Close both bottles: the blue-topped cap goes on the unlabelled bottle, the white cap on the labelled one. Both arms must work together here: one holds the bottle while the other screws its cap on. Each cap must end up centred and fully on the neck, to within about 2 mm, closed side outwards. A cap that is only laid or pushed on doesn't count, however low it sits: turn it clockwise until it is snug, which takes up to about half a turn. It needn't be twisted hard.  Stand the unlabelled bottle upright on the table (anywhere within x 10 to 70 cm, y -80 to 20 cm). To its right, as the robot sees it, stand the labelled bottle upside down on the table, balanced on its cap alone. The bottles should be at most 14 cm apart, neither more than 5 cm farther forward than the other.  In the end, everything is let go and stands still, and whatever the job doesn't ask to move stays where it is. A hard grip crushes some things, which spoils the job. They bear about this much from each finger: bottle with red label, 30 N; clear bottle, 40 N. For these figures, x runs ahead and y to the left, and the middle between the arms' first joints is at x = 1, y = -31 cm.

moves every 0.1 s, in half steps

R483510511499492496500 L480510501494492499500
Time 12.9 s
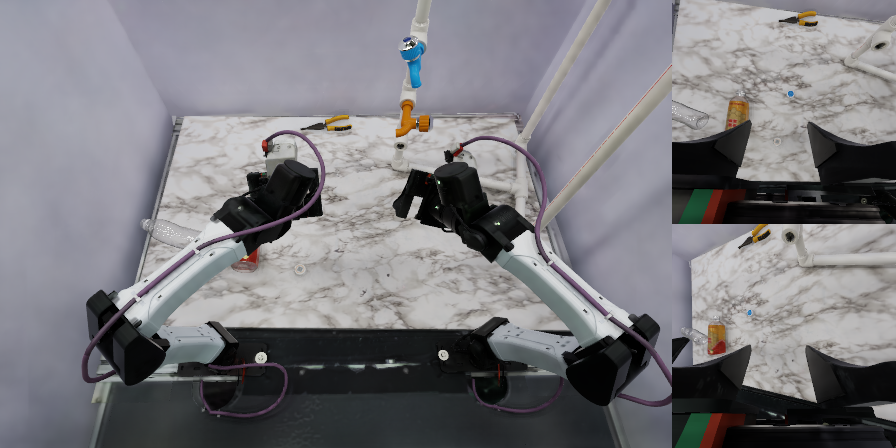C562 R543687361479561576593536497089 L475683365503559581600491502089

R465520520501484492500 L459520500490482497500
R432548539496468483465 L417538502481466495500
R400566554496454475465 L377552506473450496500
R379578566496444473474 L350562507469438494500
R369570573497440474500 L343564505467436493500
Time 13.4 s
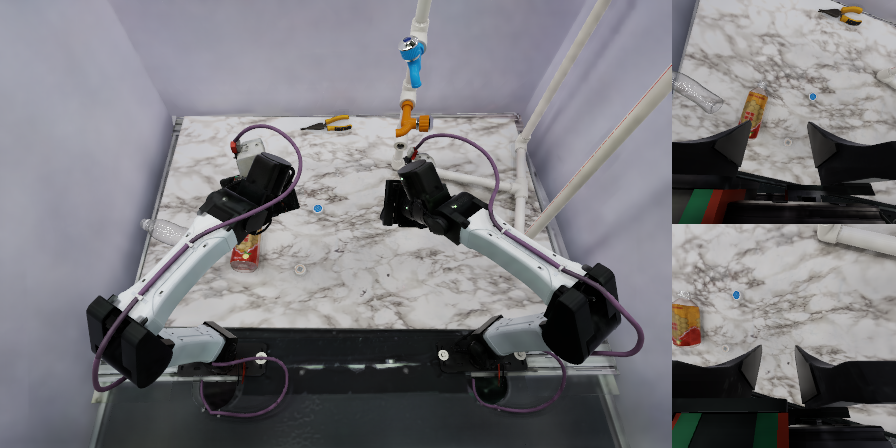C562 R532705366476574562597521512054 L457689367485568572595491529089

R364554580501438476500 L343570502467436493500
R364548580503436478500 L346576503464436493500
R365554577500436477500 L349578500464436493500
R370564571496436475500 L351576499464436493500
R374568567493438475500 L351570499464436493500
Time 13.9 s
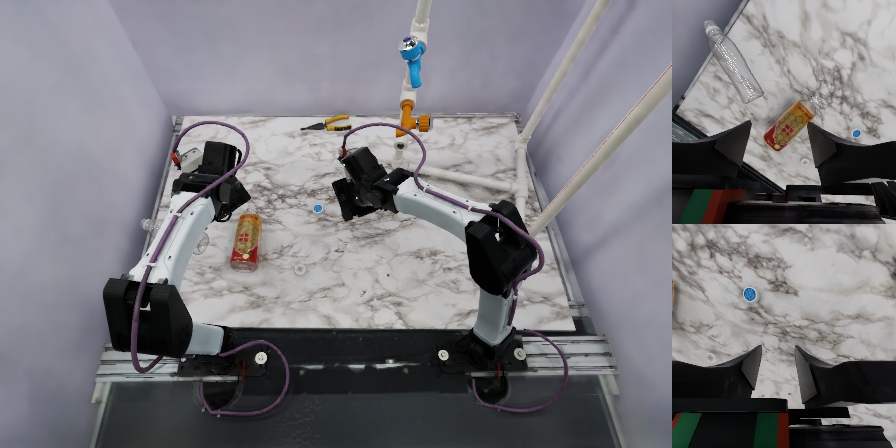C562 R508722381470583547589507545054 L425705368461582541573500568089

R382570561490438472500 L352558503468434492500
R399542553497450480500 L358544511474438493500
R412516547501462489500 L365536513478440495500
R447490524503476495500 L399520514485456497500
R469474512504484499500 L427508515490468497500
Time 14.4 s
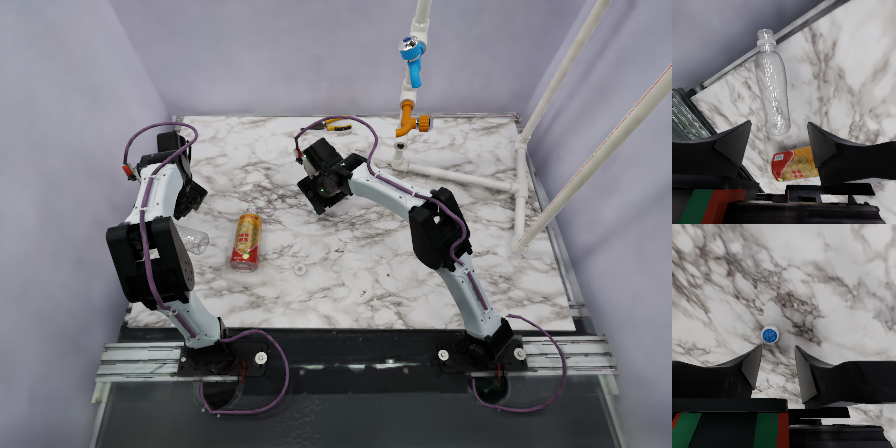C562 R491732392468587538577500564054 L399716371455589509543512589089

R487476500503490500500 L462492507496484501500
R490482497501492502500 L481484502498490501500
R487482500501494502500 L488484497500494503500
R487480500502494503500 L489486496
R487480503502496503500 L489486499
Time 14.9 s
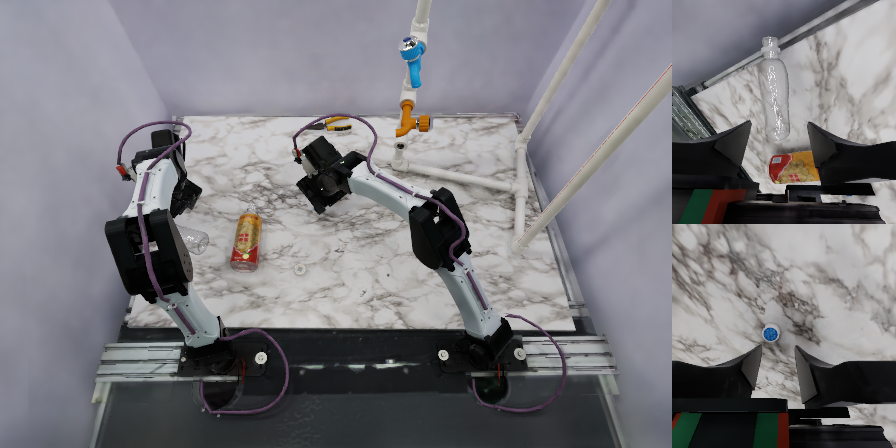C562 R491731391468587537575500566054 L397717372455589507540513591089

R487484503 L489486499
R490490500 L489488499
R494496499 L490492497
R499504498 L492498496
R502504499 L495498497
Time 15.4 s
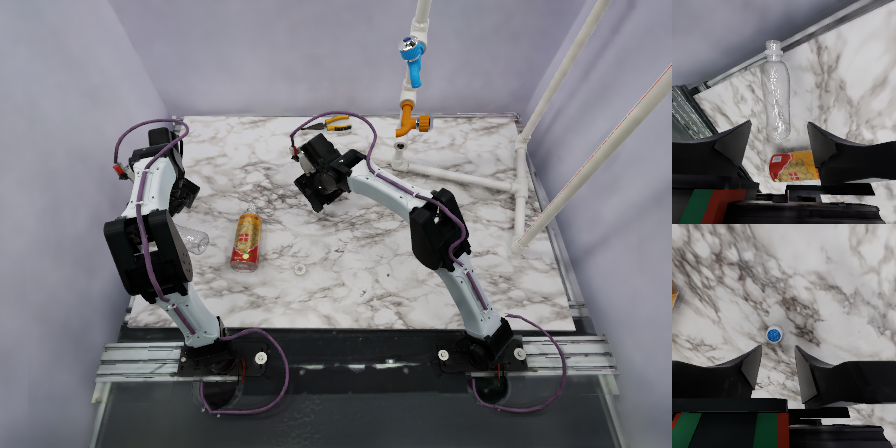C562 R490729391467587537574500567054 L396715372454589506538513592089

R503504500 L496498501
R501504502
hold
R501504502
hold
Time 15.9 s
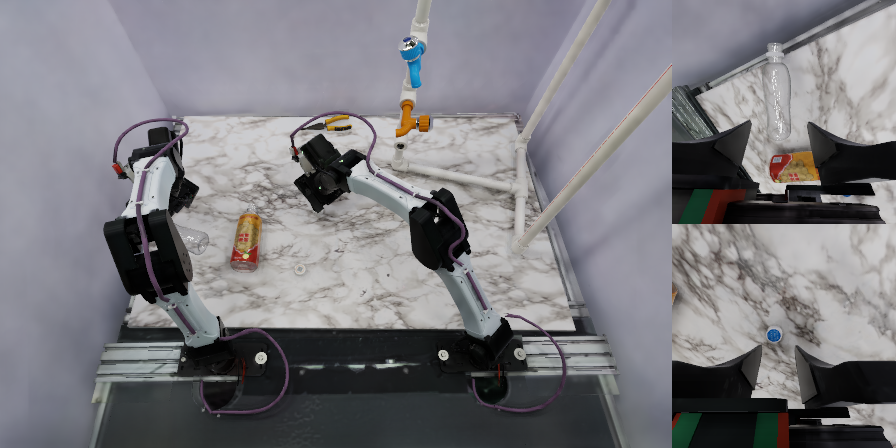C562 R490729391467587537574500567054 L396715372453588506538514592089

hold
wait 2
R492510499 L505506496497500490500
R482522497 L507512492493498482500
R479534499 L517526479486494460500
R476538502 L532538469477492439500
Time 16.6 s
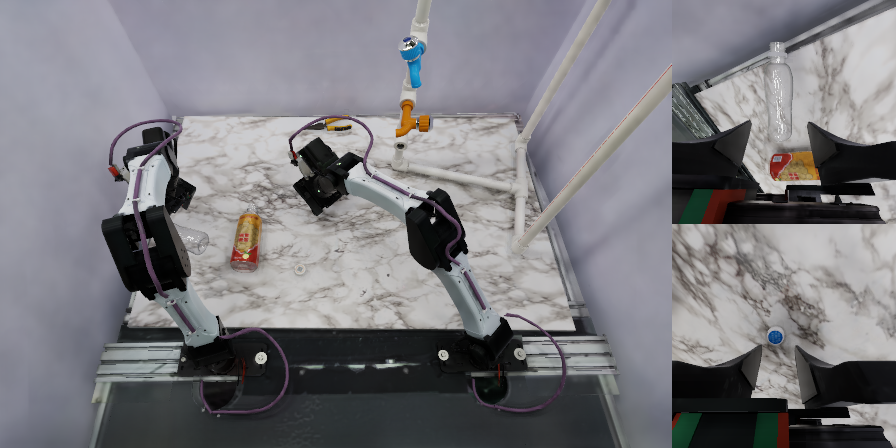C562 R489732391468588536574500567054 L394716371457590503536514592089

R478532507 L543550464474492429500
R482524512504502505500 L550556460473494424500
R486514514505502506500 L552562466480498439500
R486508511505502506500 L550560476488502453500
R489504509504502505500 L541558488496504470500
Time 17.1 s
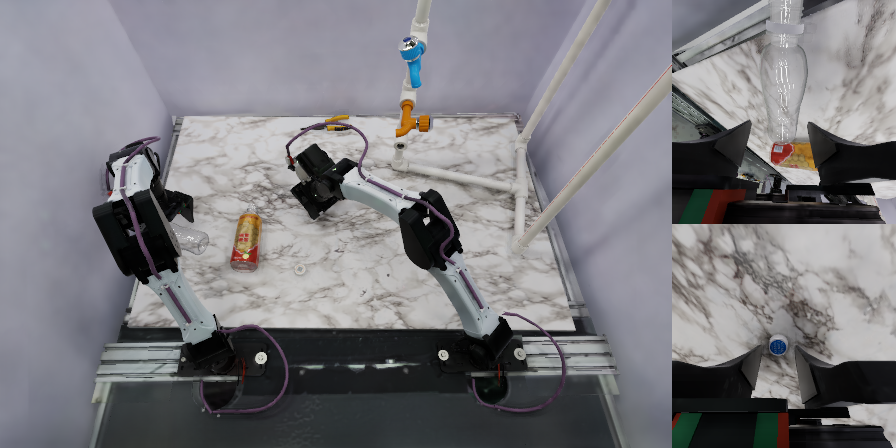C562 R487738391467588535573500568054 L397727366490599487533515593089

R492504506 L535564490499506480500
R495504504 L527560492499504486500
R495504504 L520552497501504489500
R495500504 L517532499503504490500
R495500504 L517520499503504490500
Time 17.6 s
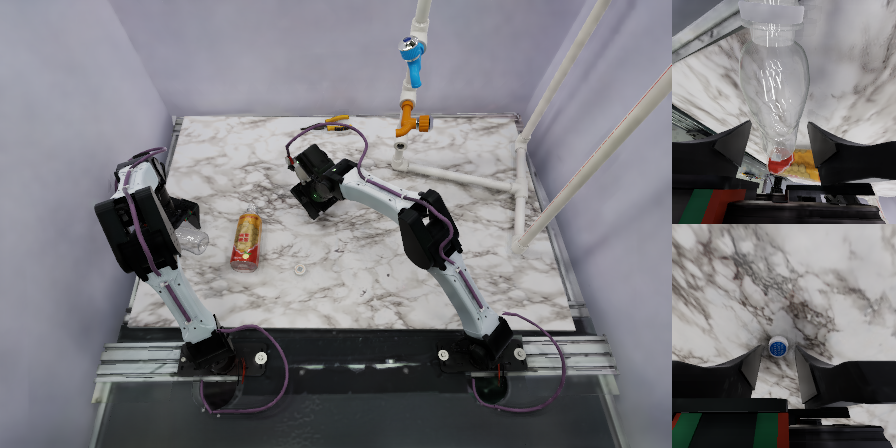C562 R487738391467587536573500568054 L398735366493599487533514593089

R495500504502504503493 L519512495500504490493
R497500502501502502493 L519512492500504490493
R499502498500502500486 L519512492500504490486
R500504497500502500486 L519512492500504490486
R502504496499502498486 L518508491498504491486
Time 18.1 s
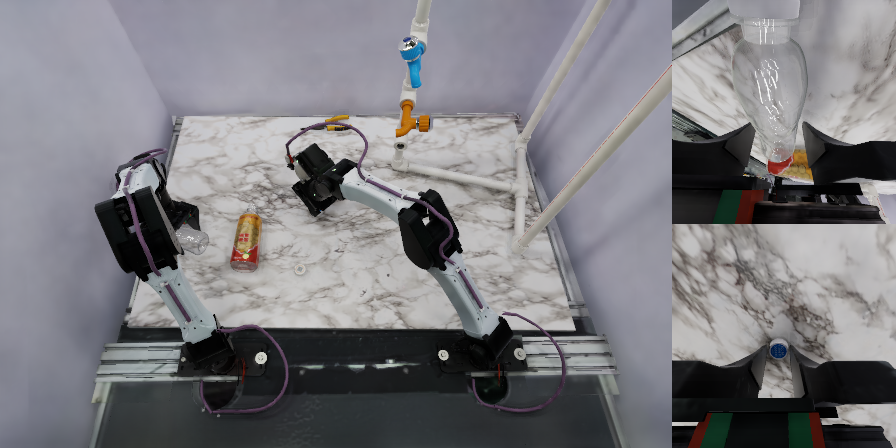C562 R486738392466586537574501567036 L399736366495599488534513593071

R503504498499500498486 L512504493498504494486
R505504496499500498486 L508502497499502496486
R505504496500500497486 L506500498499502498486
R505504496500500497486 L503500498499500498486
R505504496499500498493 L502500499498500501486
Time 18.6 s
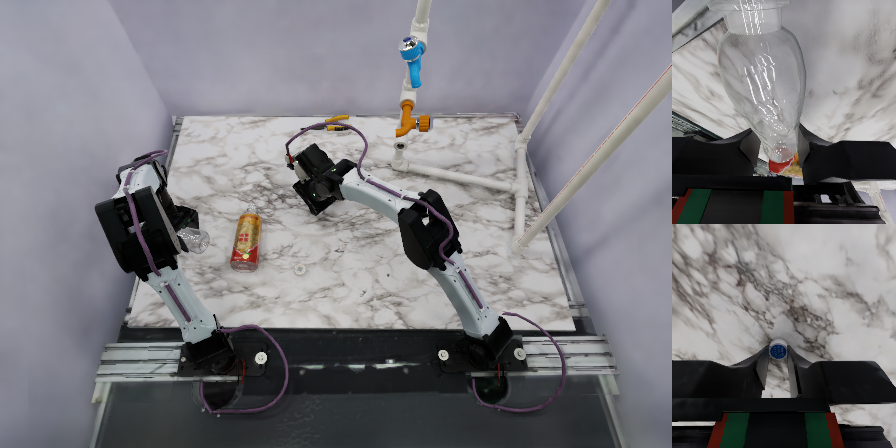C562 R486738392466586537574501567029 L400736365497599488536512593049

R505504496499500498493 L500500497498500501486
R505504496499500498493 L500500497498500501486
R505504496 L500500497498500501493
R505504496 L500500497498500501493
R511488491499498496490 L504488492496500498493
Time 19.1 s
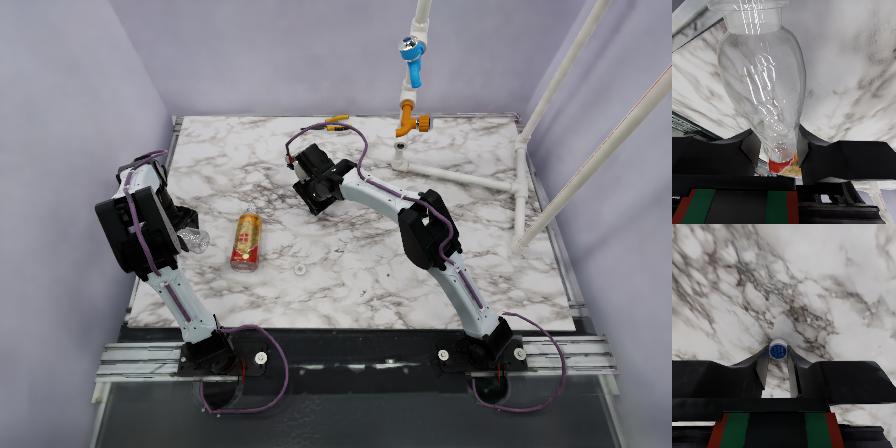C562 R486738392466586537574501567029 L400736365497599488536512593048

R514470486 L508474484493500498490
R514432486512478496490 L504448492497504500490
R513392487525458496490 L499422506505510503490
R517364479536434494490 L495402535527530514490
R511338481547418498490 L495390558546550522490
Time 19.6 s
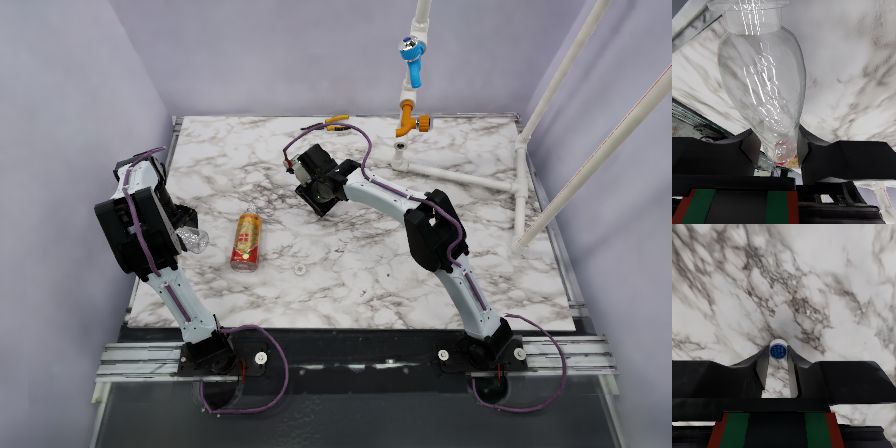C562 R489732389465586536562492578029 L401731364497599487541513590048

R508328478554406500490 L507388563558568528490
R502332480555400502490 L514396568566578532490
R499344480555398502490 L521414562566582532490
R503356478554396500490 L526426561566584532490
R507364474553396499490 L530428570569584532490
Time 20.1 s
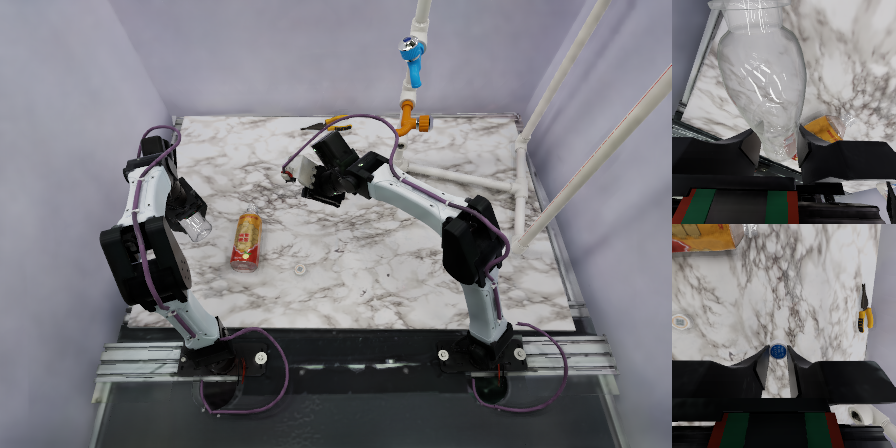C562 R491709384447578534513468594029 L408718370487597522577496564048

R511364468553396499490 L537424578573586531490
R519364467552396497490 L545420582576586531490
R527368463549396497490 L552418584578588530490
R528370462547396495490 L562416584578588530490
R524362460547396498490 L567414584581590530490
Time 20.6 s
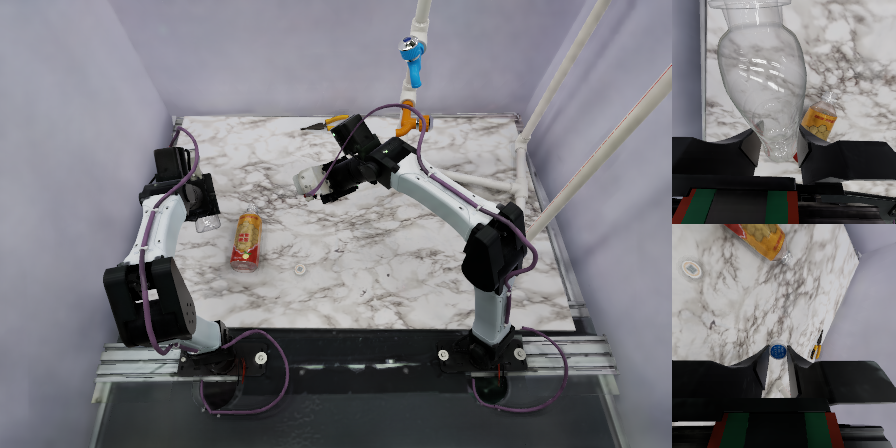C562 R493694381436574519465449578029 L417713375493584553597494522048

R520356464547408504490 L574414584582590529490
R517360466542418508490 L580412582582590529490
R513390474529442508490 L589410580585590530490
R508418481519460508490 L597408576586592528490
R503464485507476505490 L606410572586592528490
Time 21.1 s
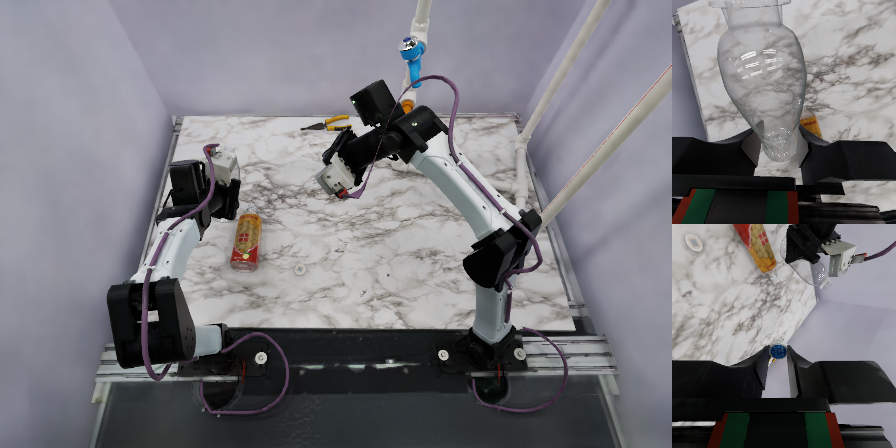C562 R495670379428569510440431541029 L433710383521562576594509466048

R503494488498484501490 L610410568588592527490
R504498492497490502490 L617412563588592527490
R505490493498492504490 L620420558587592525490
R503486495497494505490 L624434552583592524490
R503486495497494505490 L629444546580592523490
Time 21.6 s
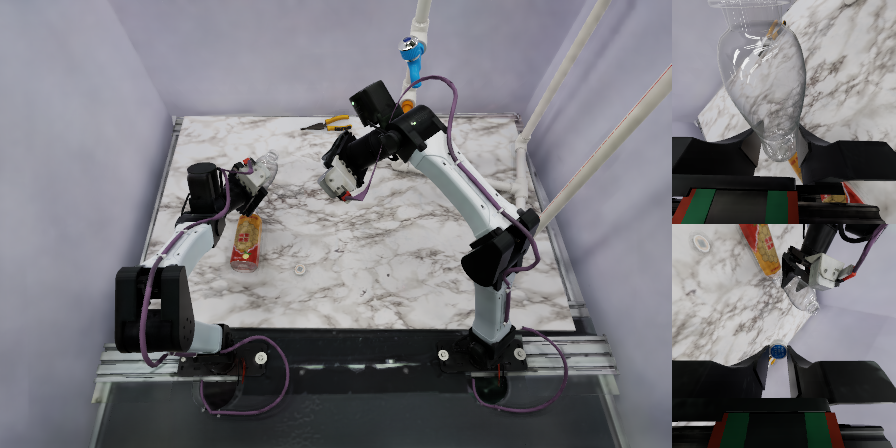C562 R495671378429570507438432539029 L453707390555540573563538432048

R503486495497496505490 L628448539576588521490
R502488496 L625448536573582518490
R500492497 L599438534564564513490
R499494498 L572424539556548506490
R500494500 L543416535547530501490
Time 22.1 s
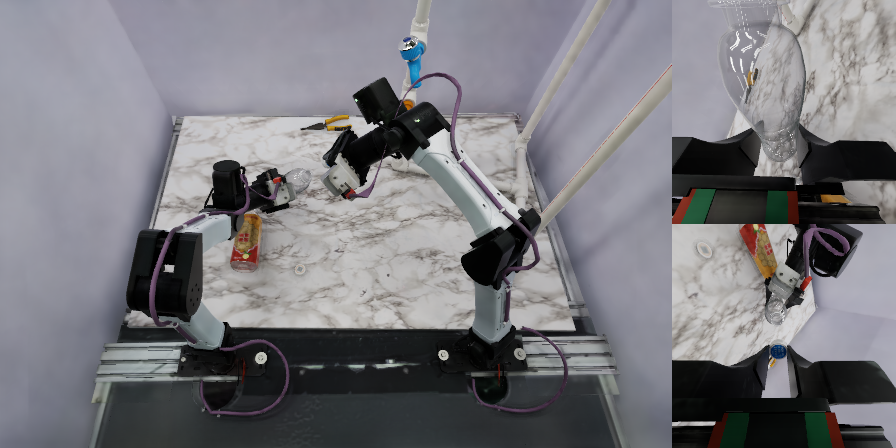C562 R495670377427568505438431539029 L470710393578532554530558424048

L525422528539518497490
L516434520530512496490
L514440517525510496490
L514444517522510495490
L514446514520508497490
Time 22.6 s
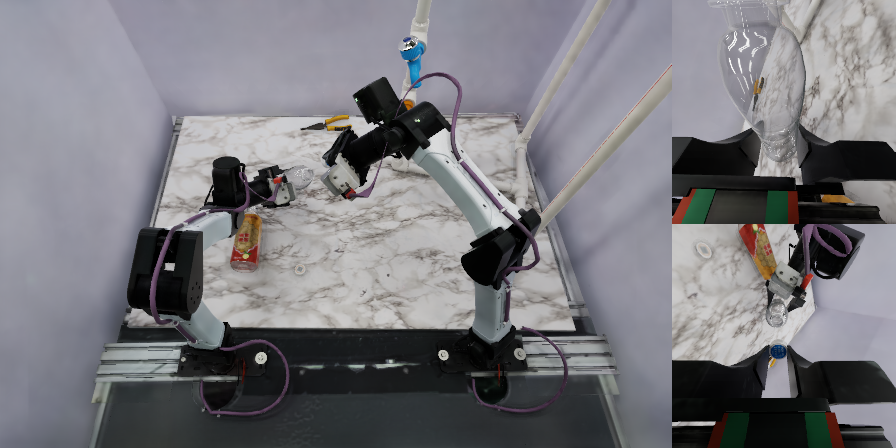C562 R495670377427568505439431539029 L472707395580528553527563427048

L512450516520508497490
L507464512513504497490
L502480506509502498490
L501492502
hold
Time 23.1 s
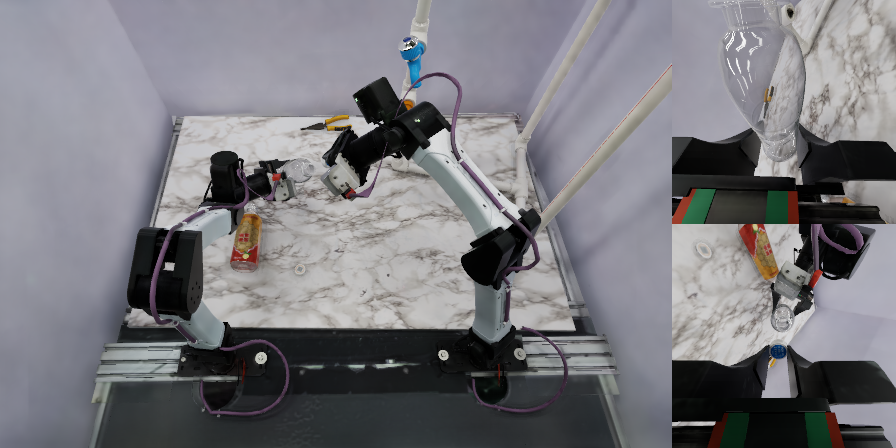C562 R495670377427568505439431539029 L473701397582522553526569432048

hold
L499504498
L499504498
L499504498
L497504500
L497504500
L497504500
L499504498
L497504500
L497504500
L497504500
L499504498
L499504498
L499504498
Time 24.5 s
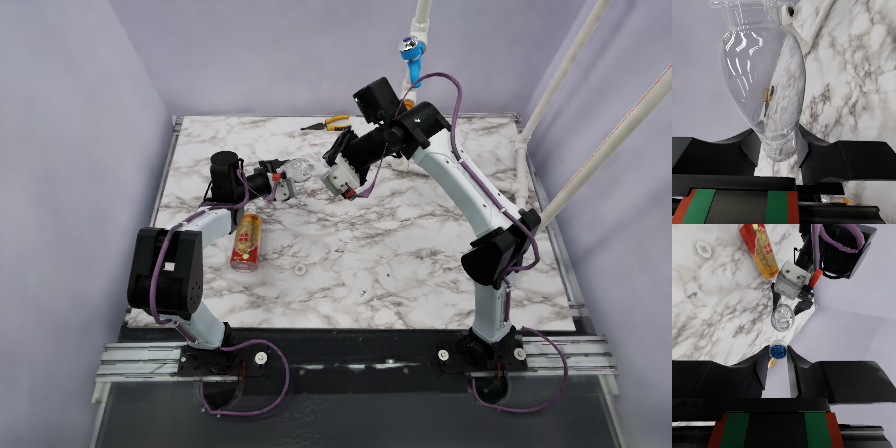C562 R496670378427568505438431539029 L473701397582522553526569432048

hold
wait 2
R493502498
R489504496499498498490
R473510488498496497490
R458516480495494494490
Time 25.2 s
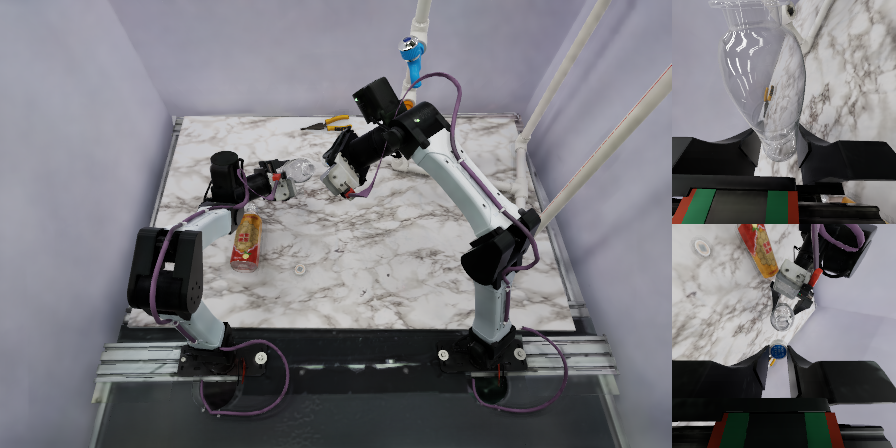C562 R495670378427568506438431539029 L473701397582522553526568432048

R462516484496496495490
R459518481495494494490
R465518482495496494490
R474512487496496495490
R477518490496498495490
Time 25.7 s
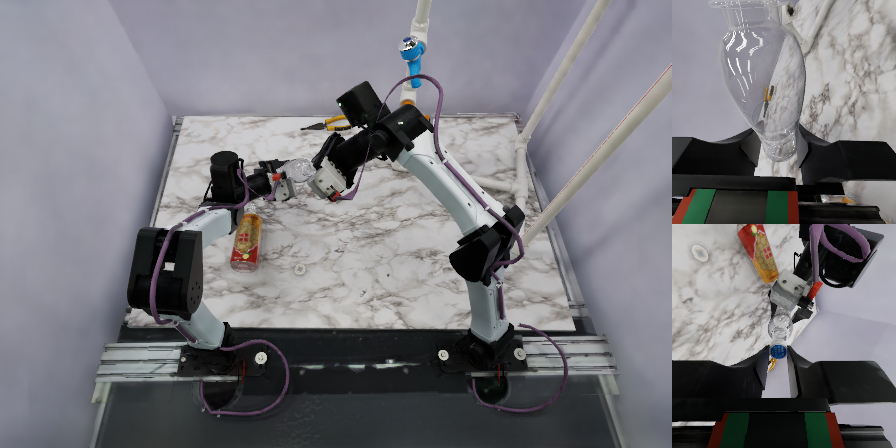C562 R489673377429570504436433539029 L473701397582522553526568432048

R479518493
R483512495
R480514498
R479518499
R477516500 L503496498
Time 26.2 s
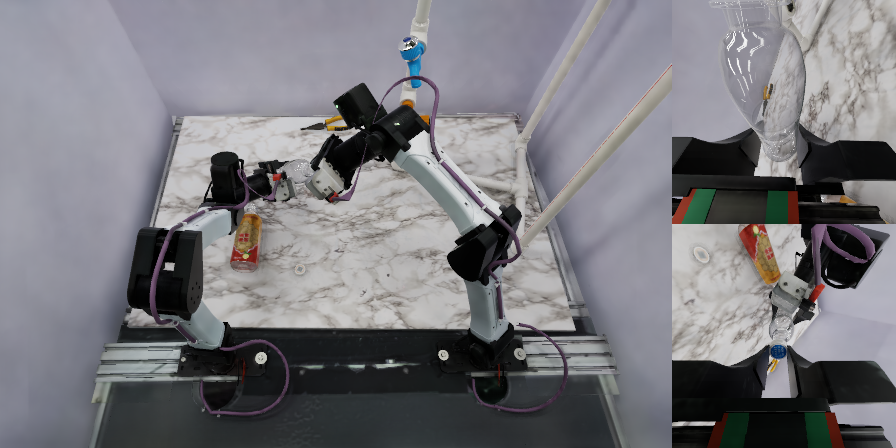C562 R489674377429571503436434540029 L472702397581524554526568431048

R476518502 L503494498
R474522506 L504492499
R474522506 L504490499
R475522507 L504490499
R478522507 L504488499
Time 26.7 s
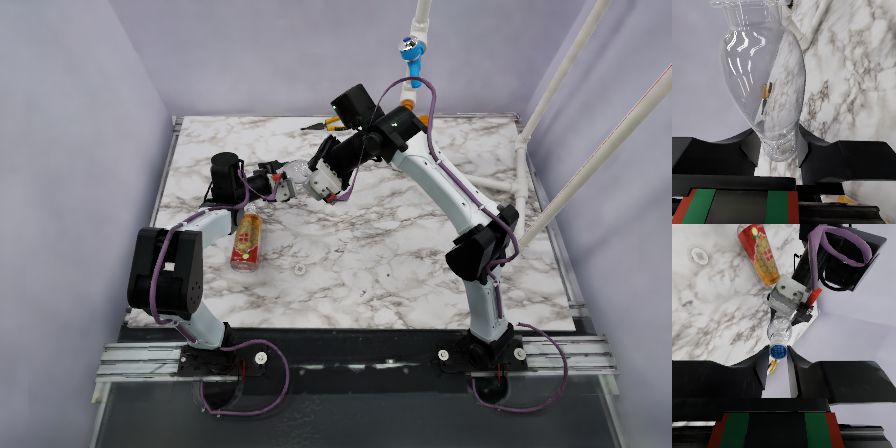C562 R487675377429570502436434539029 L472703397580524554527567431048

R481522508 L504488499
R483522508 L504488499
R485520510 L504488499504504499490
R486514508 L504492499
R492506506 L501496502
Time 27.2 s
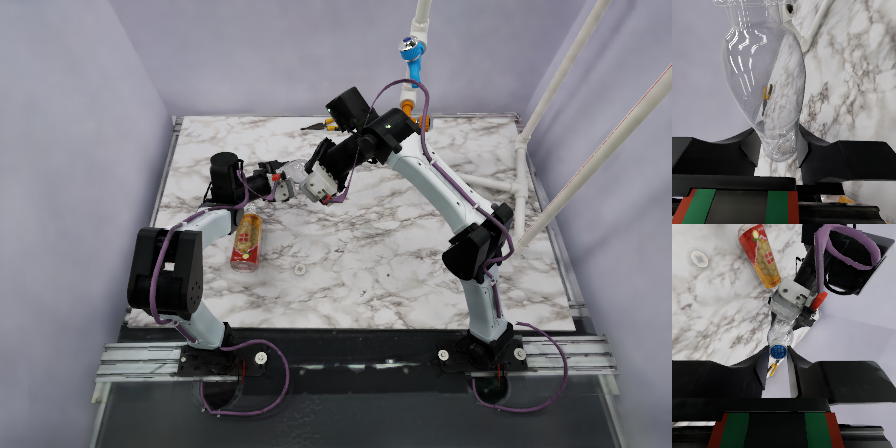C562 R485677377429571501435435539029 L472702397581523554526567431048

R494506505 L501494502
R495504507 L501496502
R497504505 L503496500
R498504504 L503496500
R500504503 L504494499
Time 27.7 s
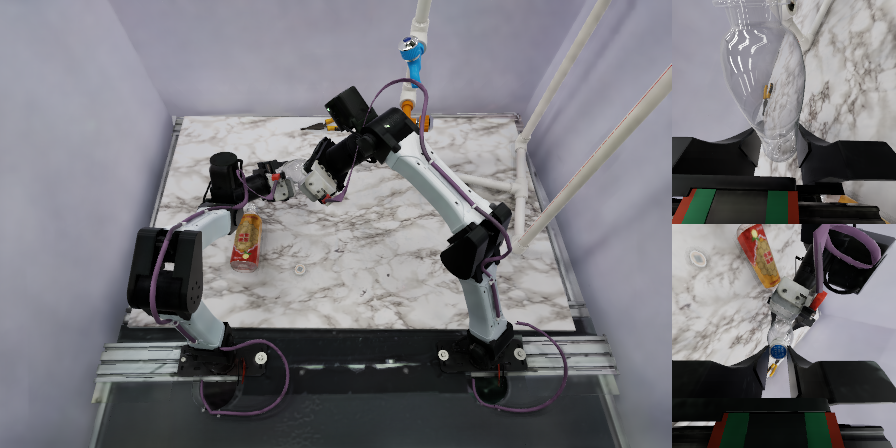C562 R485677378429571501435435539029 L472702397581523554527567431048

R500504503 L504494499
R498504504498506504490 L504494499
R498502504493512508490 L504496499
R498502504488520514490 L504494499
R500496503485526520490 L507488499
R498492501482530522490 L510486500506506498490
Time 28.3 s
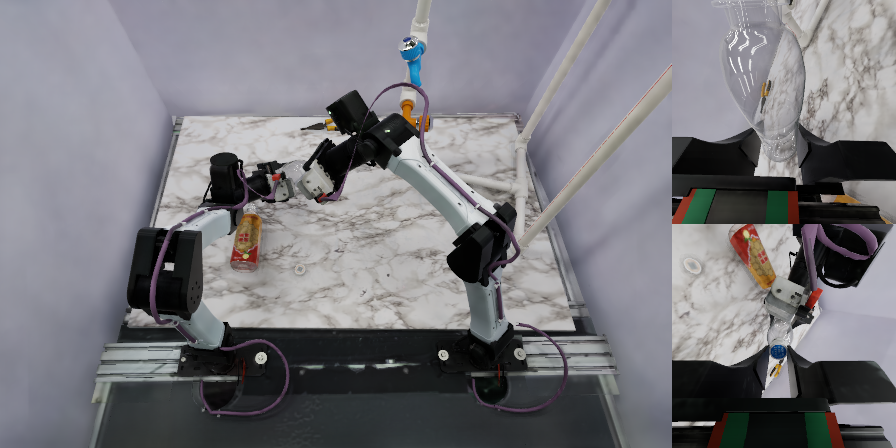C562 R484678378427568504441434546029 L471704397580525555527566430048

R497490500479532525490 L508484501506506498490
R497490500477534526490 L508484501506504498490
R497490500476536527490 L508484501506504498490
R498488501474538528490 L508484501506504498490
R500488500472540530490 L508486501506504498490
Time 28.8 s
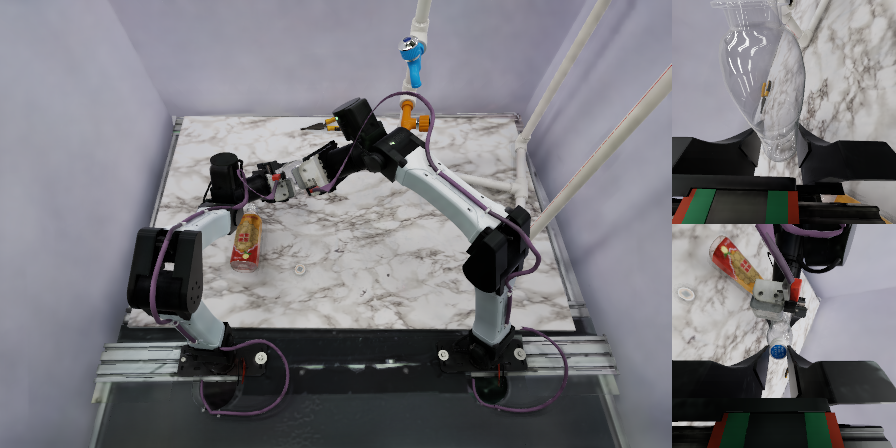C562 R484678378419557512463434566029 L471703397580525555527566430048

R502488503472542530490 L508486501506504498490
R501488504472544530490 L507486499506504498490
R502490506471546531490 L507488499
R502492506469550532490 L507490499
R503492508466556537490 L506490501
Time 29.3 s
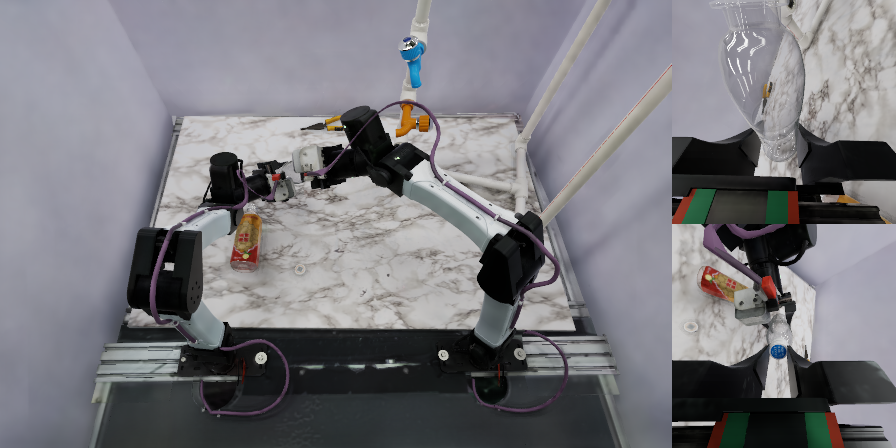C562 R483676379415546524492442581029 L472703397580524554527567431048

R505492509463560540490 L506492501
R506492511461566544490 L506492501
R507494512458568546490 L506492501
R508494514456572548490 L504492499
R511496514455572549490 L503492500
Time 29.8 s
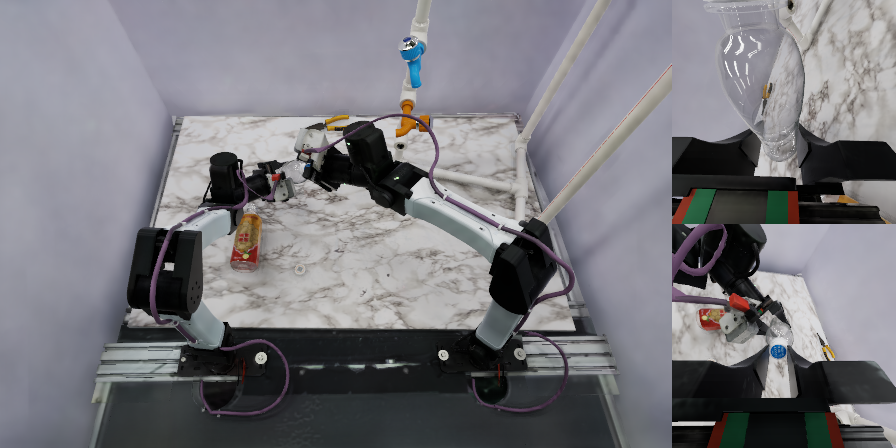C562 R483675379418534546534465587029 L472703397581524554527567431048

R515498516455572546490 L503494500
R517500515456570545490 L504494499
R518500513466556537490 L504494499
R500500500500500500490 L504494499
R500500500500500500490 L504494499
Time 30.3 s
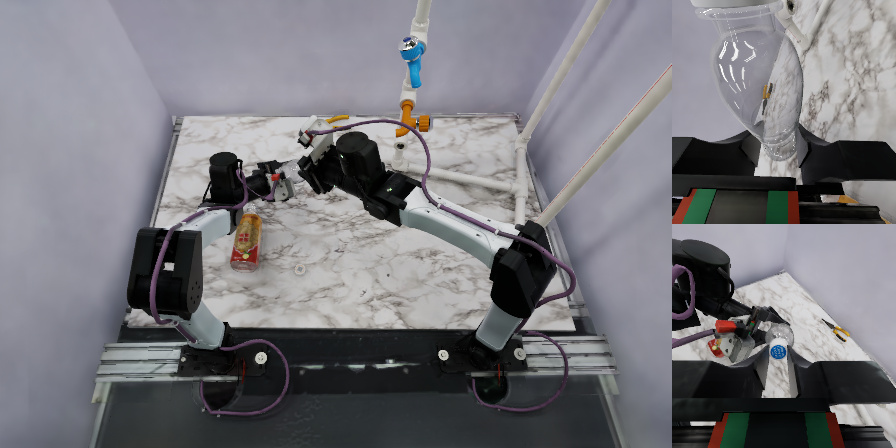C562 R482674380427529562560485578029 L472702397581523554527567431048

R500500497502494496490 L506494501
R502502499 L504494499
L504496499
R500502497499496498518 L504496499
R500500497499496498518 L504496499
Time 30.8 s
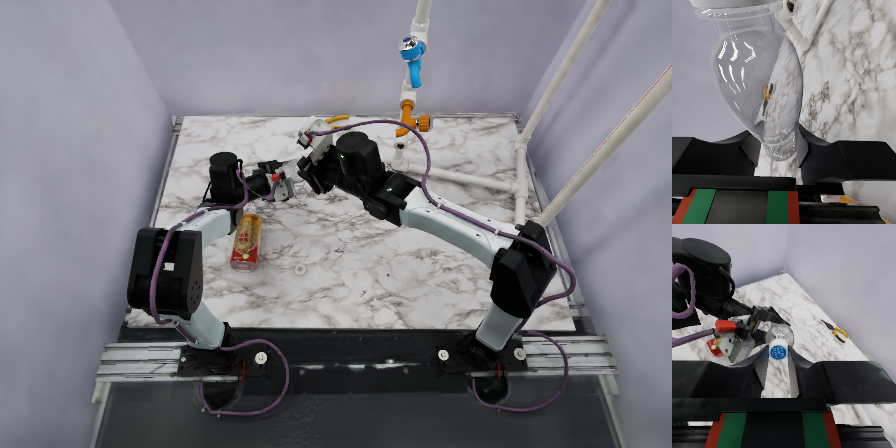C562 R482674380427529562560485578030 L472702397581523554527568431048

R503500495499496498515 L503496500
R508488491 L477518510492488503490
R521466475500496500500 L468526515488484504490
R533452464 L468528515488484504490
R539438456 L470526514488484504490
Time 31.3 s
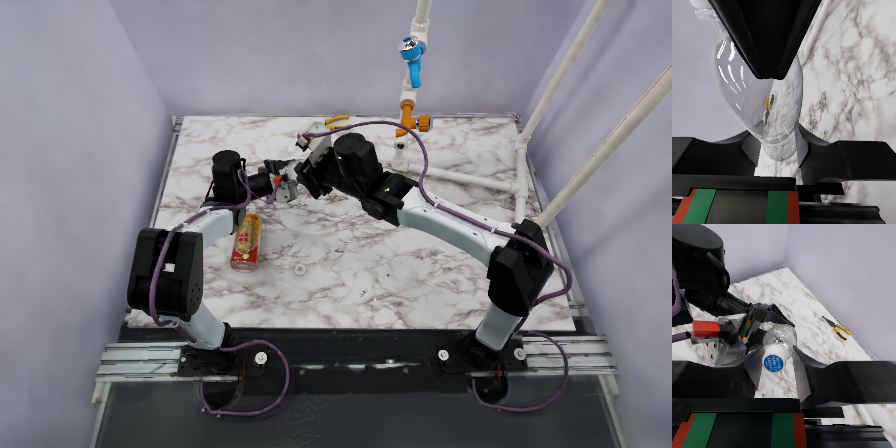C562 R482677380428532561560485579046 L476699395585519549523570433047

R543422451 L474524513490486503490
R533452445496496495500 L481518508489488499490
R521490443488496489500 L487512503488494494490
R505548429477494477500 L464500506481492479490
R493592414467492468500 L439492510475488466490
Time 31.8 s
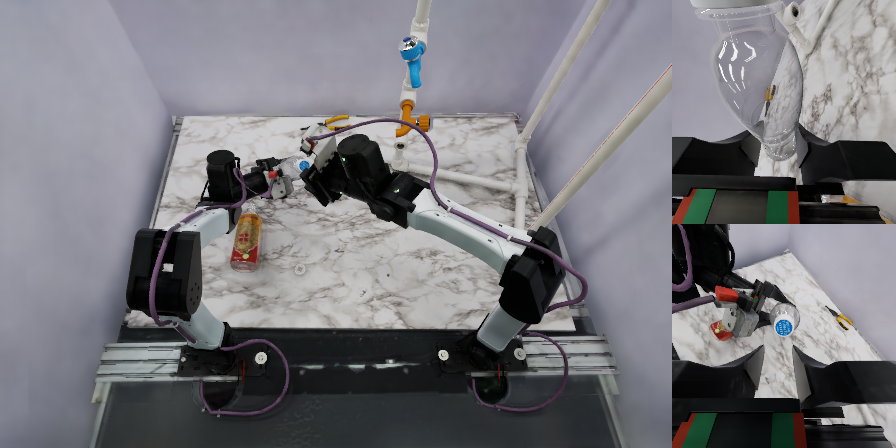C562 R486678373430542558558485580046 L469699398581520555530566431047

R482620404459492461500 L407494518469482451490
R482646404454492455500 L394500521467480442490
R485656407451494452507 L390530519461482439490
R490650408451496452507 L389554514458484434490
R489636409454496455506 L391580510458484434490
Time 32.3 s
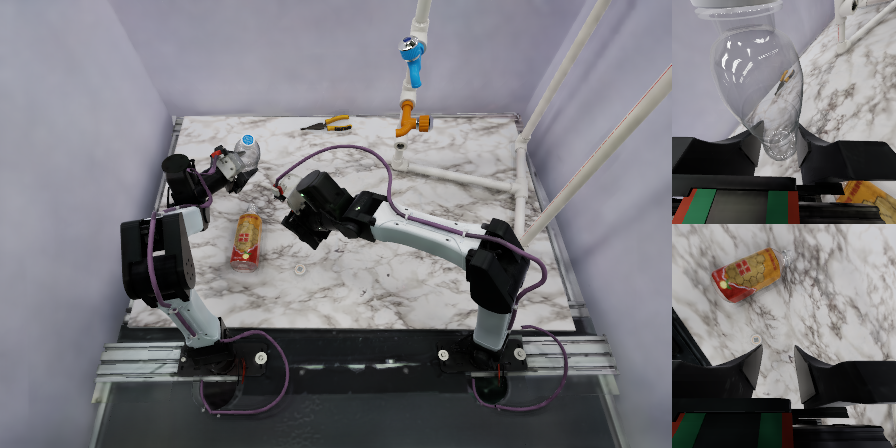C562 R481709357444574537549493587052 L443700405572507569562538432047

R487628410455496456500 L392594509458484434490
R487600423464496465500 L408606507465486443490
R487574436470498472500 L421610507473488453490
R495530455480498485500 L460582504484496470490
R495496471489500496500 L490556500493502482490
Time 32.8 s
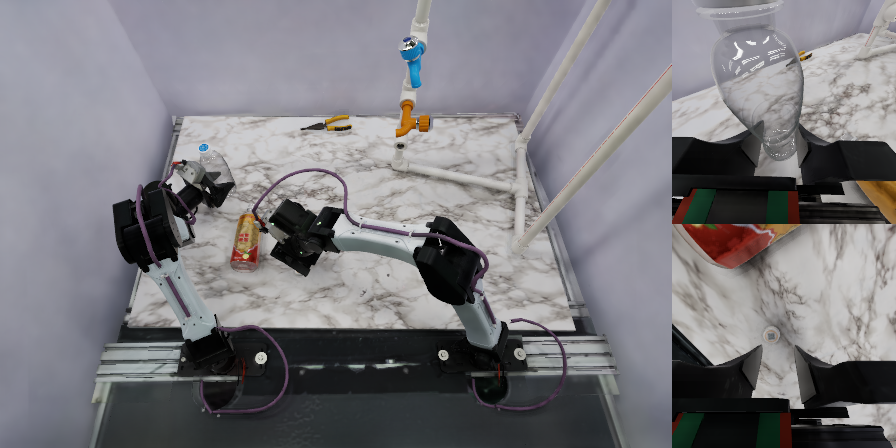C562 R478730347462590522546498589053 L423722408562503578578502438047

R499478480493500501500 L512522496501506492490
R498472484 L516508495503508498490
R498474484 L516508495500506497490
R499476483 L517514492498506497490
R500482484 L517514492498506497490
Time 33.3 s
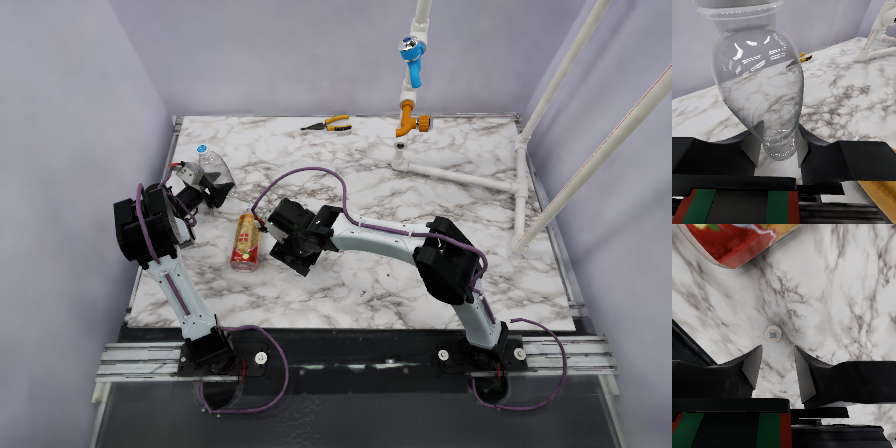C562 R478729346462590520547499588053 L423722408562501578578502438047

R500482487 L517516492498506497490
R498482491 L515516493498506497490
R496482498 L512518493496504498490
R497484500 L509512495
R497484502 L505504496
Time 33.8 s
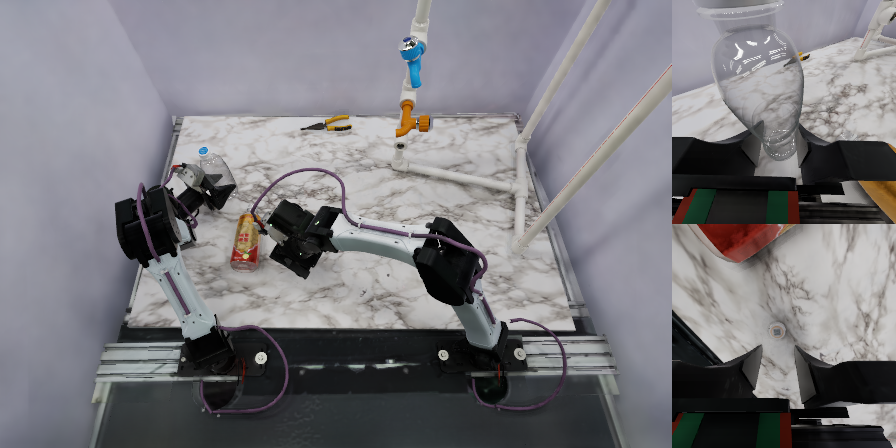C562 R478729344463591518546501589053 L424723408564501577577500436047

R497484502 L505504496
R498486504 L502504496
R498490504 L500502497
R500496503 L500504497
hold
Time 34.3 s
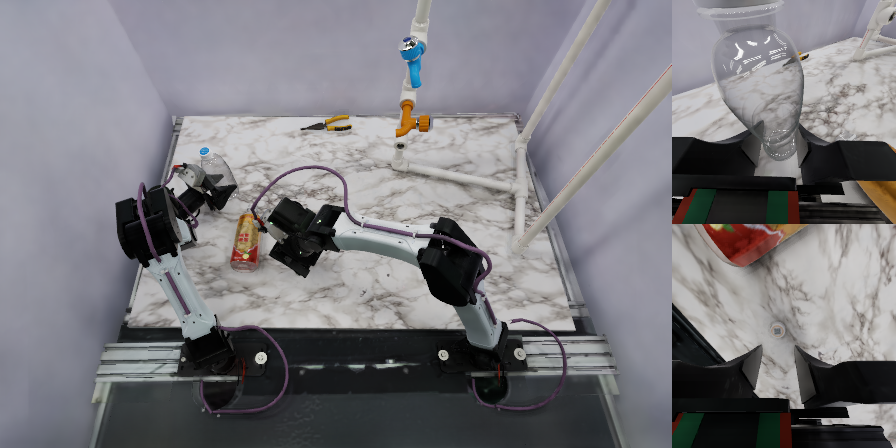C562 R478727345461590519546501589053 L425723408564501577577500436047

R500504503
R500504503
R500504503
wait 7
L500504500
L500510500
L500512500
L500518500
L500522500
L500524500
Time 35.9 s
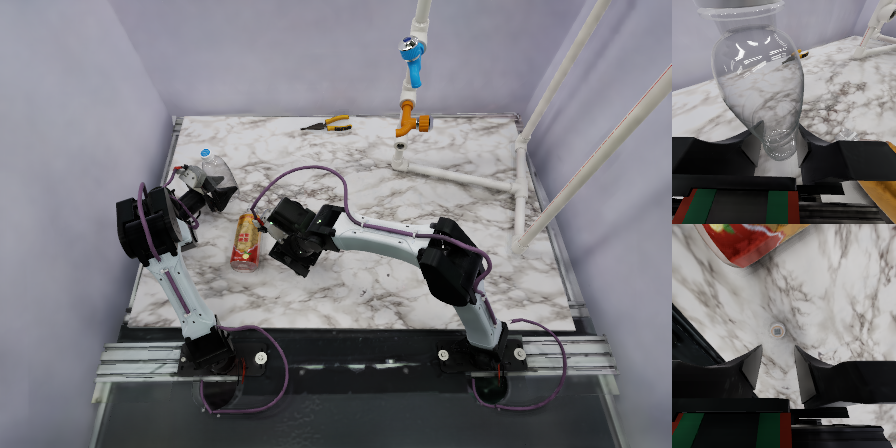C562 R477727345461590519546501589053 L425725407564502577577499436047

L500522500
L498520501
L498516501
L498518501
L500522503
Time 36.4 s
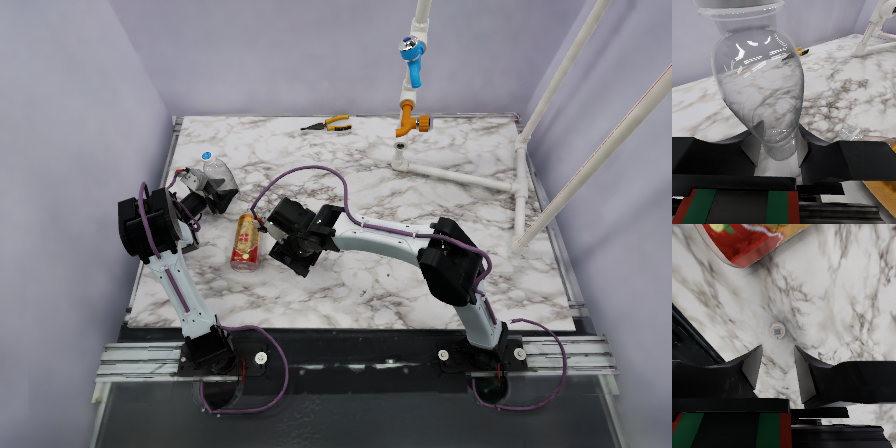C562 R477727345461590519546501589053 L425727407564501577577500436047

L500524503
L500500500
L500500500500500500490
hold
hold
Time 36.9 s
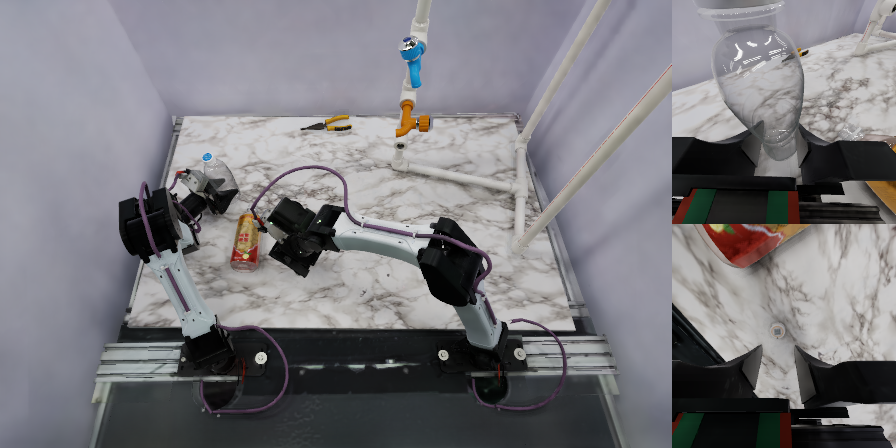C562 R477726345461590519546501589053 L425727407564500577577502436047

R497512500 L500500500499500498540
R493524498 L500500500499500498540
R487542500 L500500500499500498535
R484560500 L500500500500500500505
R488568497
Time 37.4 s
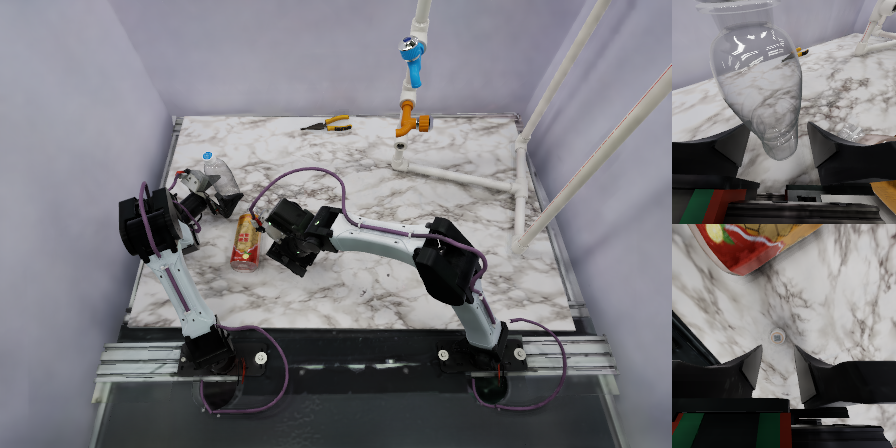C562 R475729346459589520546501589053 L425728407564500577577501436089

R493566495
R497556492 L498498497
R500548490 L495496494
R506544488 L484488480
R512542486497500492500 L474478467
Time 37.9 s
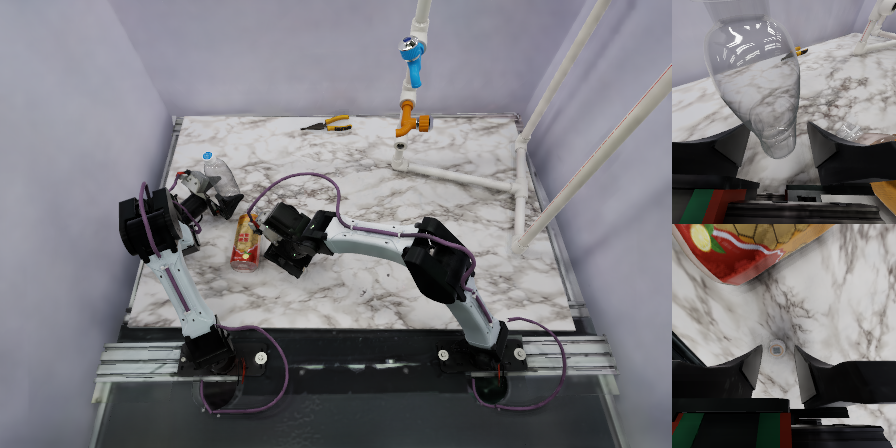C562 R472734347458588521546501589053 L425729405564501577577500436089

R515540483497500492500 L457464452
R515538483497500492500 L445448447
R516536482497500492500 L446442446507502502500
R515532483497500492500 L454446445
R515532483495500491500 L468460454
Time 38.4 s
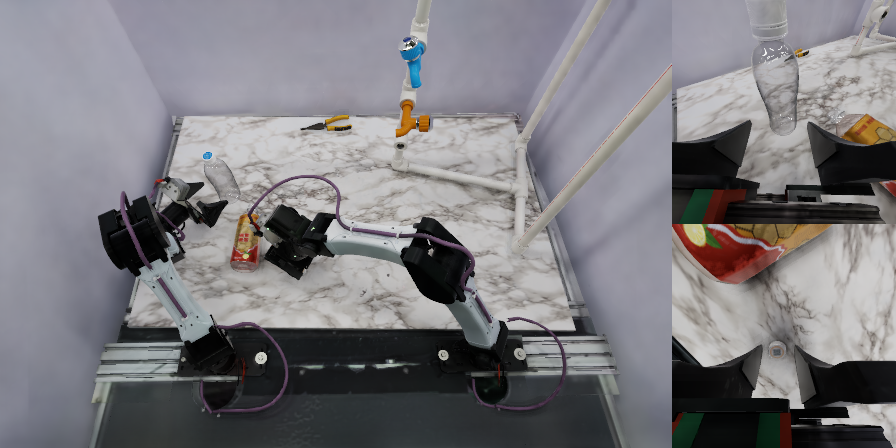C562 R473736347458588521546501589053 L415722397563500578578501437089

R514526486497502492500 L479470463
R511518491498502494500 L488478479
R509512495 L494484487
R504504502500502497493 L497484492
R502500503502502499493 L495484494
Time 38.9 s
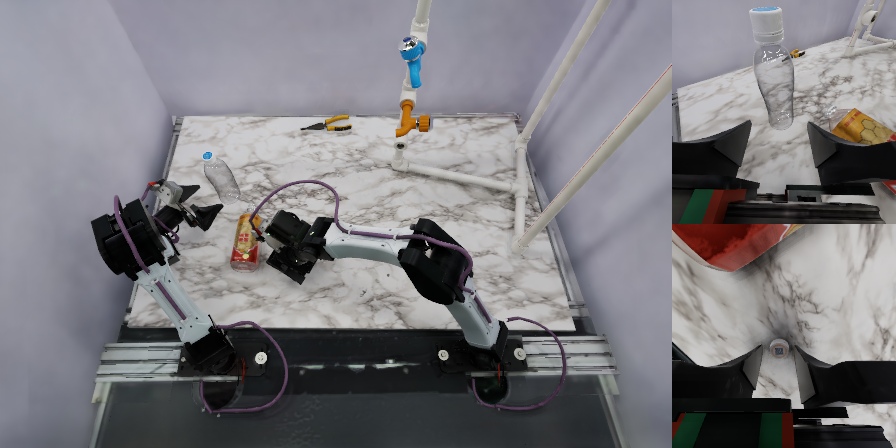C562 R474739345461590520546501589049 L414721394564500576576500436089

R501500502500500500486 L493484495
R501498502500500500486 L493484495
R500498500500500500486 L492486496
R500498500500500500486 L496490498
R500498500500500500486 L497494500
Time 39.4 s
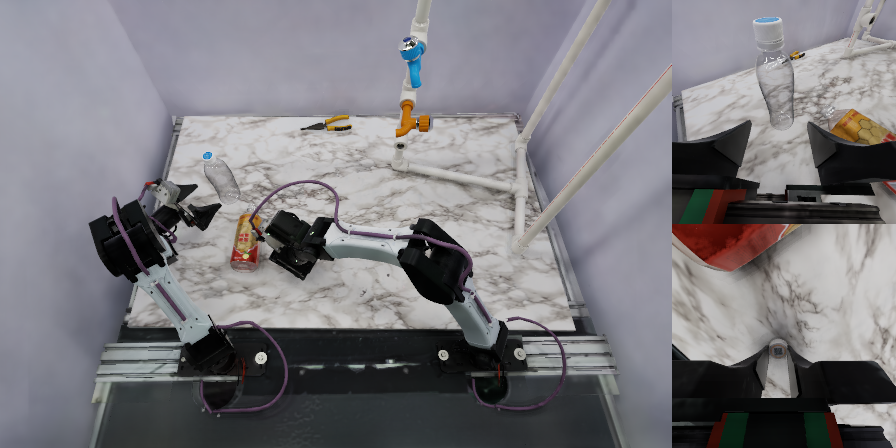C562 R474739345461590520547501589029 L413719393564500576576501436089

R500498500500500500486
R500498500500500500493
R500498500500500500493
R506484498499500498493 L497496502487494493500
R512468496 L491490505473488483500
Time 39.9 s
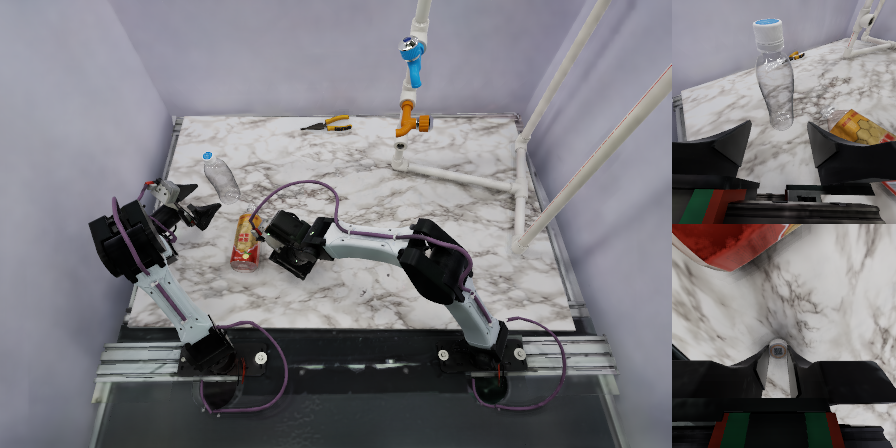C562 R474739345461590520547501589029 L413718393564500576576499436089

R496420514515490519490 L491474505456478476500
R482372532530480538490 L491466507443470474500
R496344547545468556490 L499468506433464477500
R502324560559460574490 L511474504427464482500
R514326568565454581490 L528498493421464491500
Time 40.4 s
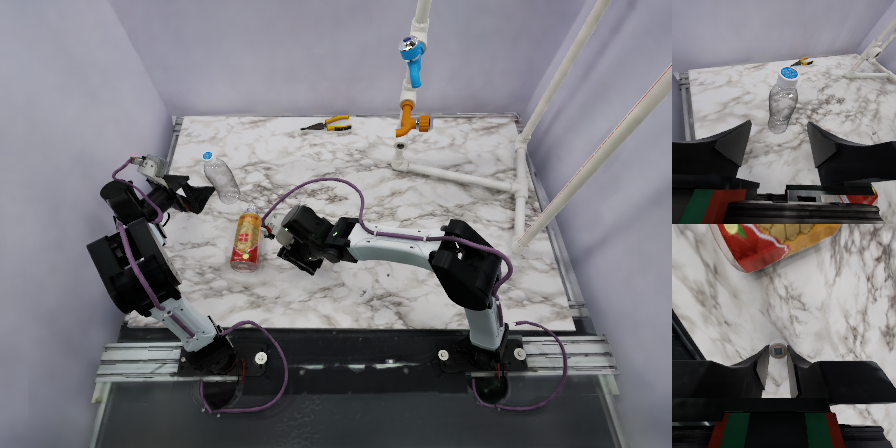C562 R479726347444579526536495593029 L413704394551514585585477452089

R513336574567452584490 L538518480418464496500
R506342569570448585490 L549542459414466507500
R506344559573446585490 L550550444414468515500
R510344551573446582490 L554556426416470526500
R517340548573448582490 L554556414418472535500
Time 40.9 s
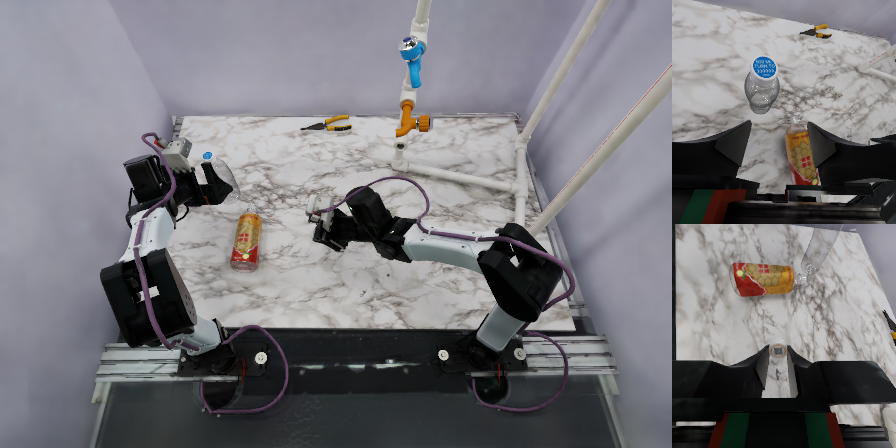C562 R487712360414541529522479595029 L425705388536552578592467479089

R516360539565458569490 L553558399421476545500
R517382528555466556490 L549558392424478553500
R506408511543474538490 L543554394434484555500
R499430498530480525490 L539548398441488555500
R499452496522486515490 L521532427458492544500
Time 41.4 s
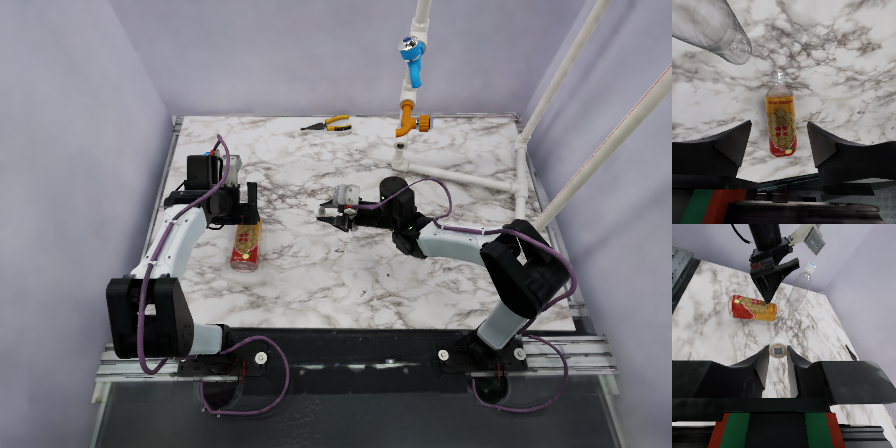C562 R489699366403513522517465592029 L441714370515584552599489490089

R501468494516490510490 L511516453472494532500
R503474498513492507490 L494504479486494521500
R504478499512494506490 L492498493493496513500
R506480501511496504490 L493496501495498509500
R506482501509496505490 L495494504498498507500
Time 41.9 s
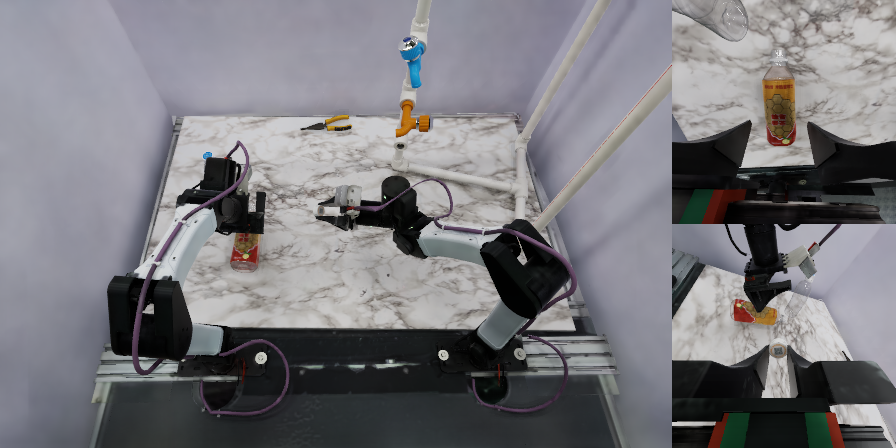C562 R489697365403510520515462591029 L441716365506589545600497492089

R503486500508498504490 L498494504497500505500
R502488499 L499494506
R500490500 L501494507
R502494499
R502496499 L502510499
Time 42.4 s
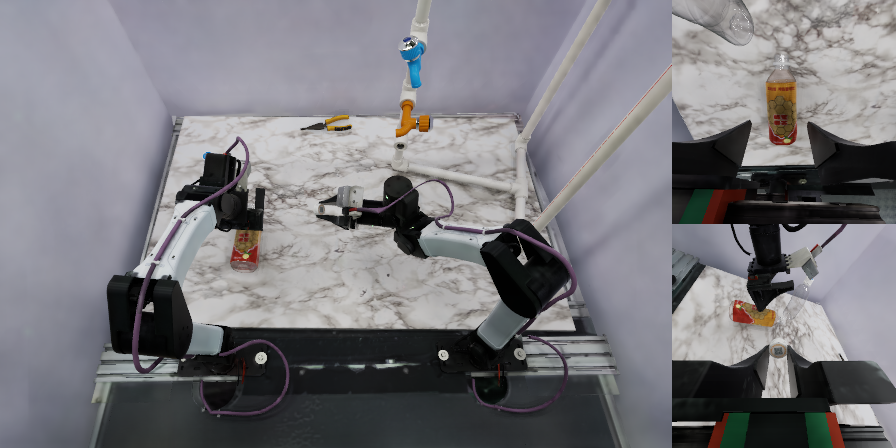C562 R489696365402508519514459590029 L440714366504589546600499493089

R502496499 L500510497
R500494500 L500506497
R500494500
hold
hold
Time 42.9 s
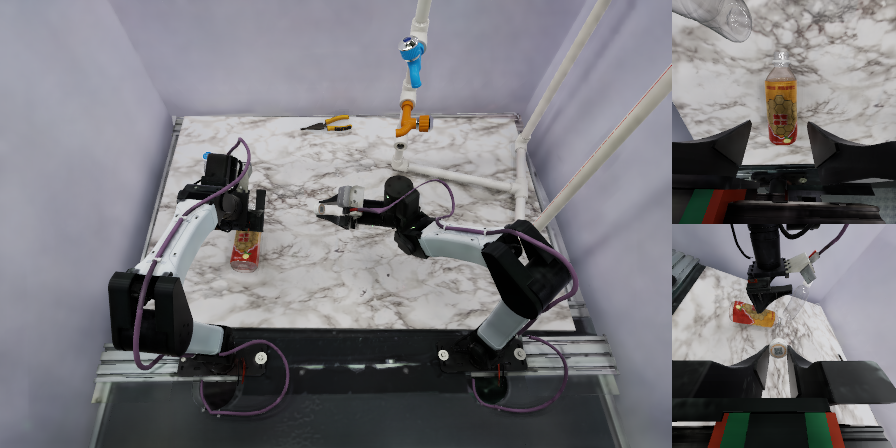C562 R489696365402508519514459590029 L441715366503590544600500493089

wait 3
L502514493498498501500
L502528486496498501500
L503554478493496501500
L502578470490496500500
L501584479493496501500
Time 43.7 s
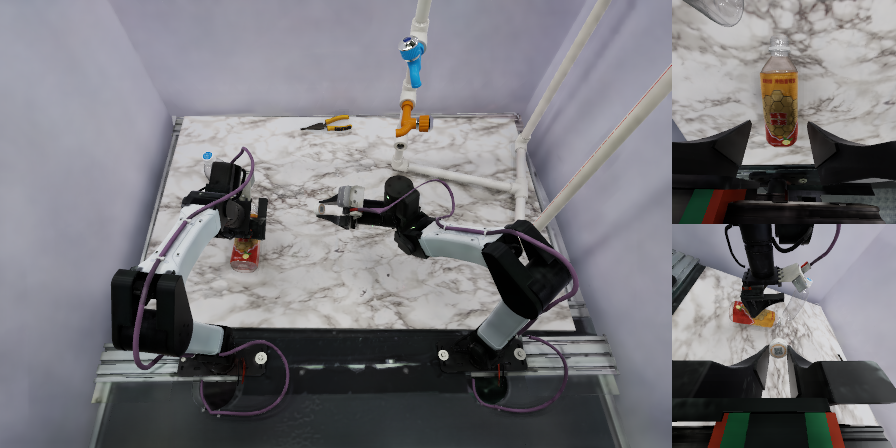C562 R489696365402508519514459590029 L441720362503592540600500493089

L501580492
L499572506
L500566510507496499500
L500550513507498499500
L502538512507498499500
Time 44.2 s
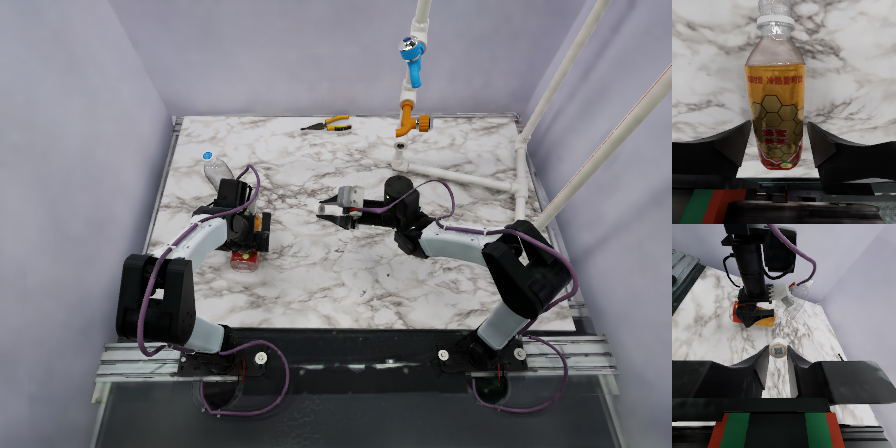C562 R489696365402508519514459590029 L441734360502593537600500494089

L500520513507498499500
L501514507
L500510503503498500493
L499512498500498500493
L499512496500498500486
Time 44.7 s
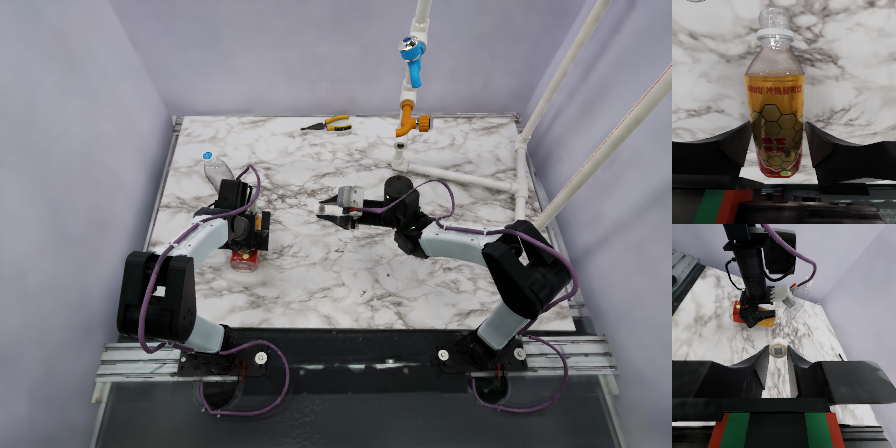C562 R489696365402508519514459590029 L441735362502592540600500494081

L499512496500498500486
L499508496500498500486
L499504498500500500486
L500502500500500500486
L500502500500500500486
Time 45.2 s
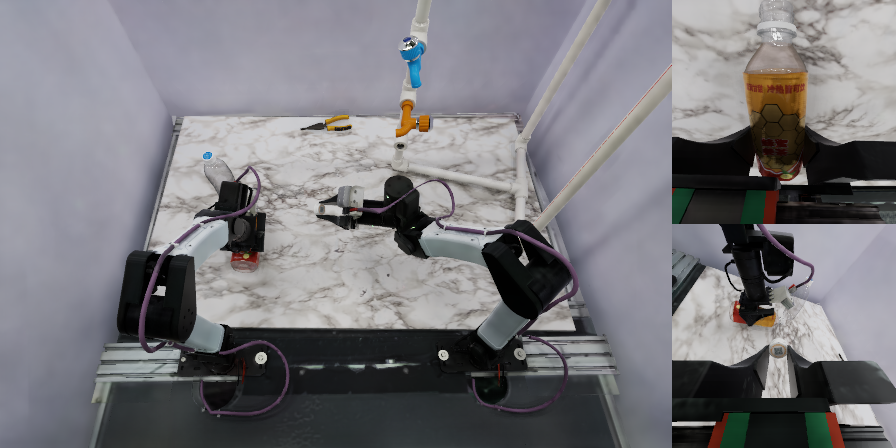C562 R489696365402508519514459590029 L441736361502592540600500495060

L499502498500500500486
L499502498500500500486
L499502498500500500486
L502502499500500500493
L502500499500500500493
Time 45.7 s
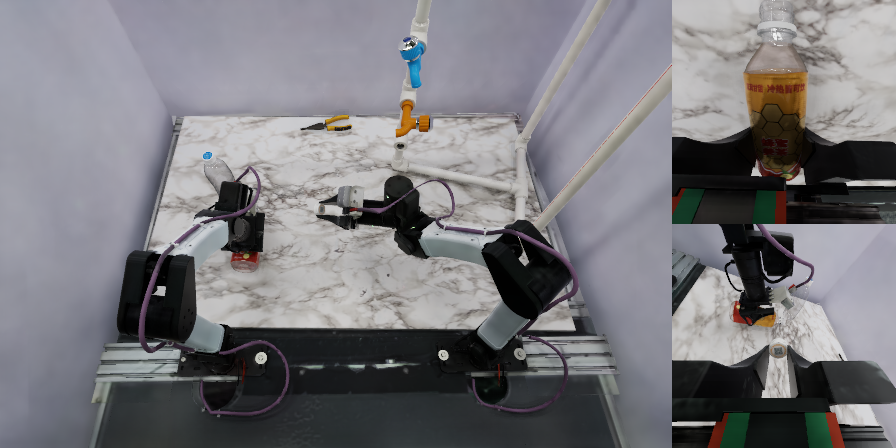C562 R489696365402508519514459590029 L441736362502592540600500495054

L500492490496500501493
L498484481493500501490
L498454491498504501490
L498426501504508502490
L508402527526524507490
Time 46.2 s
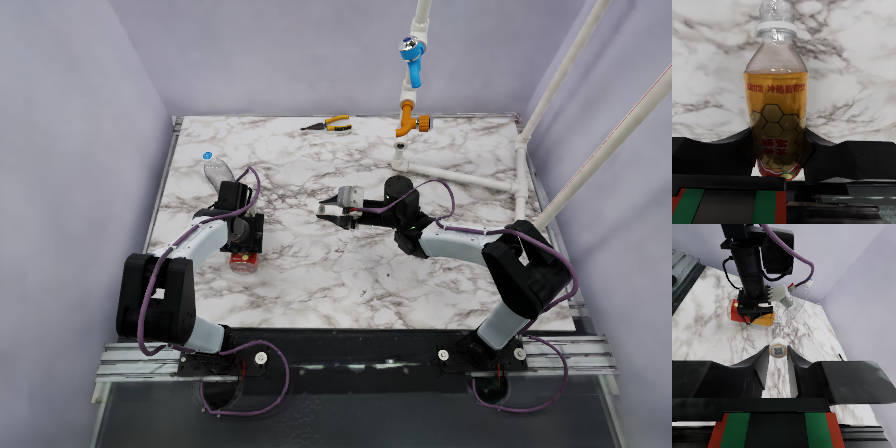C562 R489696365402508519514459590029 L441735360502593538600500495054

L518384558552540510490
L526394561570554514490
L527408560576564516490
L527430550578568517490
L531432552580572520490
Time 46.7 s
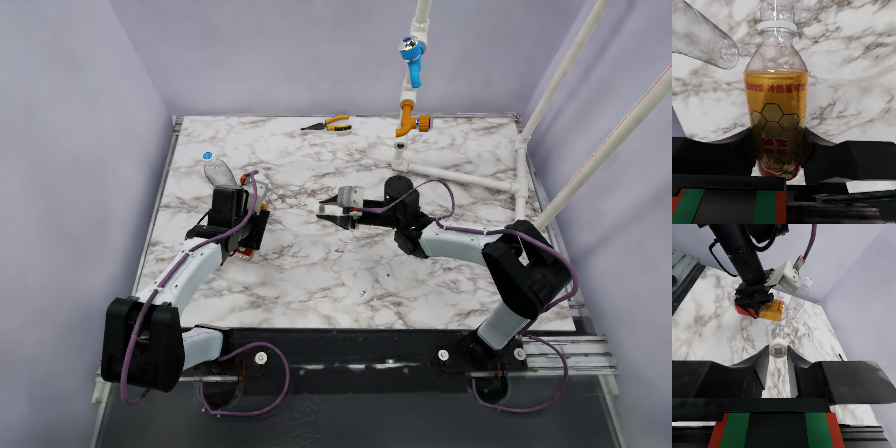C562 R489696365402508519514459590029 L444722366512575565593514467054

L538424557585574520490
L542414559589576519490
L540404560593576518490
L540400557596576518490
L542398553597578520490
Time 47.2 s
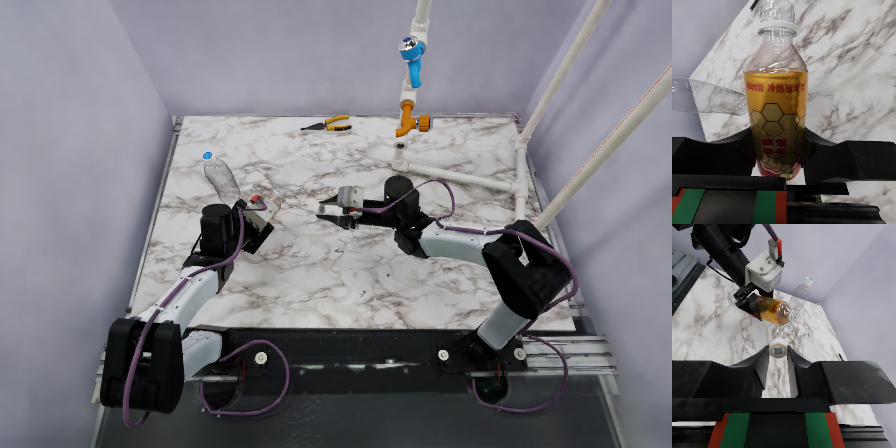C562 R489696365402508519514459590029 L448718371536547581573540444054

L546396548600580520490
L545404541599580521490
L545408531597580522490
L543414525590574520490
L539420523586568518490
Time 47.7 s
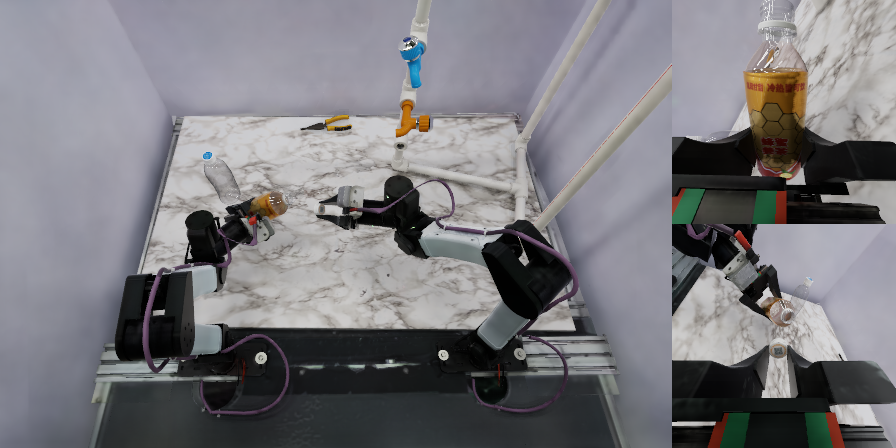C562 R489696365402508519514459590029 L452714377562520576548566442054

L529432518568552515490
L520440515553538512490
L513434513543526509490
L507438515533518507490
L501454514524510504490
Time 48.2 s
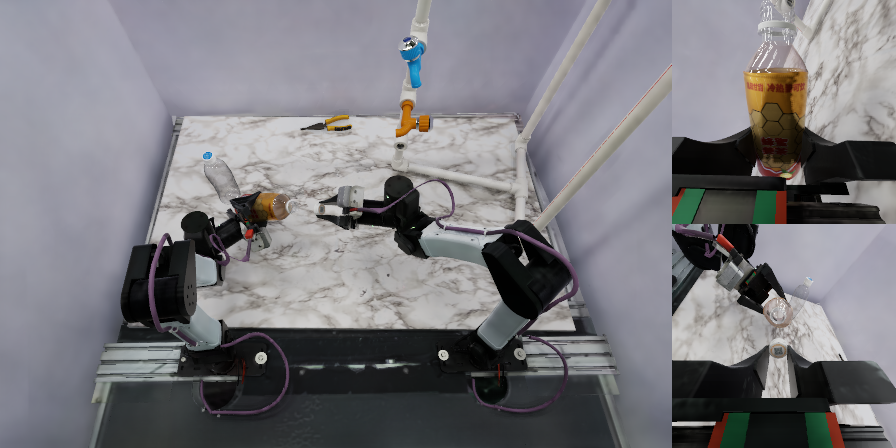C562 R489696365402508519514459590029 L456710378577506564534580451054

L500464513518508503490
L497470512515504503490
L497472512512504503490
L496476511510502503490
L496484508507502502490
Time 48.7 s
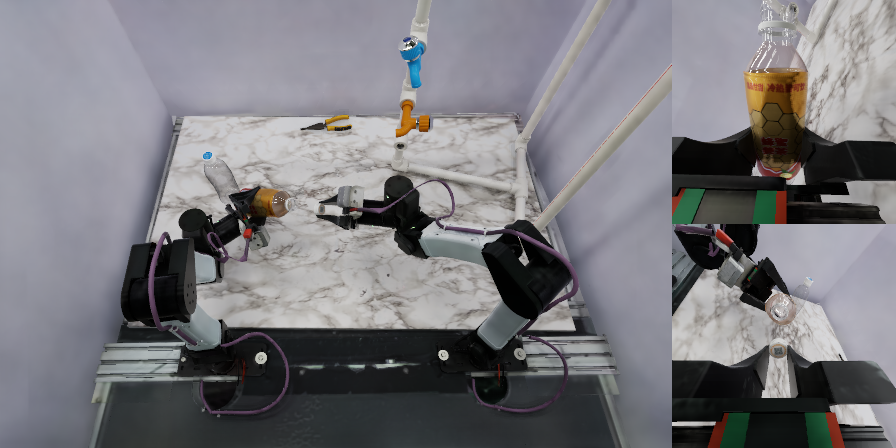C562 R489696365402508519514459590029 L456706380578503562532583455054

L500494503
hold
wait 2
R494496499
R489492499
R476480499
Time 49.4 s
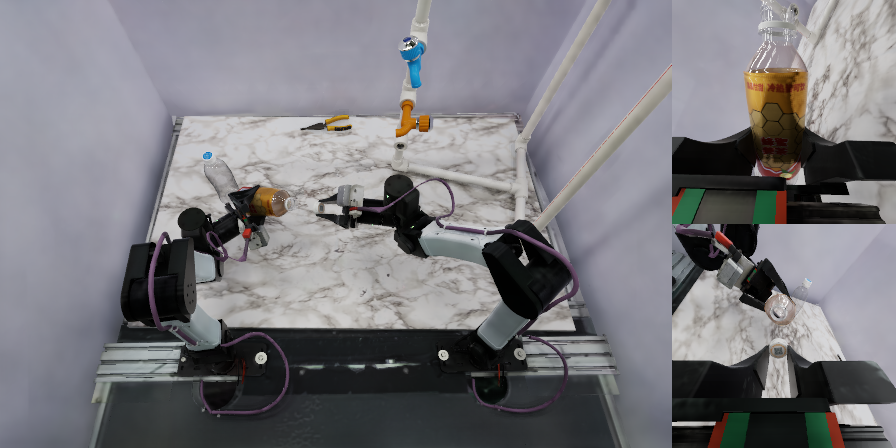C562 R489694366402507519515459590029 L456706380578503562531584456054

R465474497
R454472493
R450476491
R458498498493502495490
R465516505492504493490
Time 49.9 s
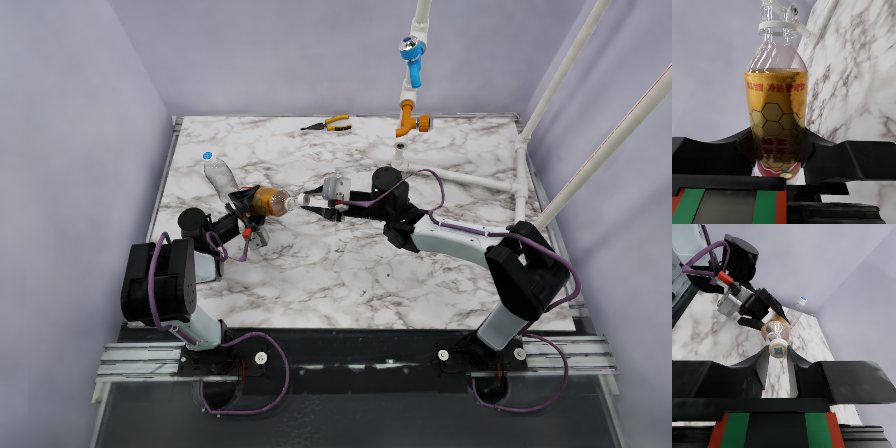C562 R481684365402504518515455588029 L456706380578503562531584456054

R477534506489504493490
R481546508489504493490
R482542507489502493490
R481534505492502496490
R480528503493500498490
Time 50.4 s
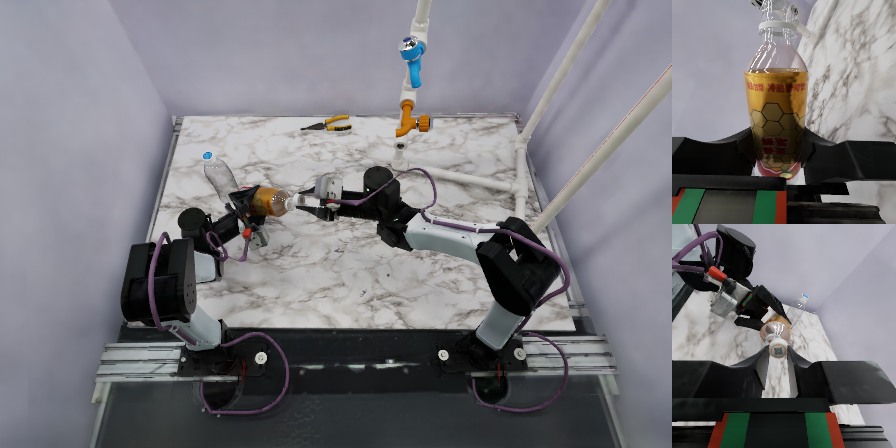C562 R478687366402506519515457589029 L456706380578503562531584456054

R480526503495500497490
R483524504495500497490
R484520502
R486524501495500497490 L502500496
R487528500495500497490 L503500495
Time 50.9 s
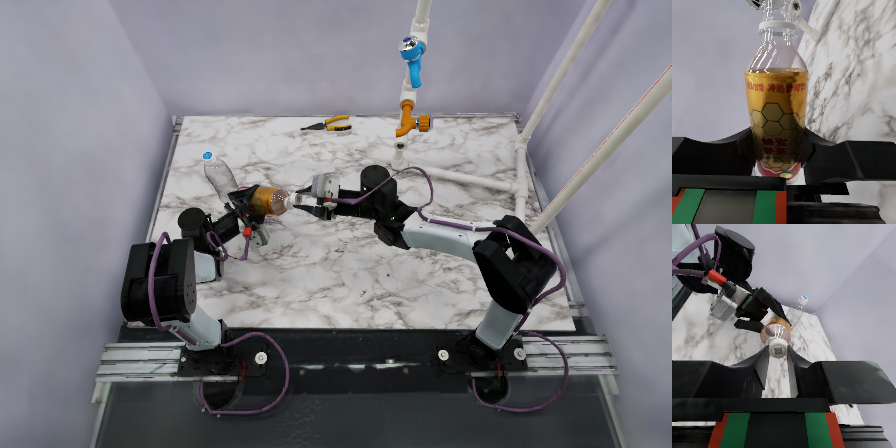C562 R476687367402506519515457589029 L455706381577503563532584457054

R487530500493502495490 L503500495
R489532499493502495490 L505498496
R489532499493502495490 L505496496
R490534500493500495490 L505496496
R492530499493500495490 L505496496
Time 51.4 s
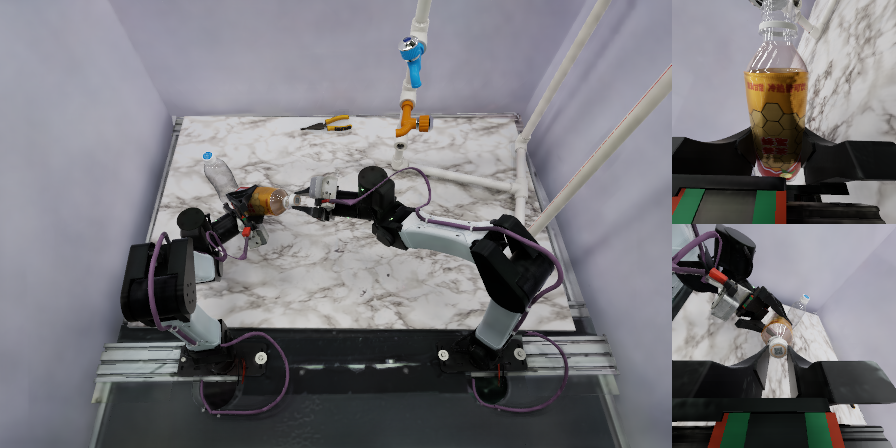C562 R476688367402507519515457589029 L454706381577504564533584456054

R496522501 L509496495
R498506501 L511496494502506499490
R505498506 L500494500
R507498505 L500494500
R505498506492506503490 L502494499
R505498506485510507490 L500494500
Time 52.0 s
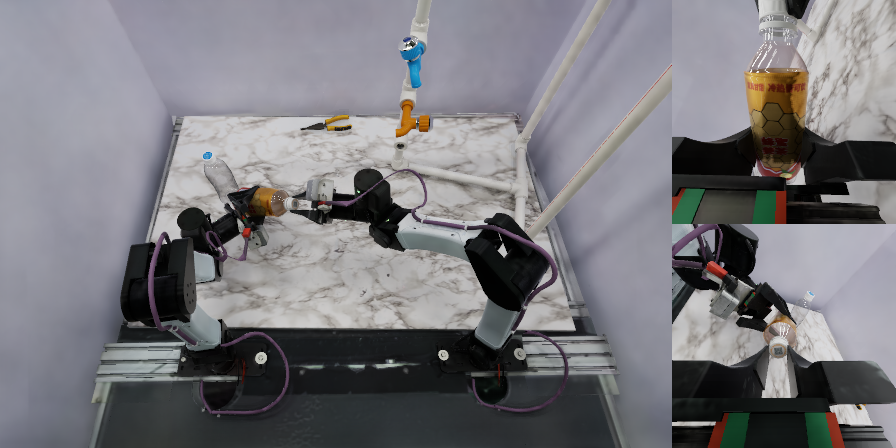C562 R474691366402508518513459590029 L455706380578504563532584455054

R505498506470518514490 L500496500
R506498508461526518490 L502498499
R507500509446536525490
R510504510436542528490
R512504508428546532490 L503502498
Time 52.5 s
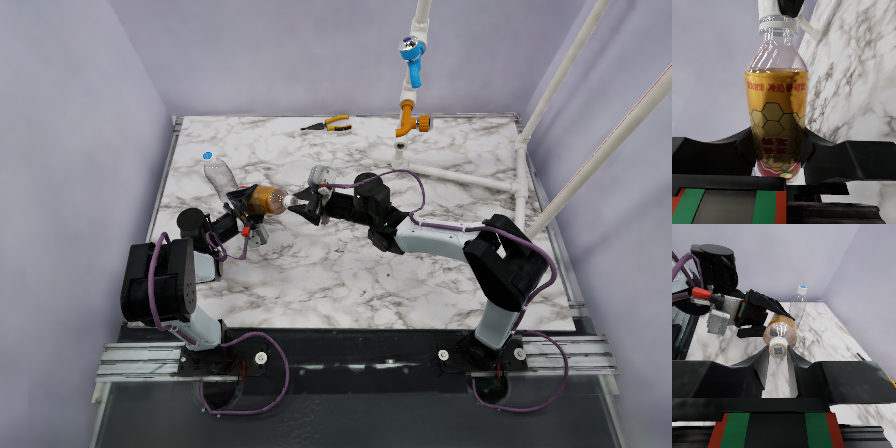C562 R474690367405504532531487594029 L454705381577503564533584457054

R513506507425548534490 L505502496
R514506504423548535490 L506502495
R515508503421548535490 L508504494
R517508502421546535490 L511502494498506501490
R518508501421546535490 L511504494498506501490
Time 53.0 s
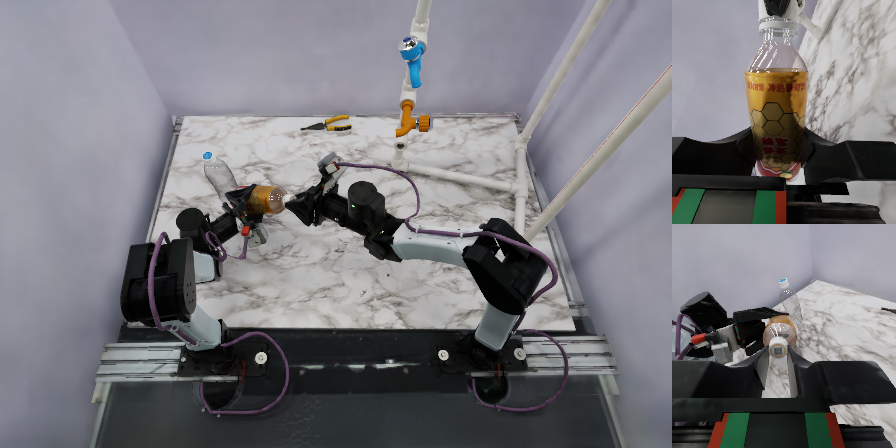C562 R474690369417506555553534578029 L454705381576503565534584457054

R518510501415550537490 L511502494498506501490
R518510501410552538490 L511502494
R517508502410552538490 L509500495
R517506502413550536490 L508498497
R514504502433538528490 L506496498
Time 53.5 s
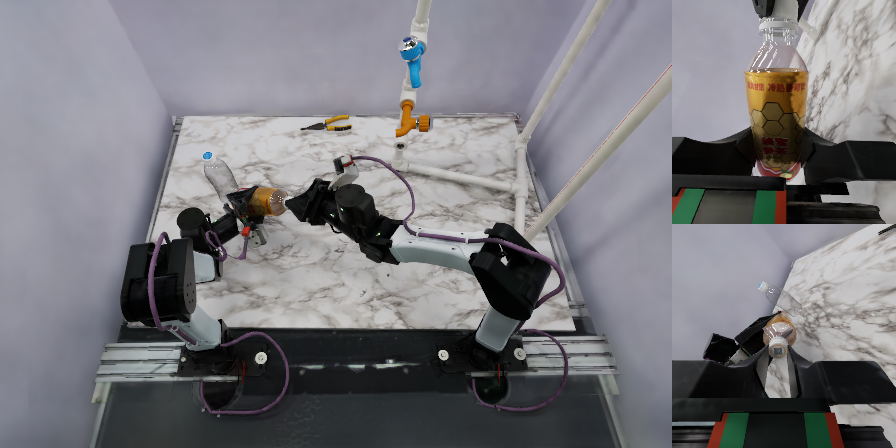C562 R475691369431519570559570539029 L454707380577504564533583455054

R500500500500500500490 L506492498
R500500500500500500490 L504488499508502501490
R500498500506496498490 L503486500510502503490
L504488499507502502490
L504488499507502502490
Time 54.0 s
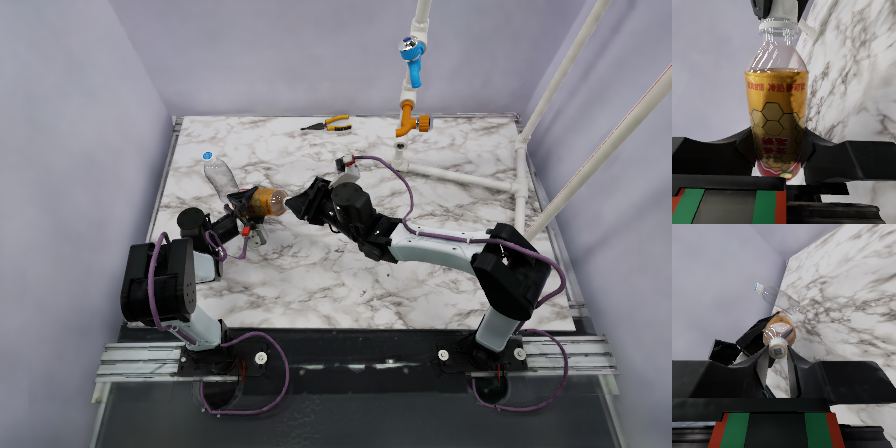C562 R475692369434524572560574530029 L454707380577505563533582453054

R499500498503498500518 L504488499507502502490
R499498498503498500518 L504488499507502502490
R503496498503498500515 L503490500507502502490
R506494495 L480498513500488500490
R526482487 L468506521496480498490
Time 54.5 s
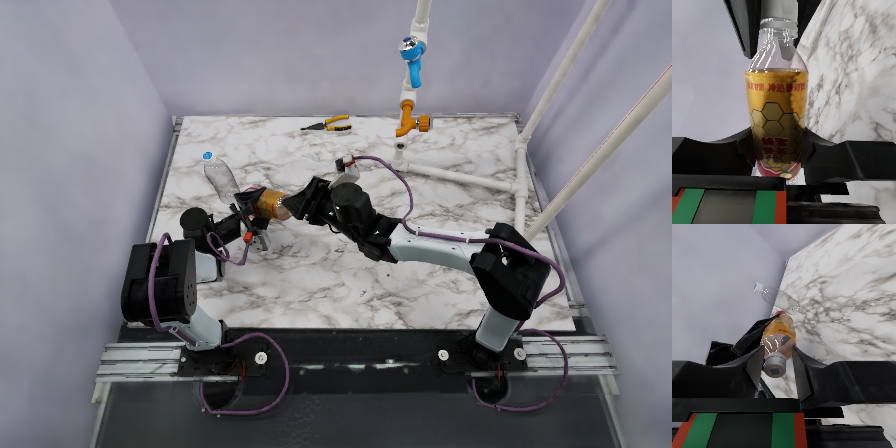C562 R475692369434524572560574530046 L459705377583502555528585455054

R544474478502498499500 L469508519494480499490
R584476464497502490500 L472508517494482499490
R617476451494506479500 L478508515494486499490
R653484442489512467500 L483516514489486499490
R676500442486518457500 L487524513484486500490
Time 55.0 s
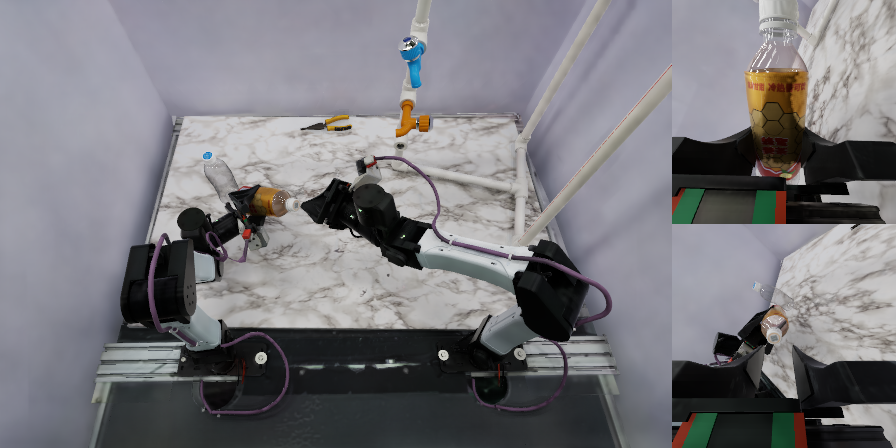C562 R489685362437528573564572527046 L456705380579503562531584456054

R689524439482522448500 L492520525477476506490
R696544438477524442500 L495512535472468510490
R699558436476526437500 L501494550471460521490
R700562433473526434500 L506486559470458529490
R693558434474524439500 L499504557463454537490
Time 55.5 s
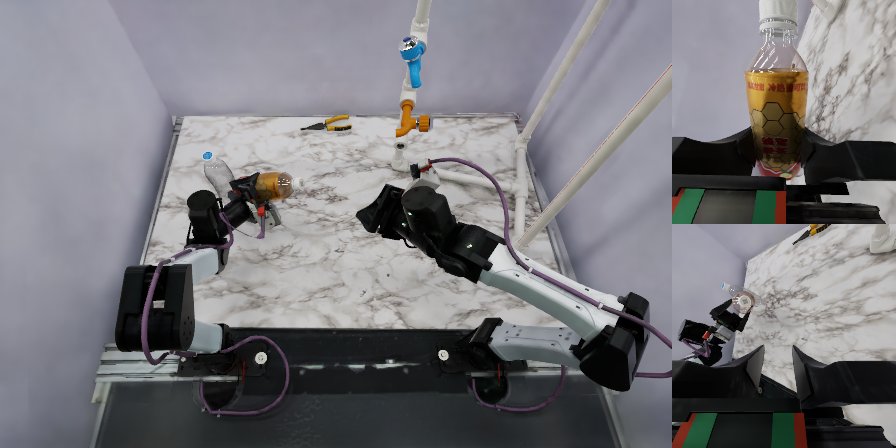C562 R520683353457547577582556512046 L456700388565515575533583455054

R685548437477522442500 L490522549458452544490
R646532452482518455500 L483540537454452552490
R608516465489514467500 L478544527455456559490
R564508477494508479500 L474542518457460565490
R538504487497504487500 L470550514456464571490
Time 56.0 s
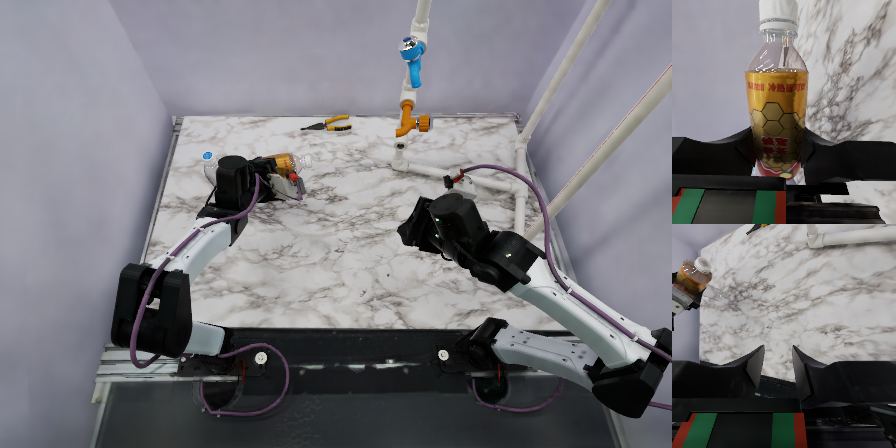C562 R540687347474559576592540500046 L457698396538541583524582448054

R527498492498504491500 L468554505456468576490
R522494495501504494500 L466550499457472581490
R519492498 L465538495459478584490
R517490499 L463528491460480585490
R514490499 L463520491461486590490
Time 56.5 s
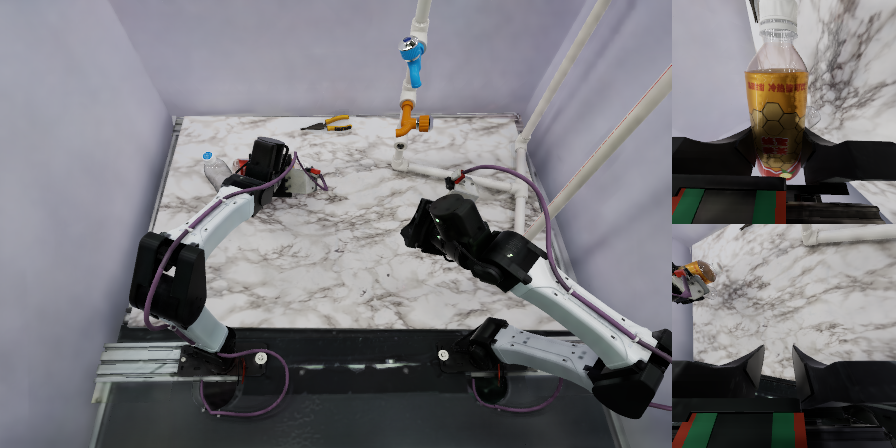C562 R542688346476562575593537499046 L453702399501567574499574433054

R512490498 L463514491461488592490
R507496499 L464508493462494597490
L462502494462496600490
L466494499463500604490
L470486504464502606490
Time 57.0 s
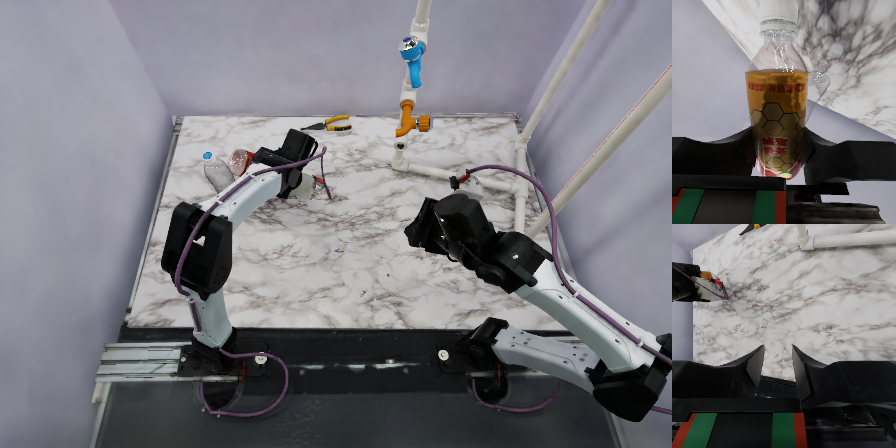C562 R543686346478561576593537498046 L448703402458569559466549419054

R497502500 L478480515465506607490
L485476520466508609490
L496488524474508595490
L504502525478508579490
L506516513484508557490
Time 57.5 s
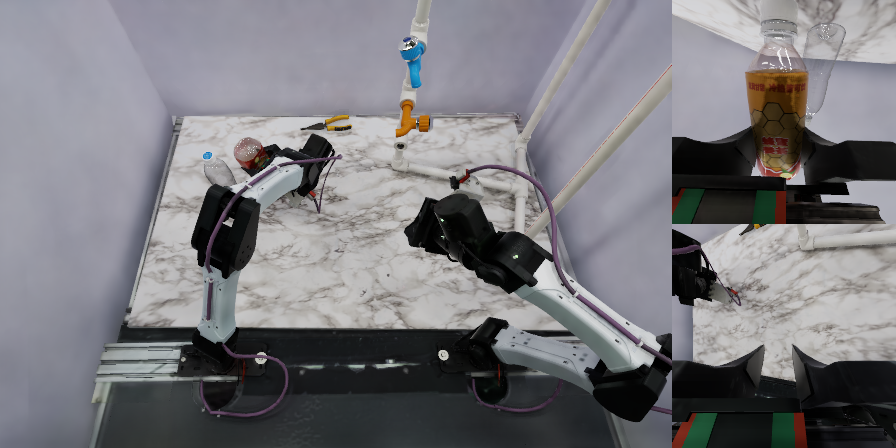C562 R543686346478561576593537498046 L446703407430549552447514416054

L507524505486506540490
L507516499492504525490
L506516495492502519490
L508520494492502516490
L508520494491504515490
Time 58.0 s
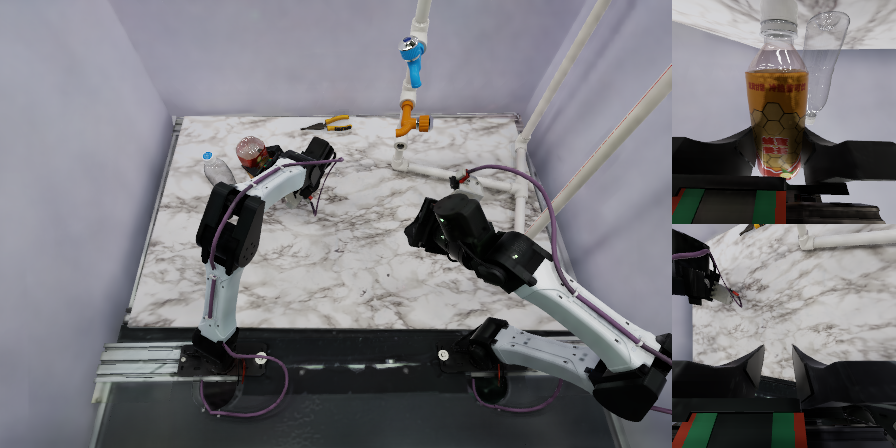C562 R543686346478561576593536498046 L445703408427544553445509417054

L508518494491504515490
L508518494491504515490
L508518494492502512490
L505514496495502509490
L499508496497500505490
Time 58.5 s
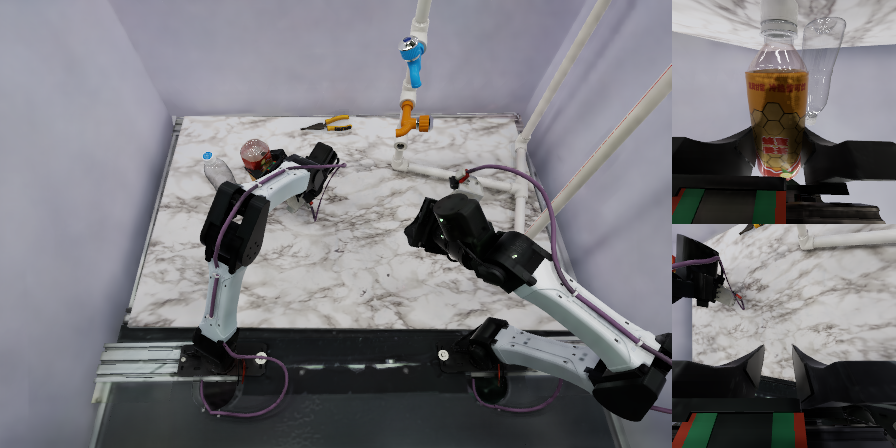C562 R543686346478561576593536498046 L447706407426542553444504418054

L496500495
L499494498
L500496500
L500496500
L500496500
L500496500
L500496500
L501496502
L500496500
L501496502
L501496502
L501496502
L501496502
L501496502
L501496502
L501496502
L501502502
L501508502
L501512502
L500518500
L500524500
L500526500
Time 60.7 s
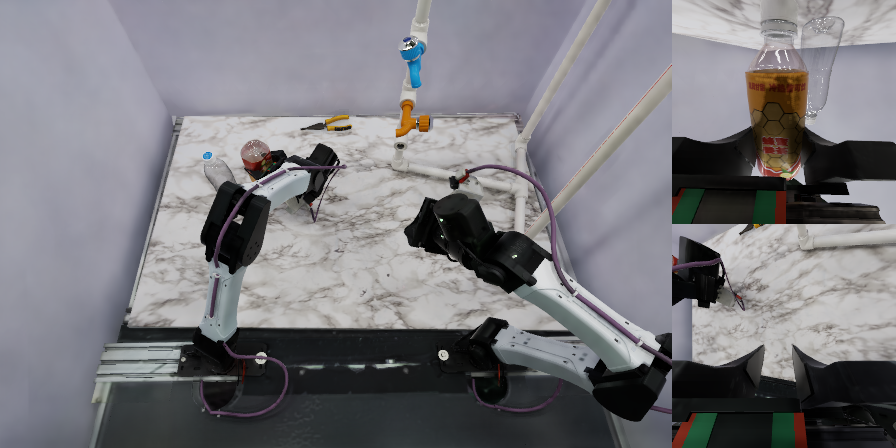C562 R543686346478561576593536498046 L447706407425541553443503418054

L500532500
L499538498
L498540497
L499546496
L499550496494500502490
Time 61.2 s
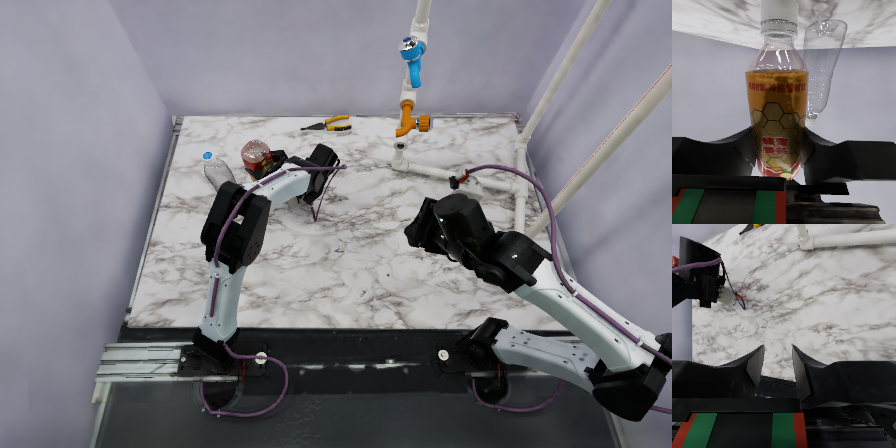C562 R543686346478561576593536498046 L447707407426541553444505418054

L499548496494500502490
L496550495494500502490
L495550494
L496548495
L498550494
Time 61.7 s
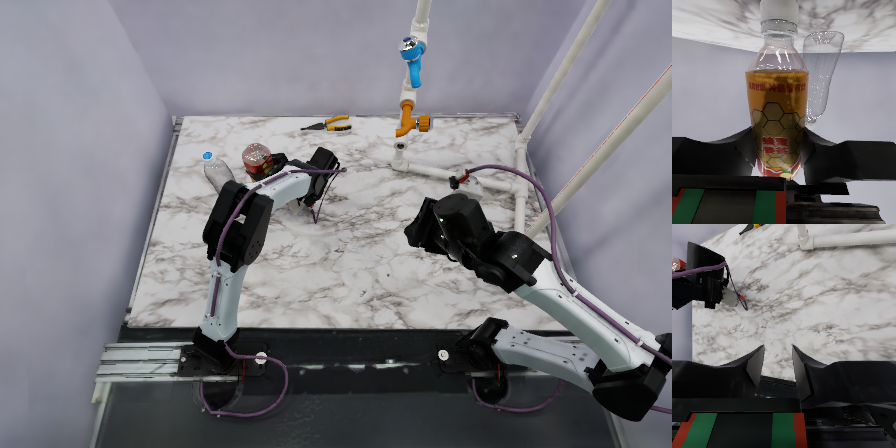C562 R543686346478561576593536498046 L447710407426541553444505418054

L498550494
L498548494494500502490
L498550494494500502490
L498554494
L498556494494500502490
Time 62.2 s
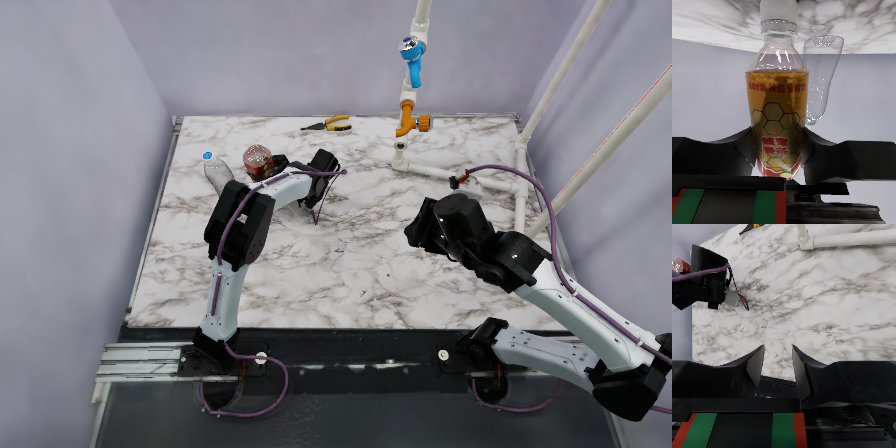C562 R543686346478561576593536498046 L447711407425540553444505418054

L498562494493500501490
L500500500500500500490
hold
hold
hold
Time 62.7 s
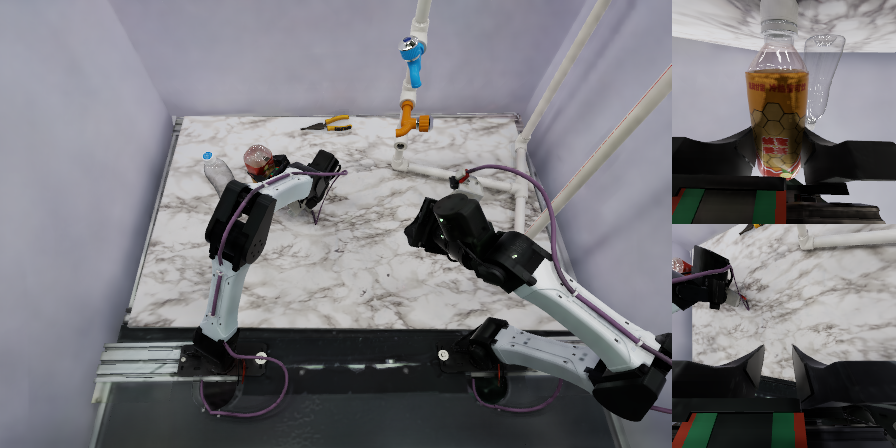C562 R543686346478561576593536498046 L448711408425538554444505418054

L500502500502500499536
L500502500500500500536
L500502500500500500529
hold
hold
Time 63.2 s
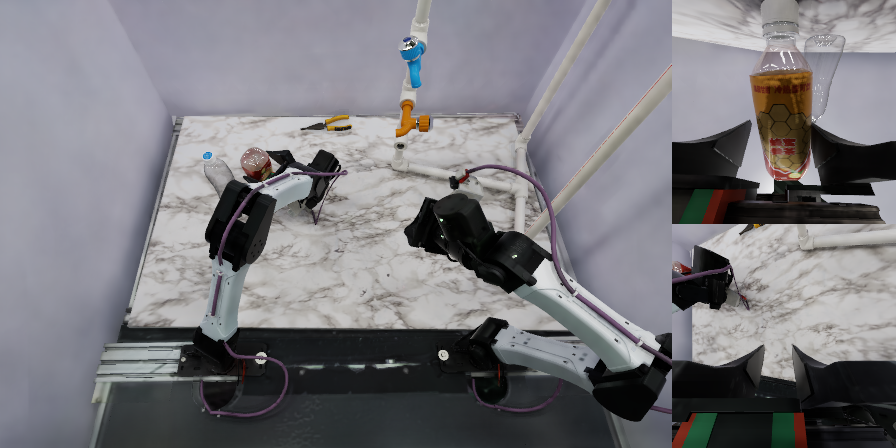C562 R543686346478561576593536498046 L448711408425538554444506418089

hold
L503500498
L506498495
L520486487
L534476478
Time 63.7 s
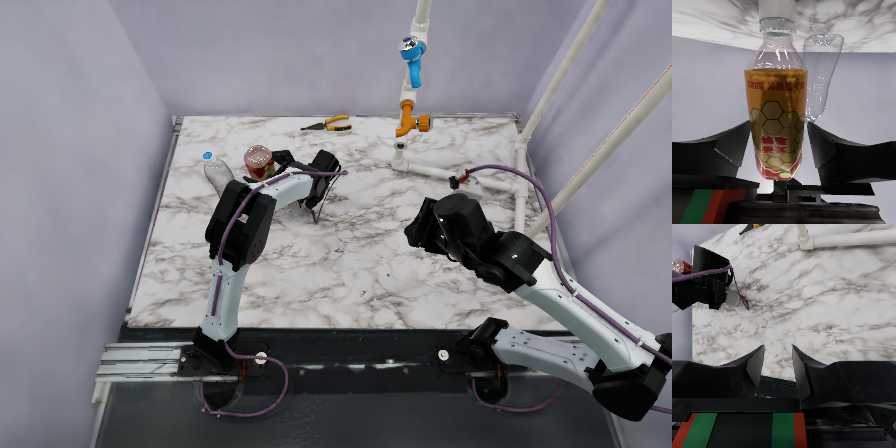C562 R543686346478561576593536498046 L448710407425538554444506417089

L548464467
L556462458
L549464453
L543468451494496505500
L527484460493496508500
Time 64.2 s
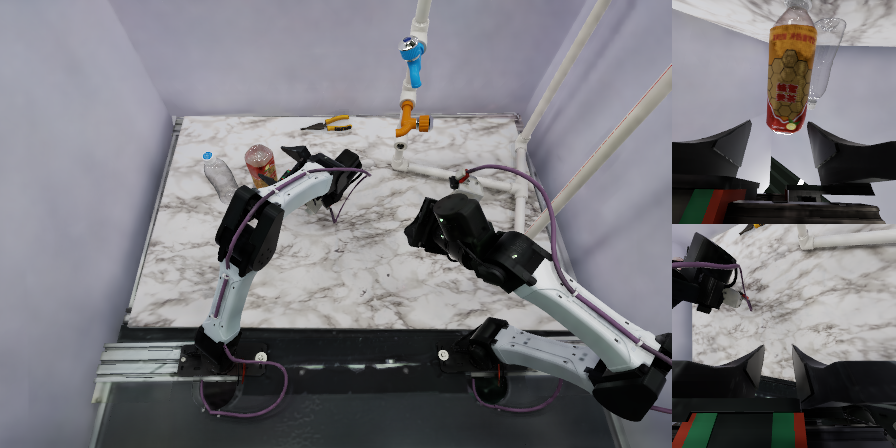C562 R543686346478561576593536498046 L460700402427539557443512419089

L517498466490496510500
L503510478490496510500
L496512488492496509500
L497514492493498508500
L498512497495500507500
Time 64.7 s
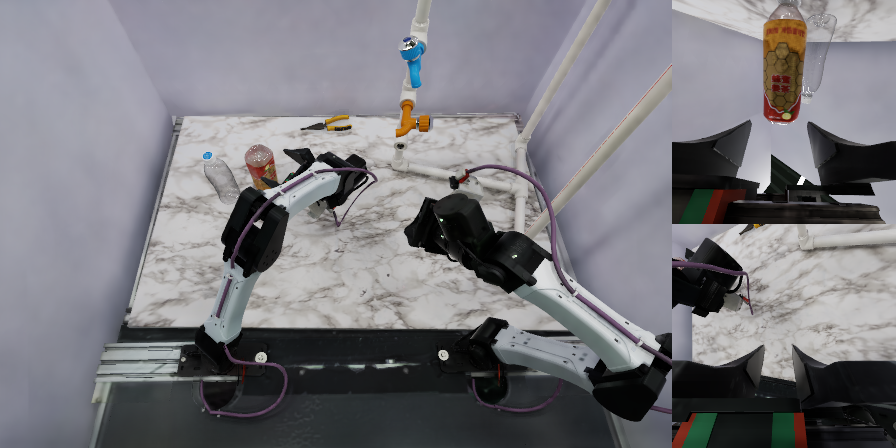C562 R543686346478561576593536498046 L462698398426539555444510418089

L499514498495500507500
L500514500495500507500
L500514500495500507500
L500510500497500505500
hold
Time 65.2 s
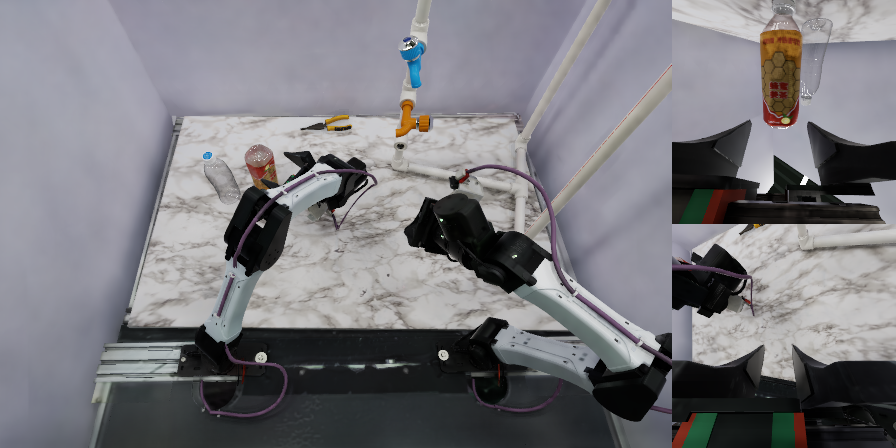C562 R543686346478561576593536498046 L462701398425539553444506417089

L500494500
L500494500
L500494500
L500494500
L500494500
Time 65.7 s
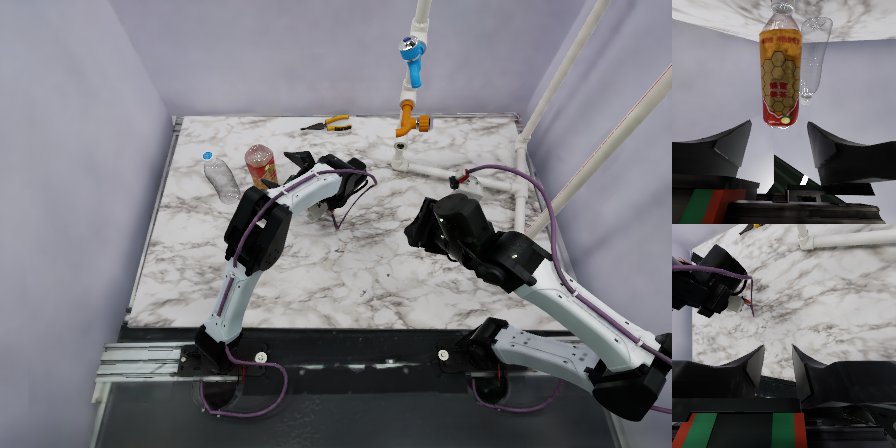C562 R543686346478561576593536498046 L462701398425538554444506417089

L500496500
hold
hold
hold
hold
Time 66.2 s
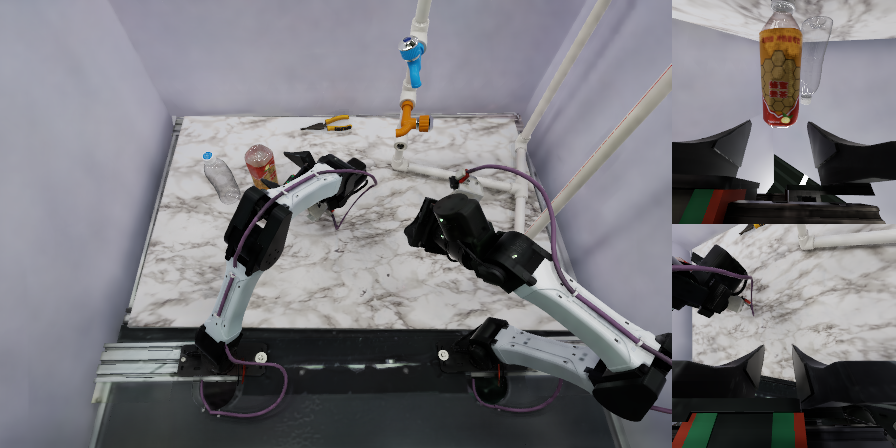C562 R543686346478561576593536498046 L462701398425538554444506417089

hold
hold
hold
hold
hold
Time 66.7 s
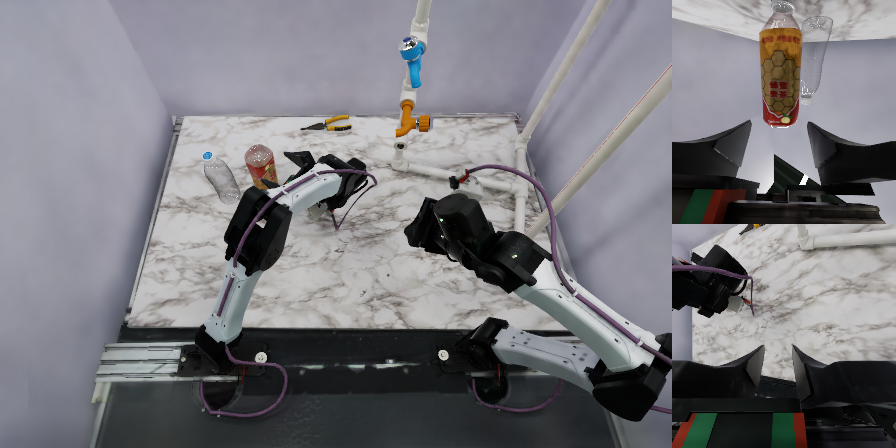C562 R543686346478561576593536498046 L462701398425538554444506417089

hold
hold
hold
hold
hold
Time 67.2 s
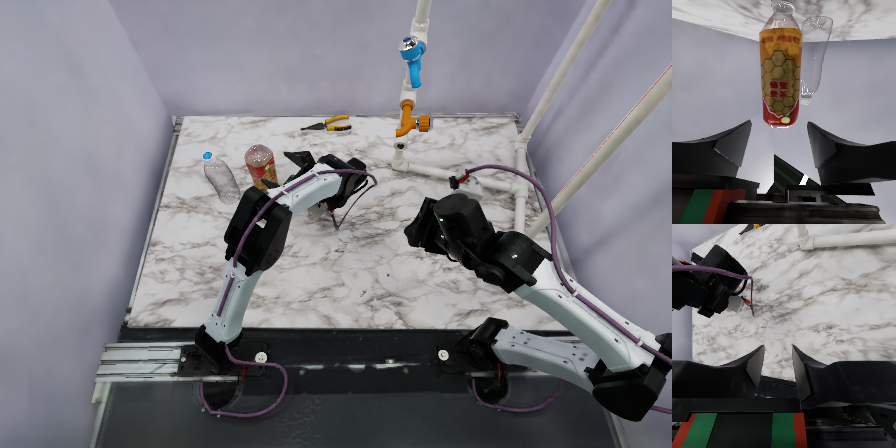C562 R543686346478561576593536498046 L462701398425538554444506417089

done
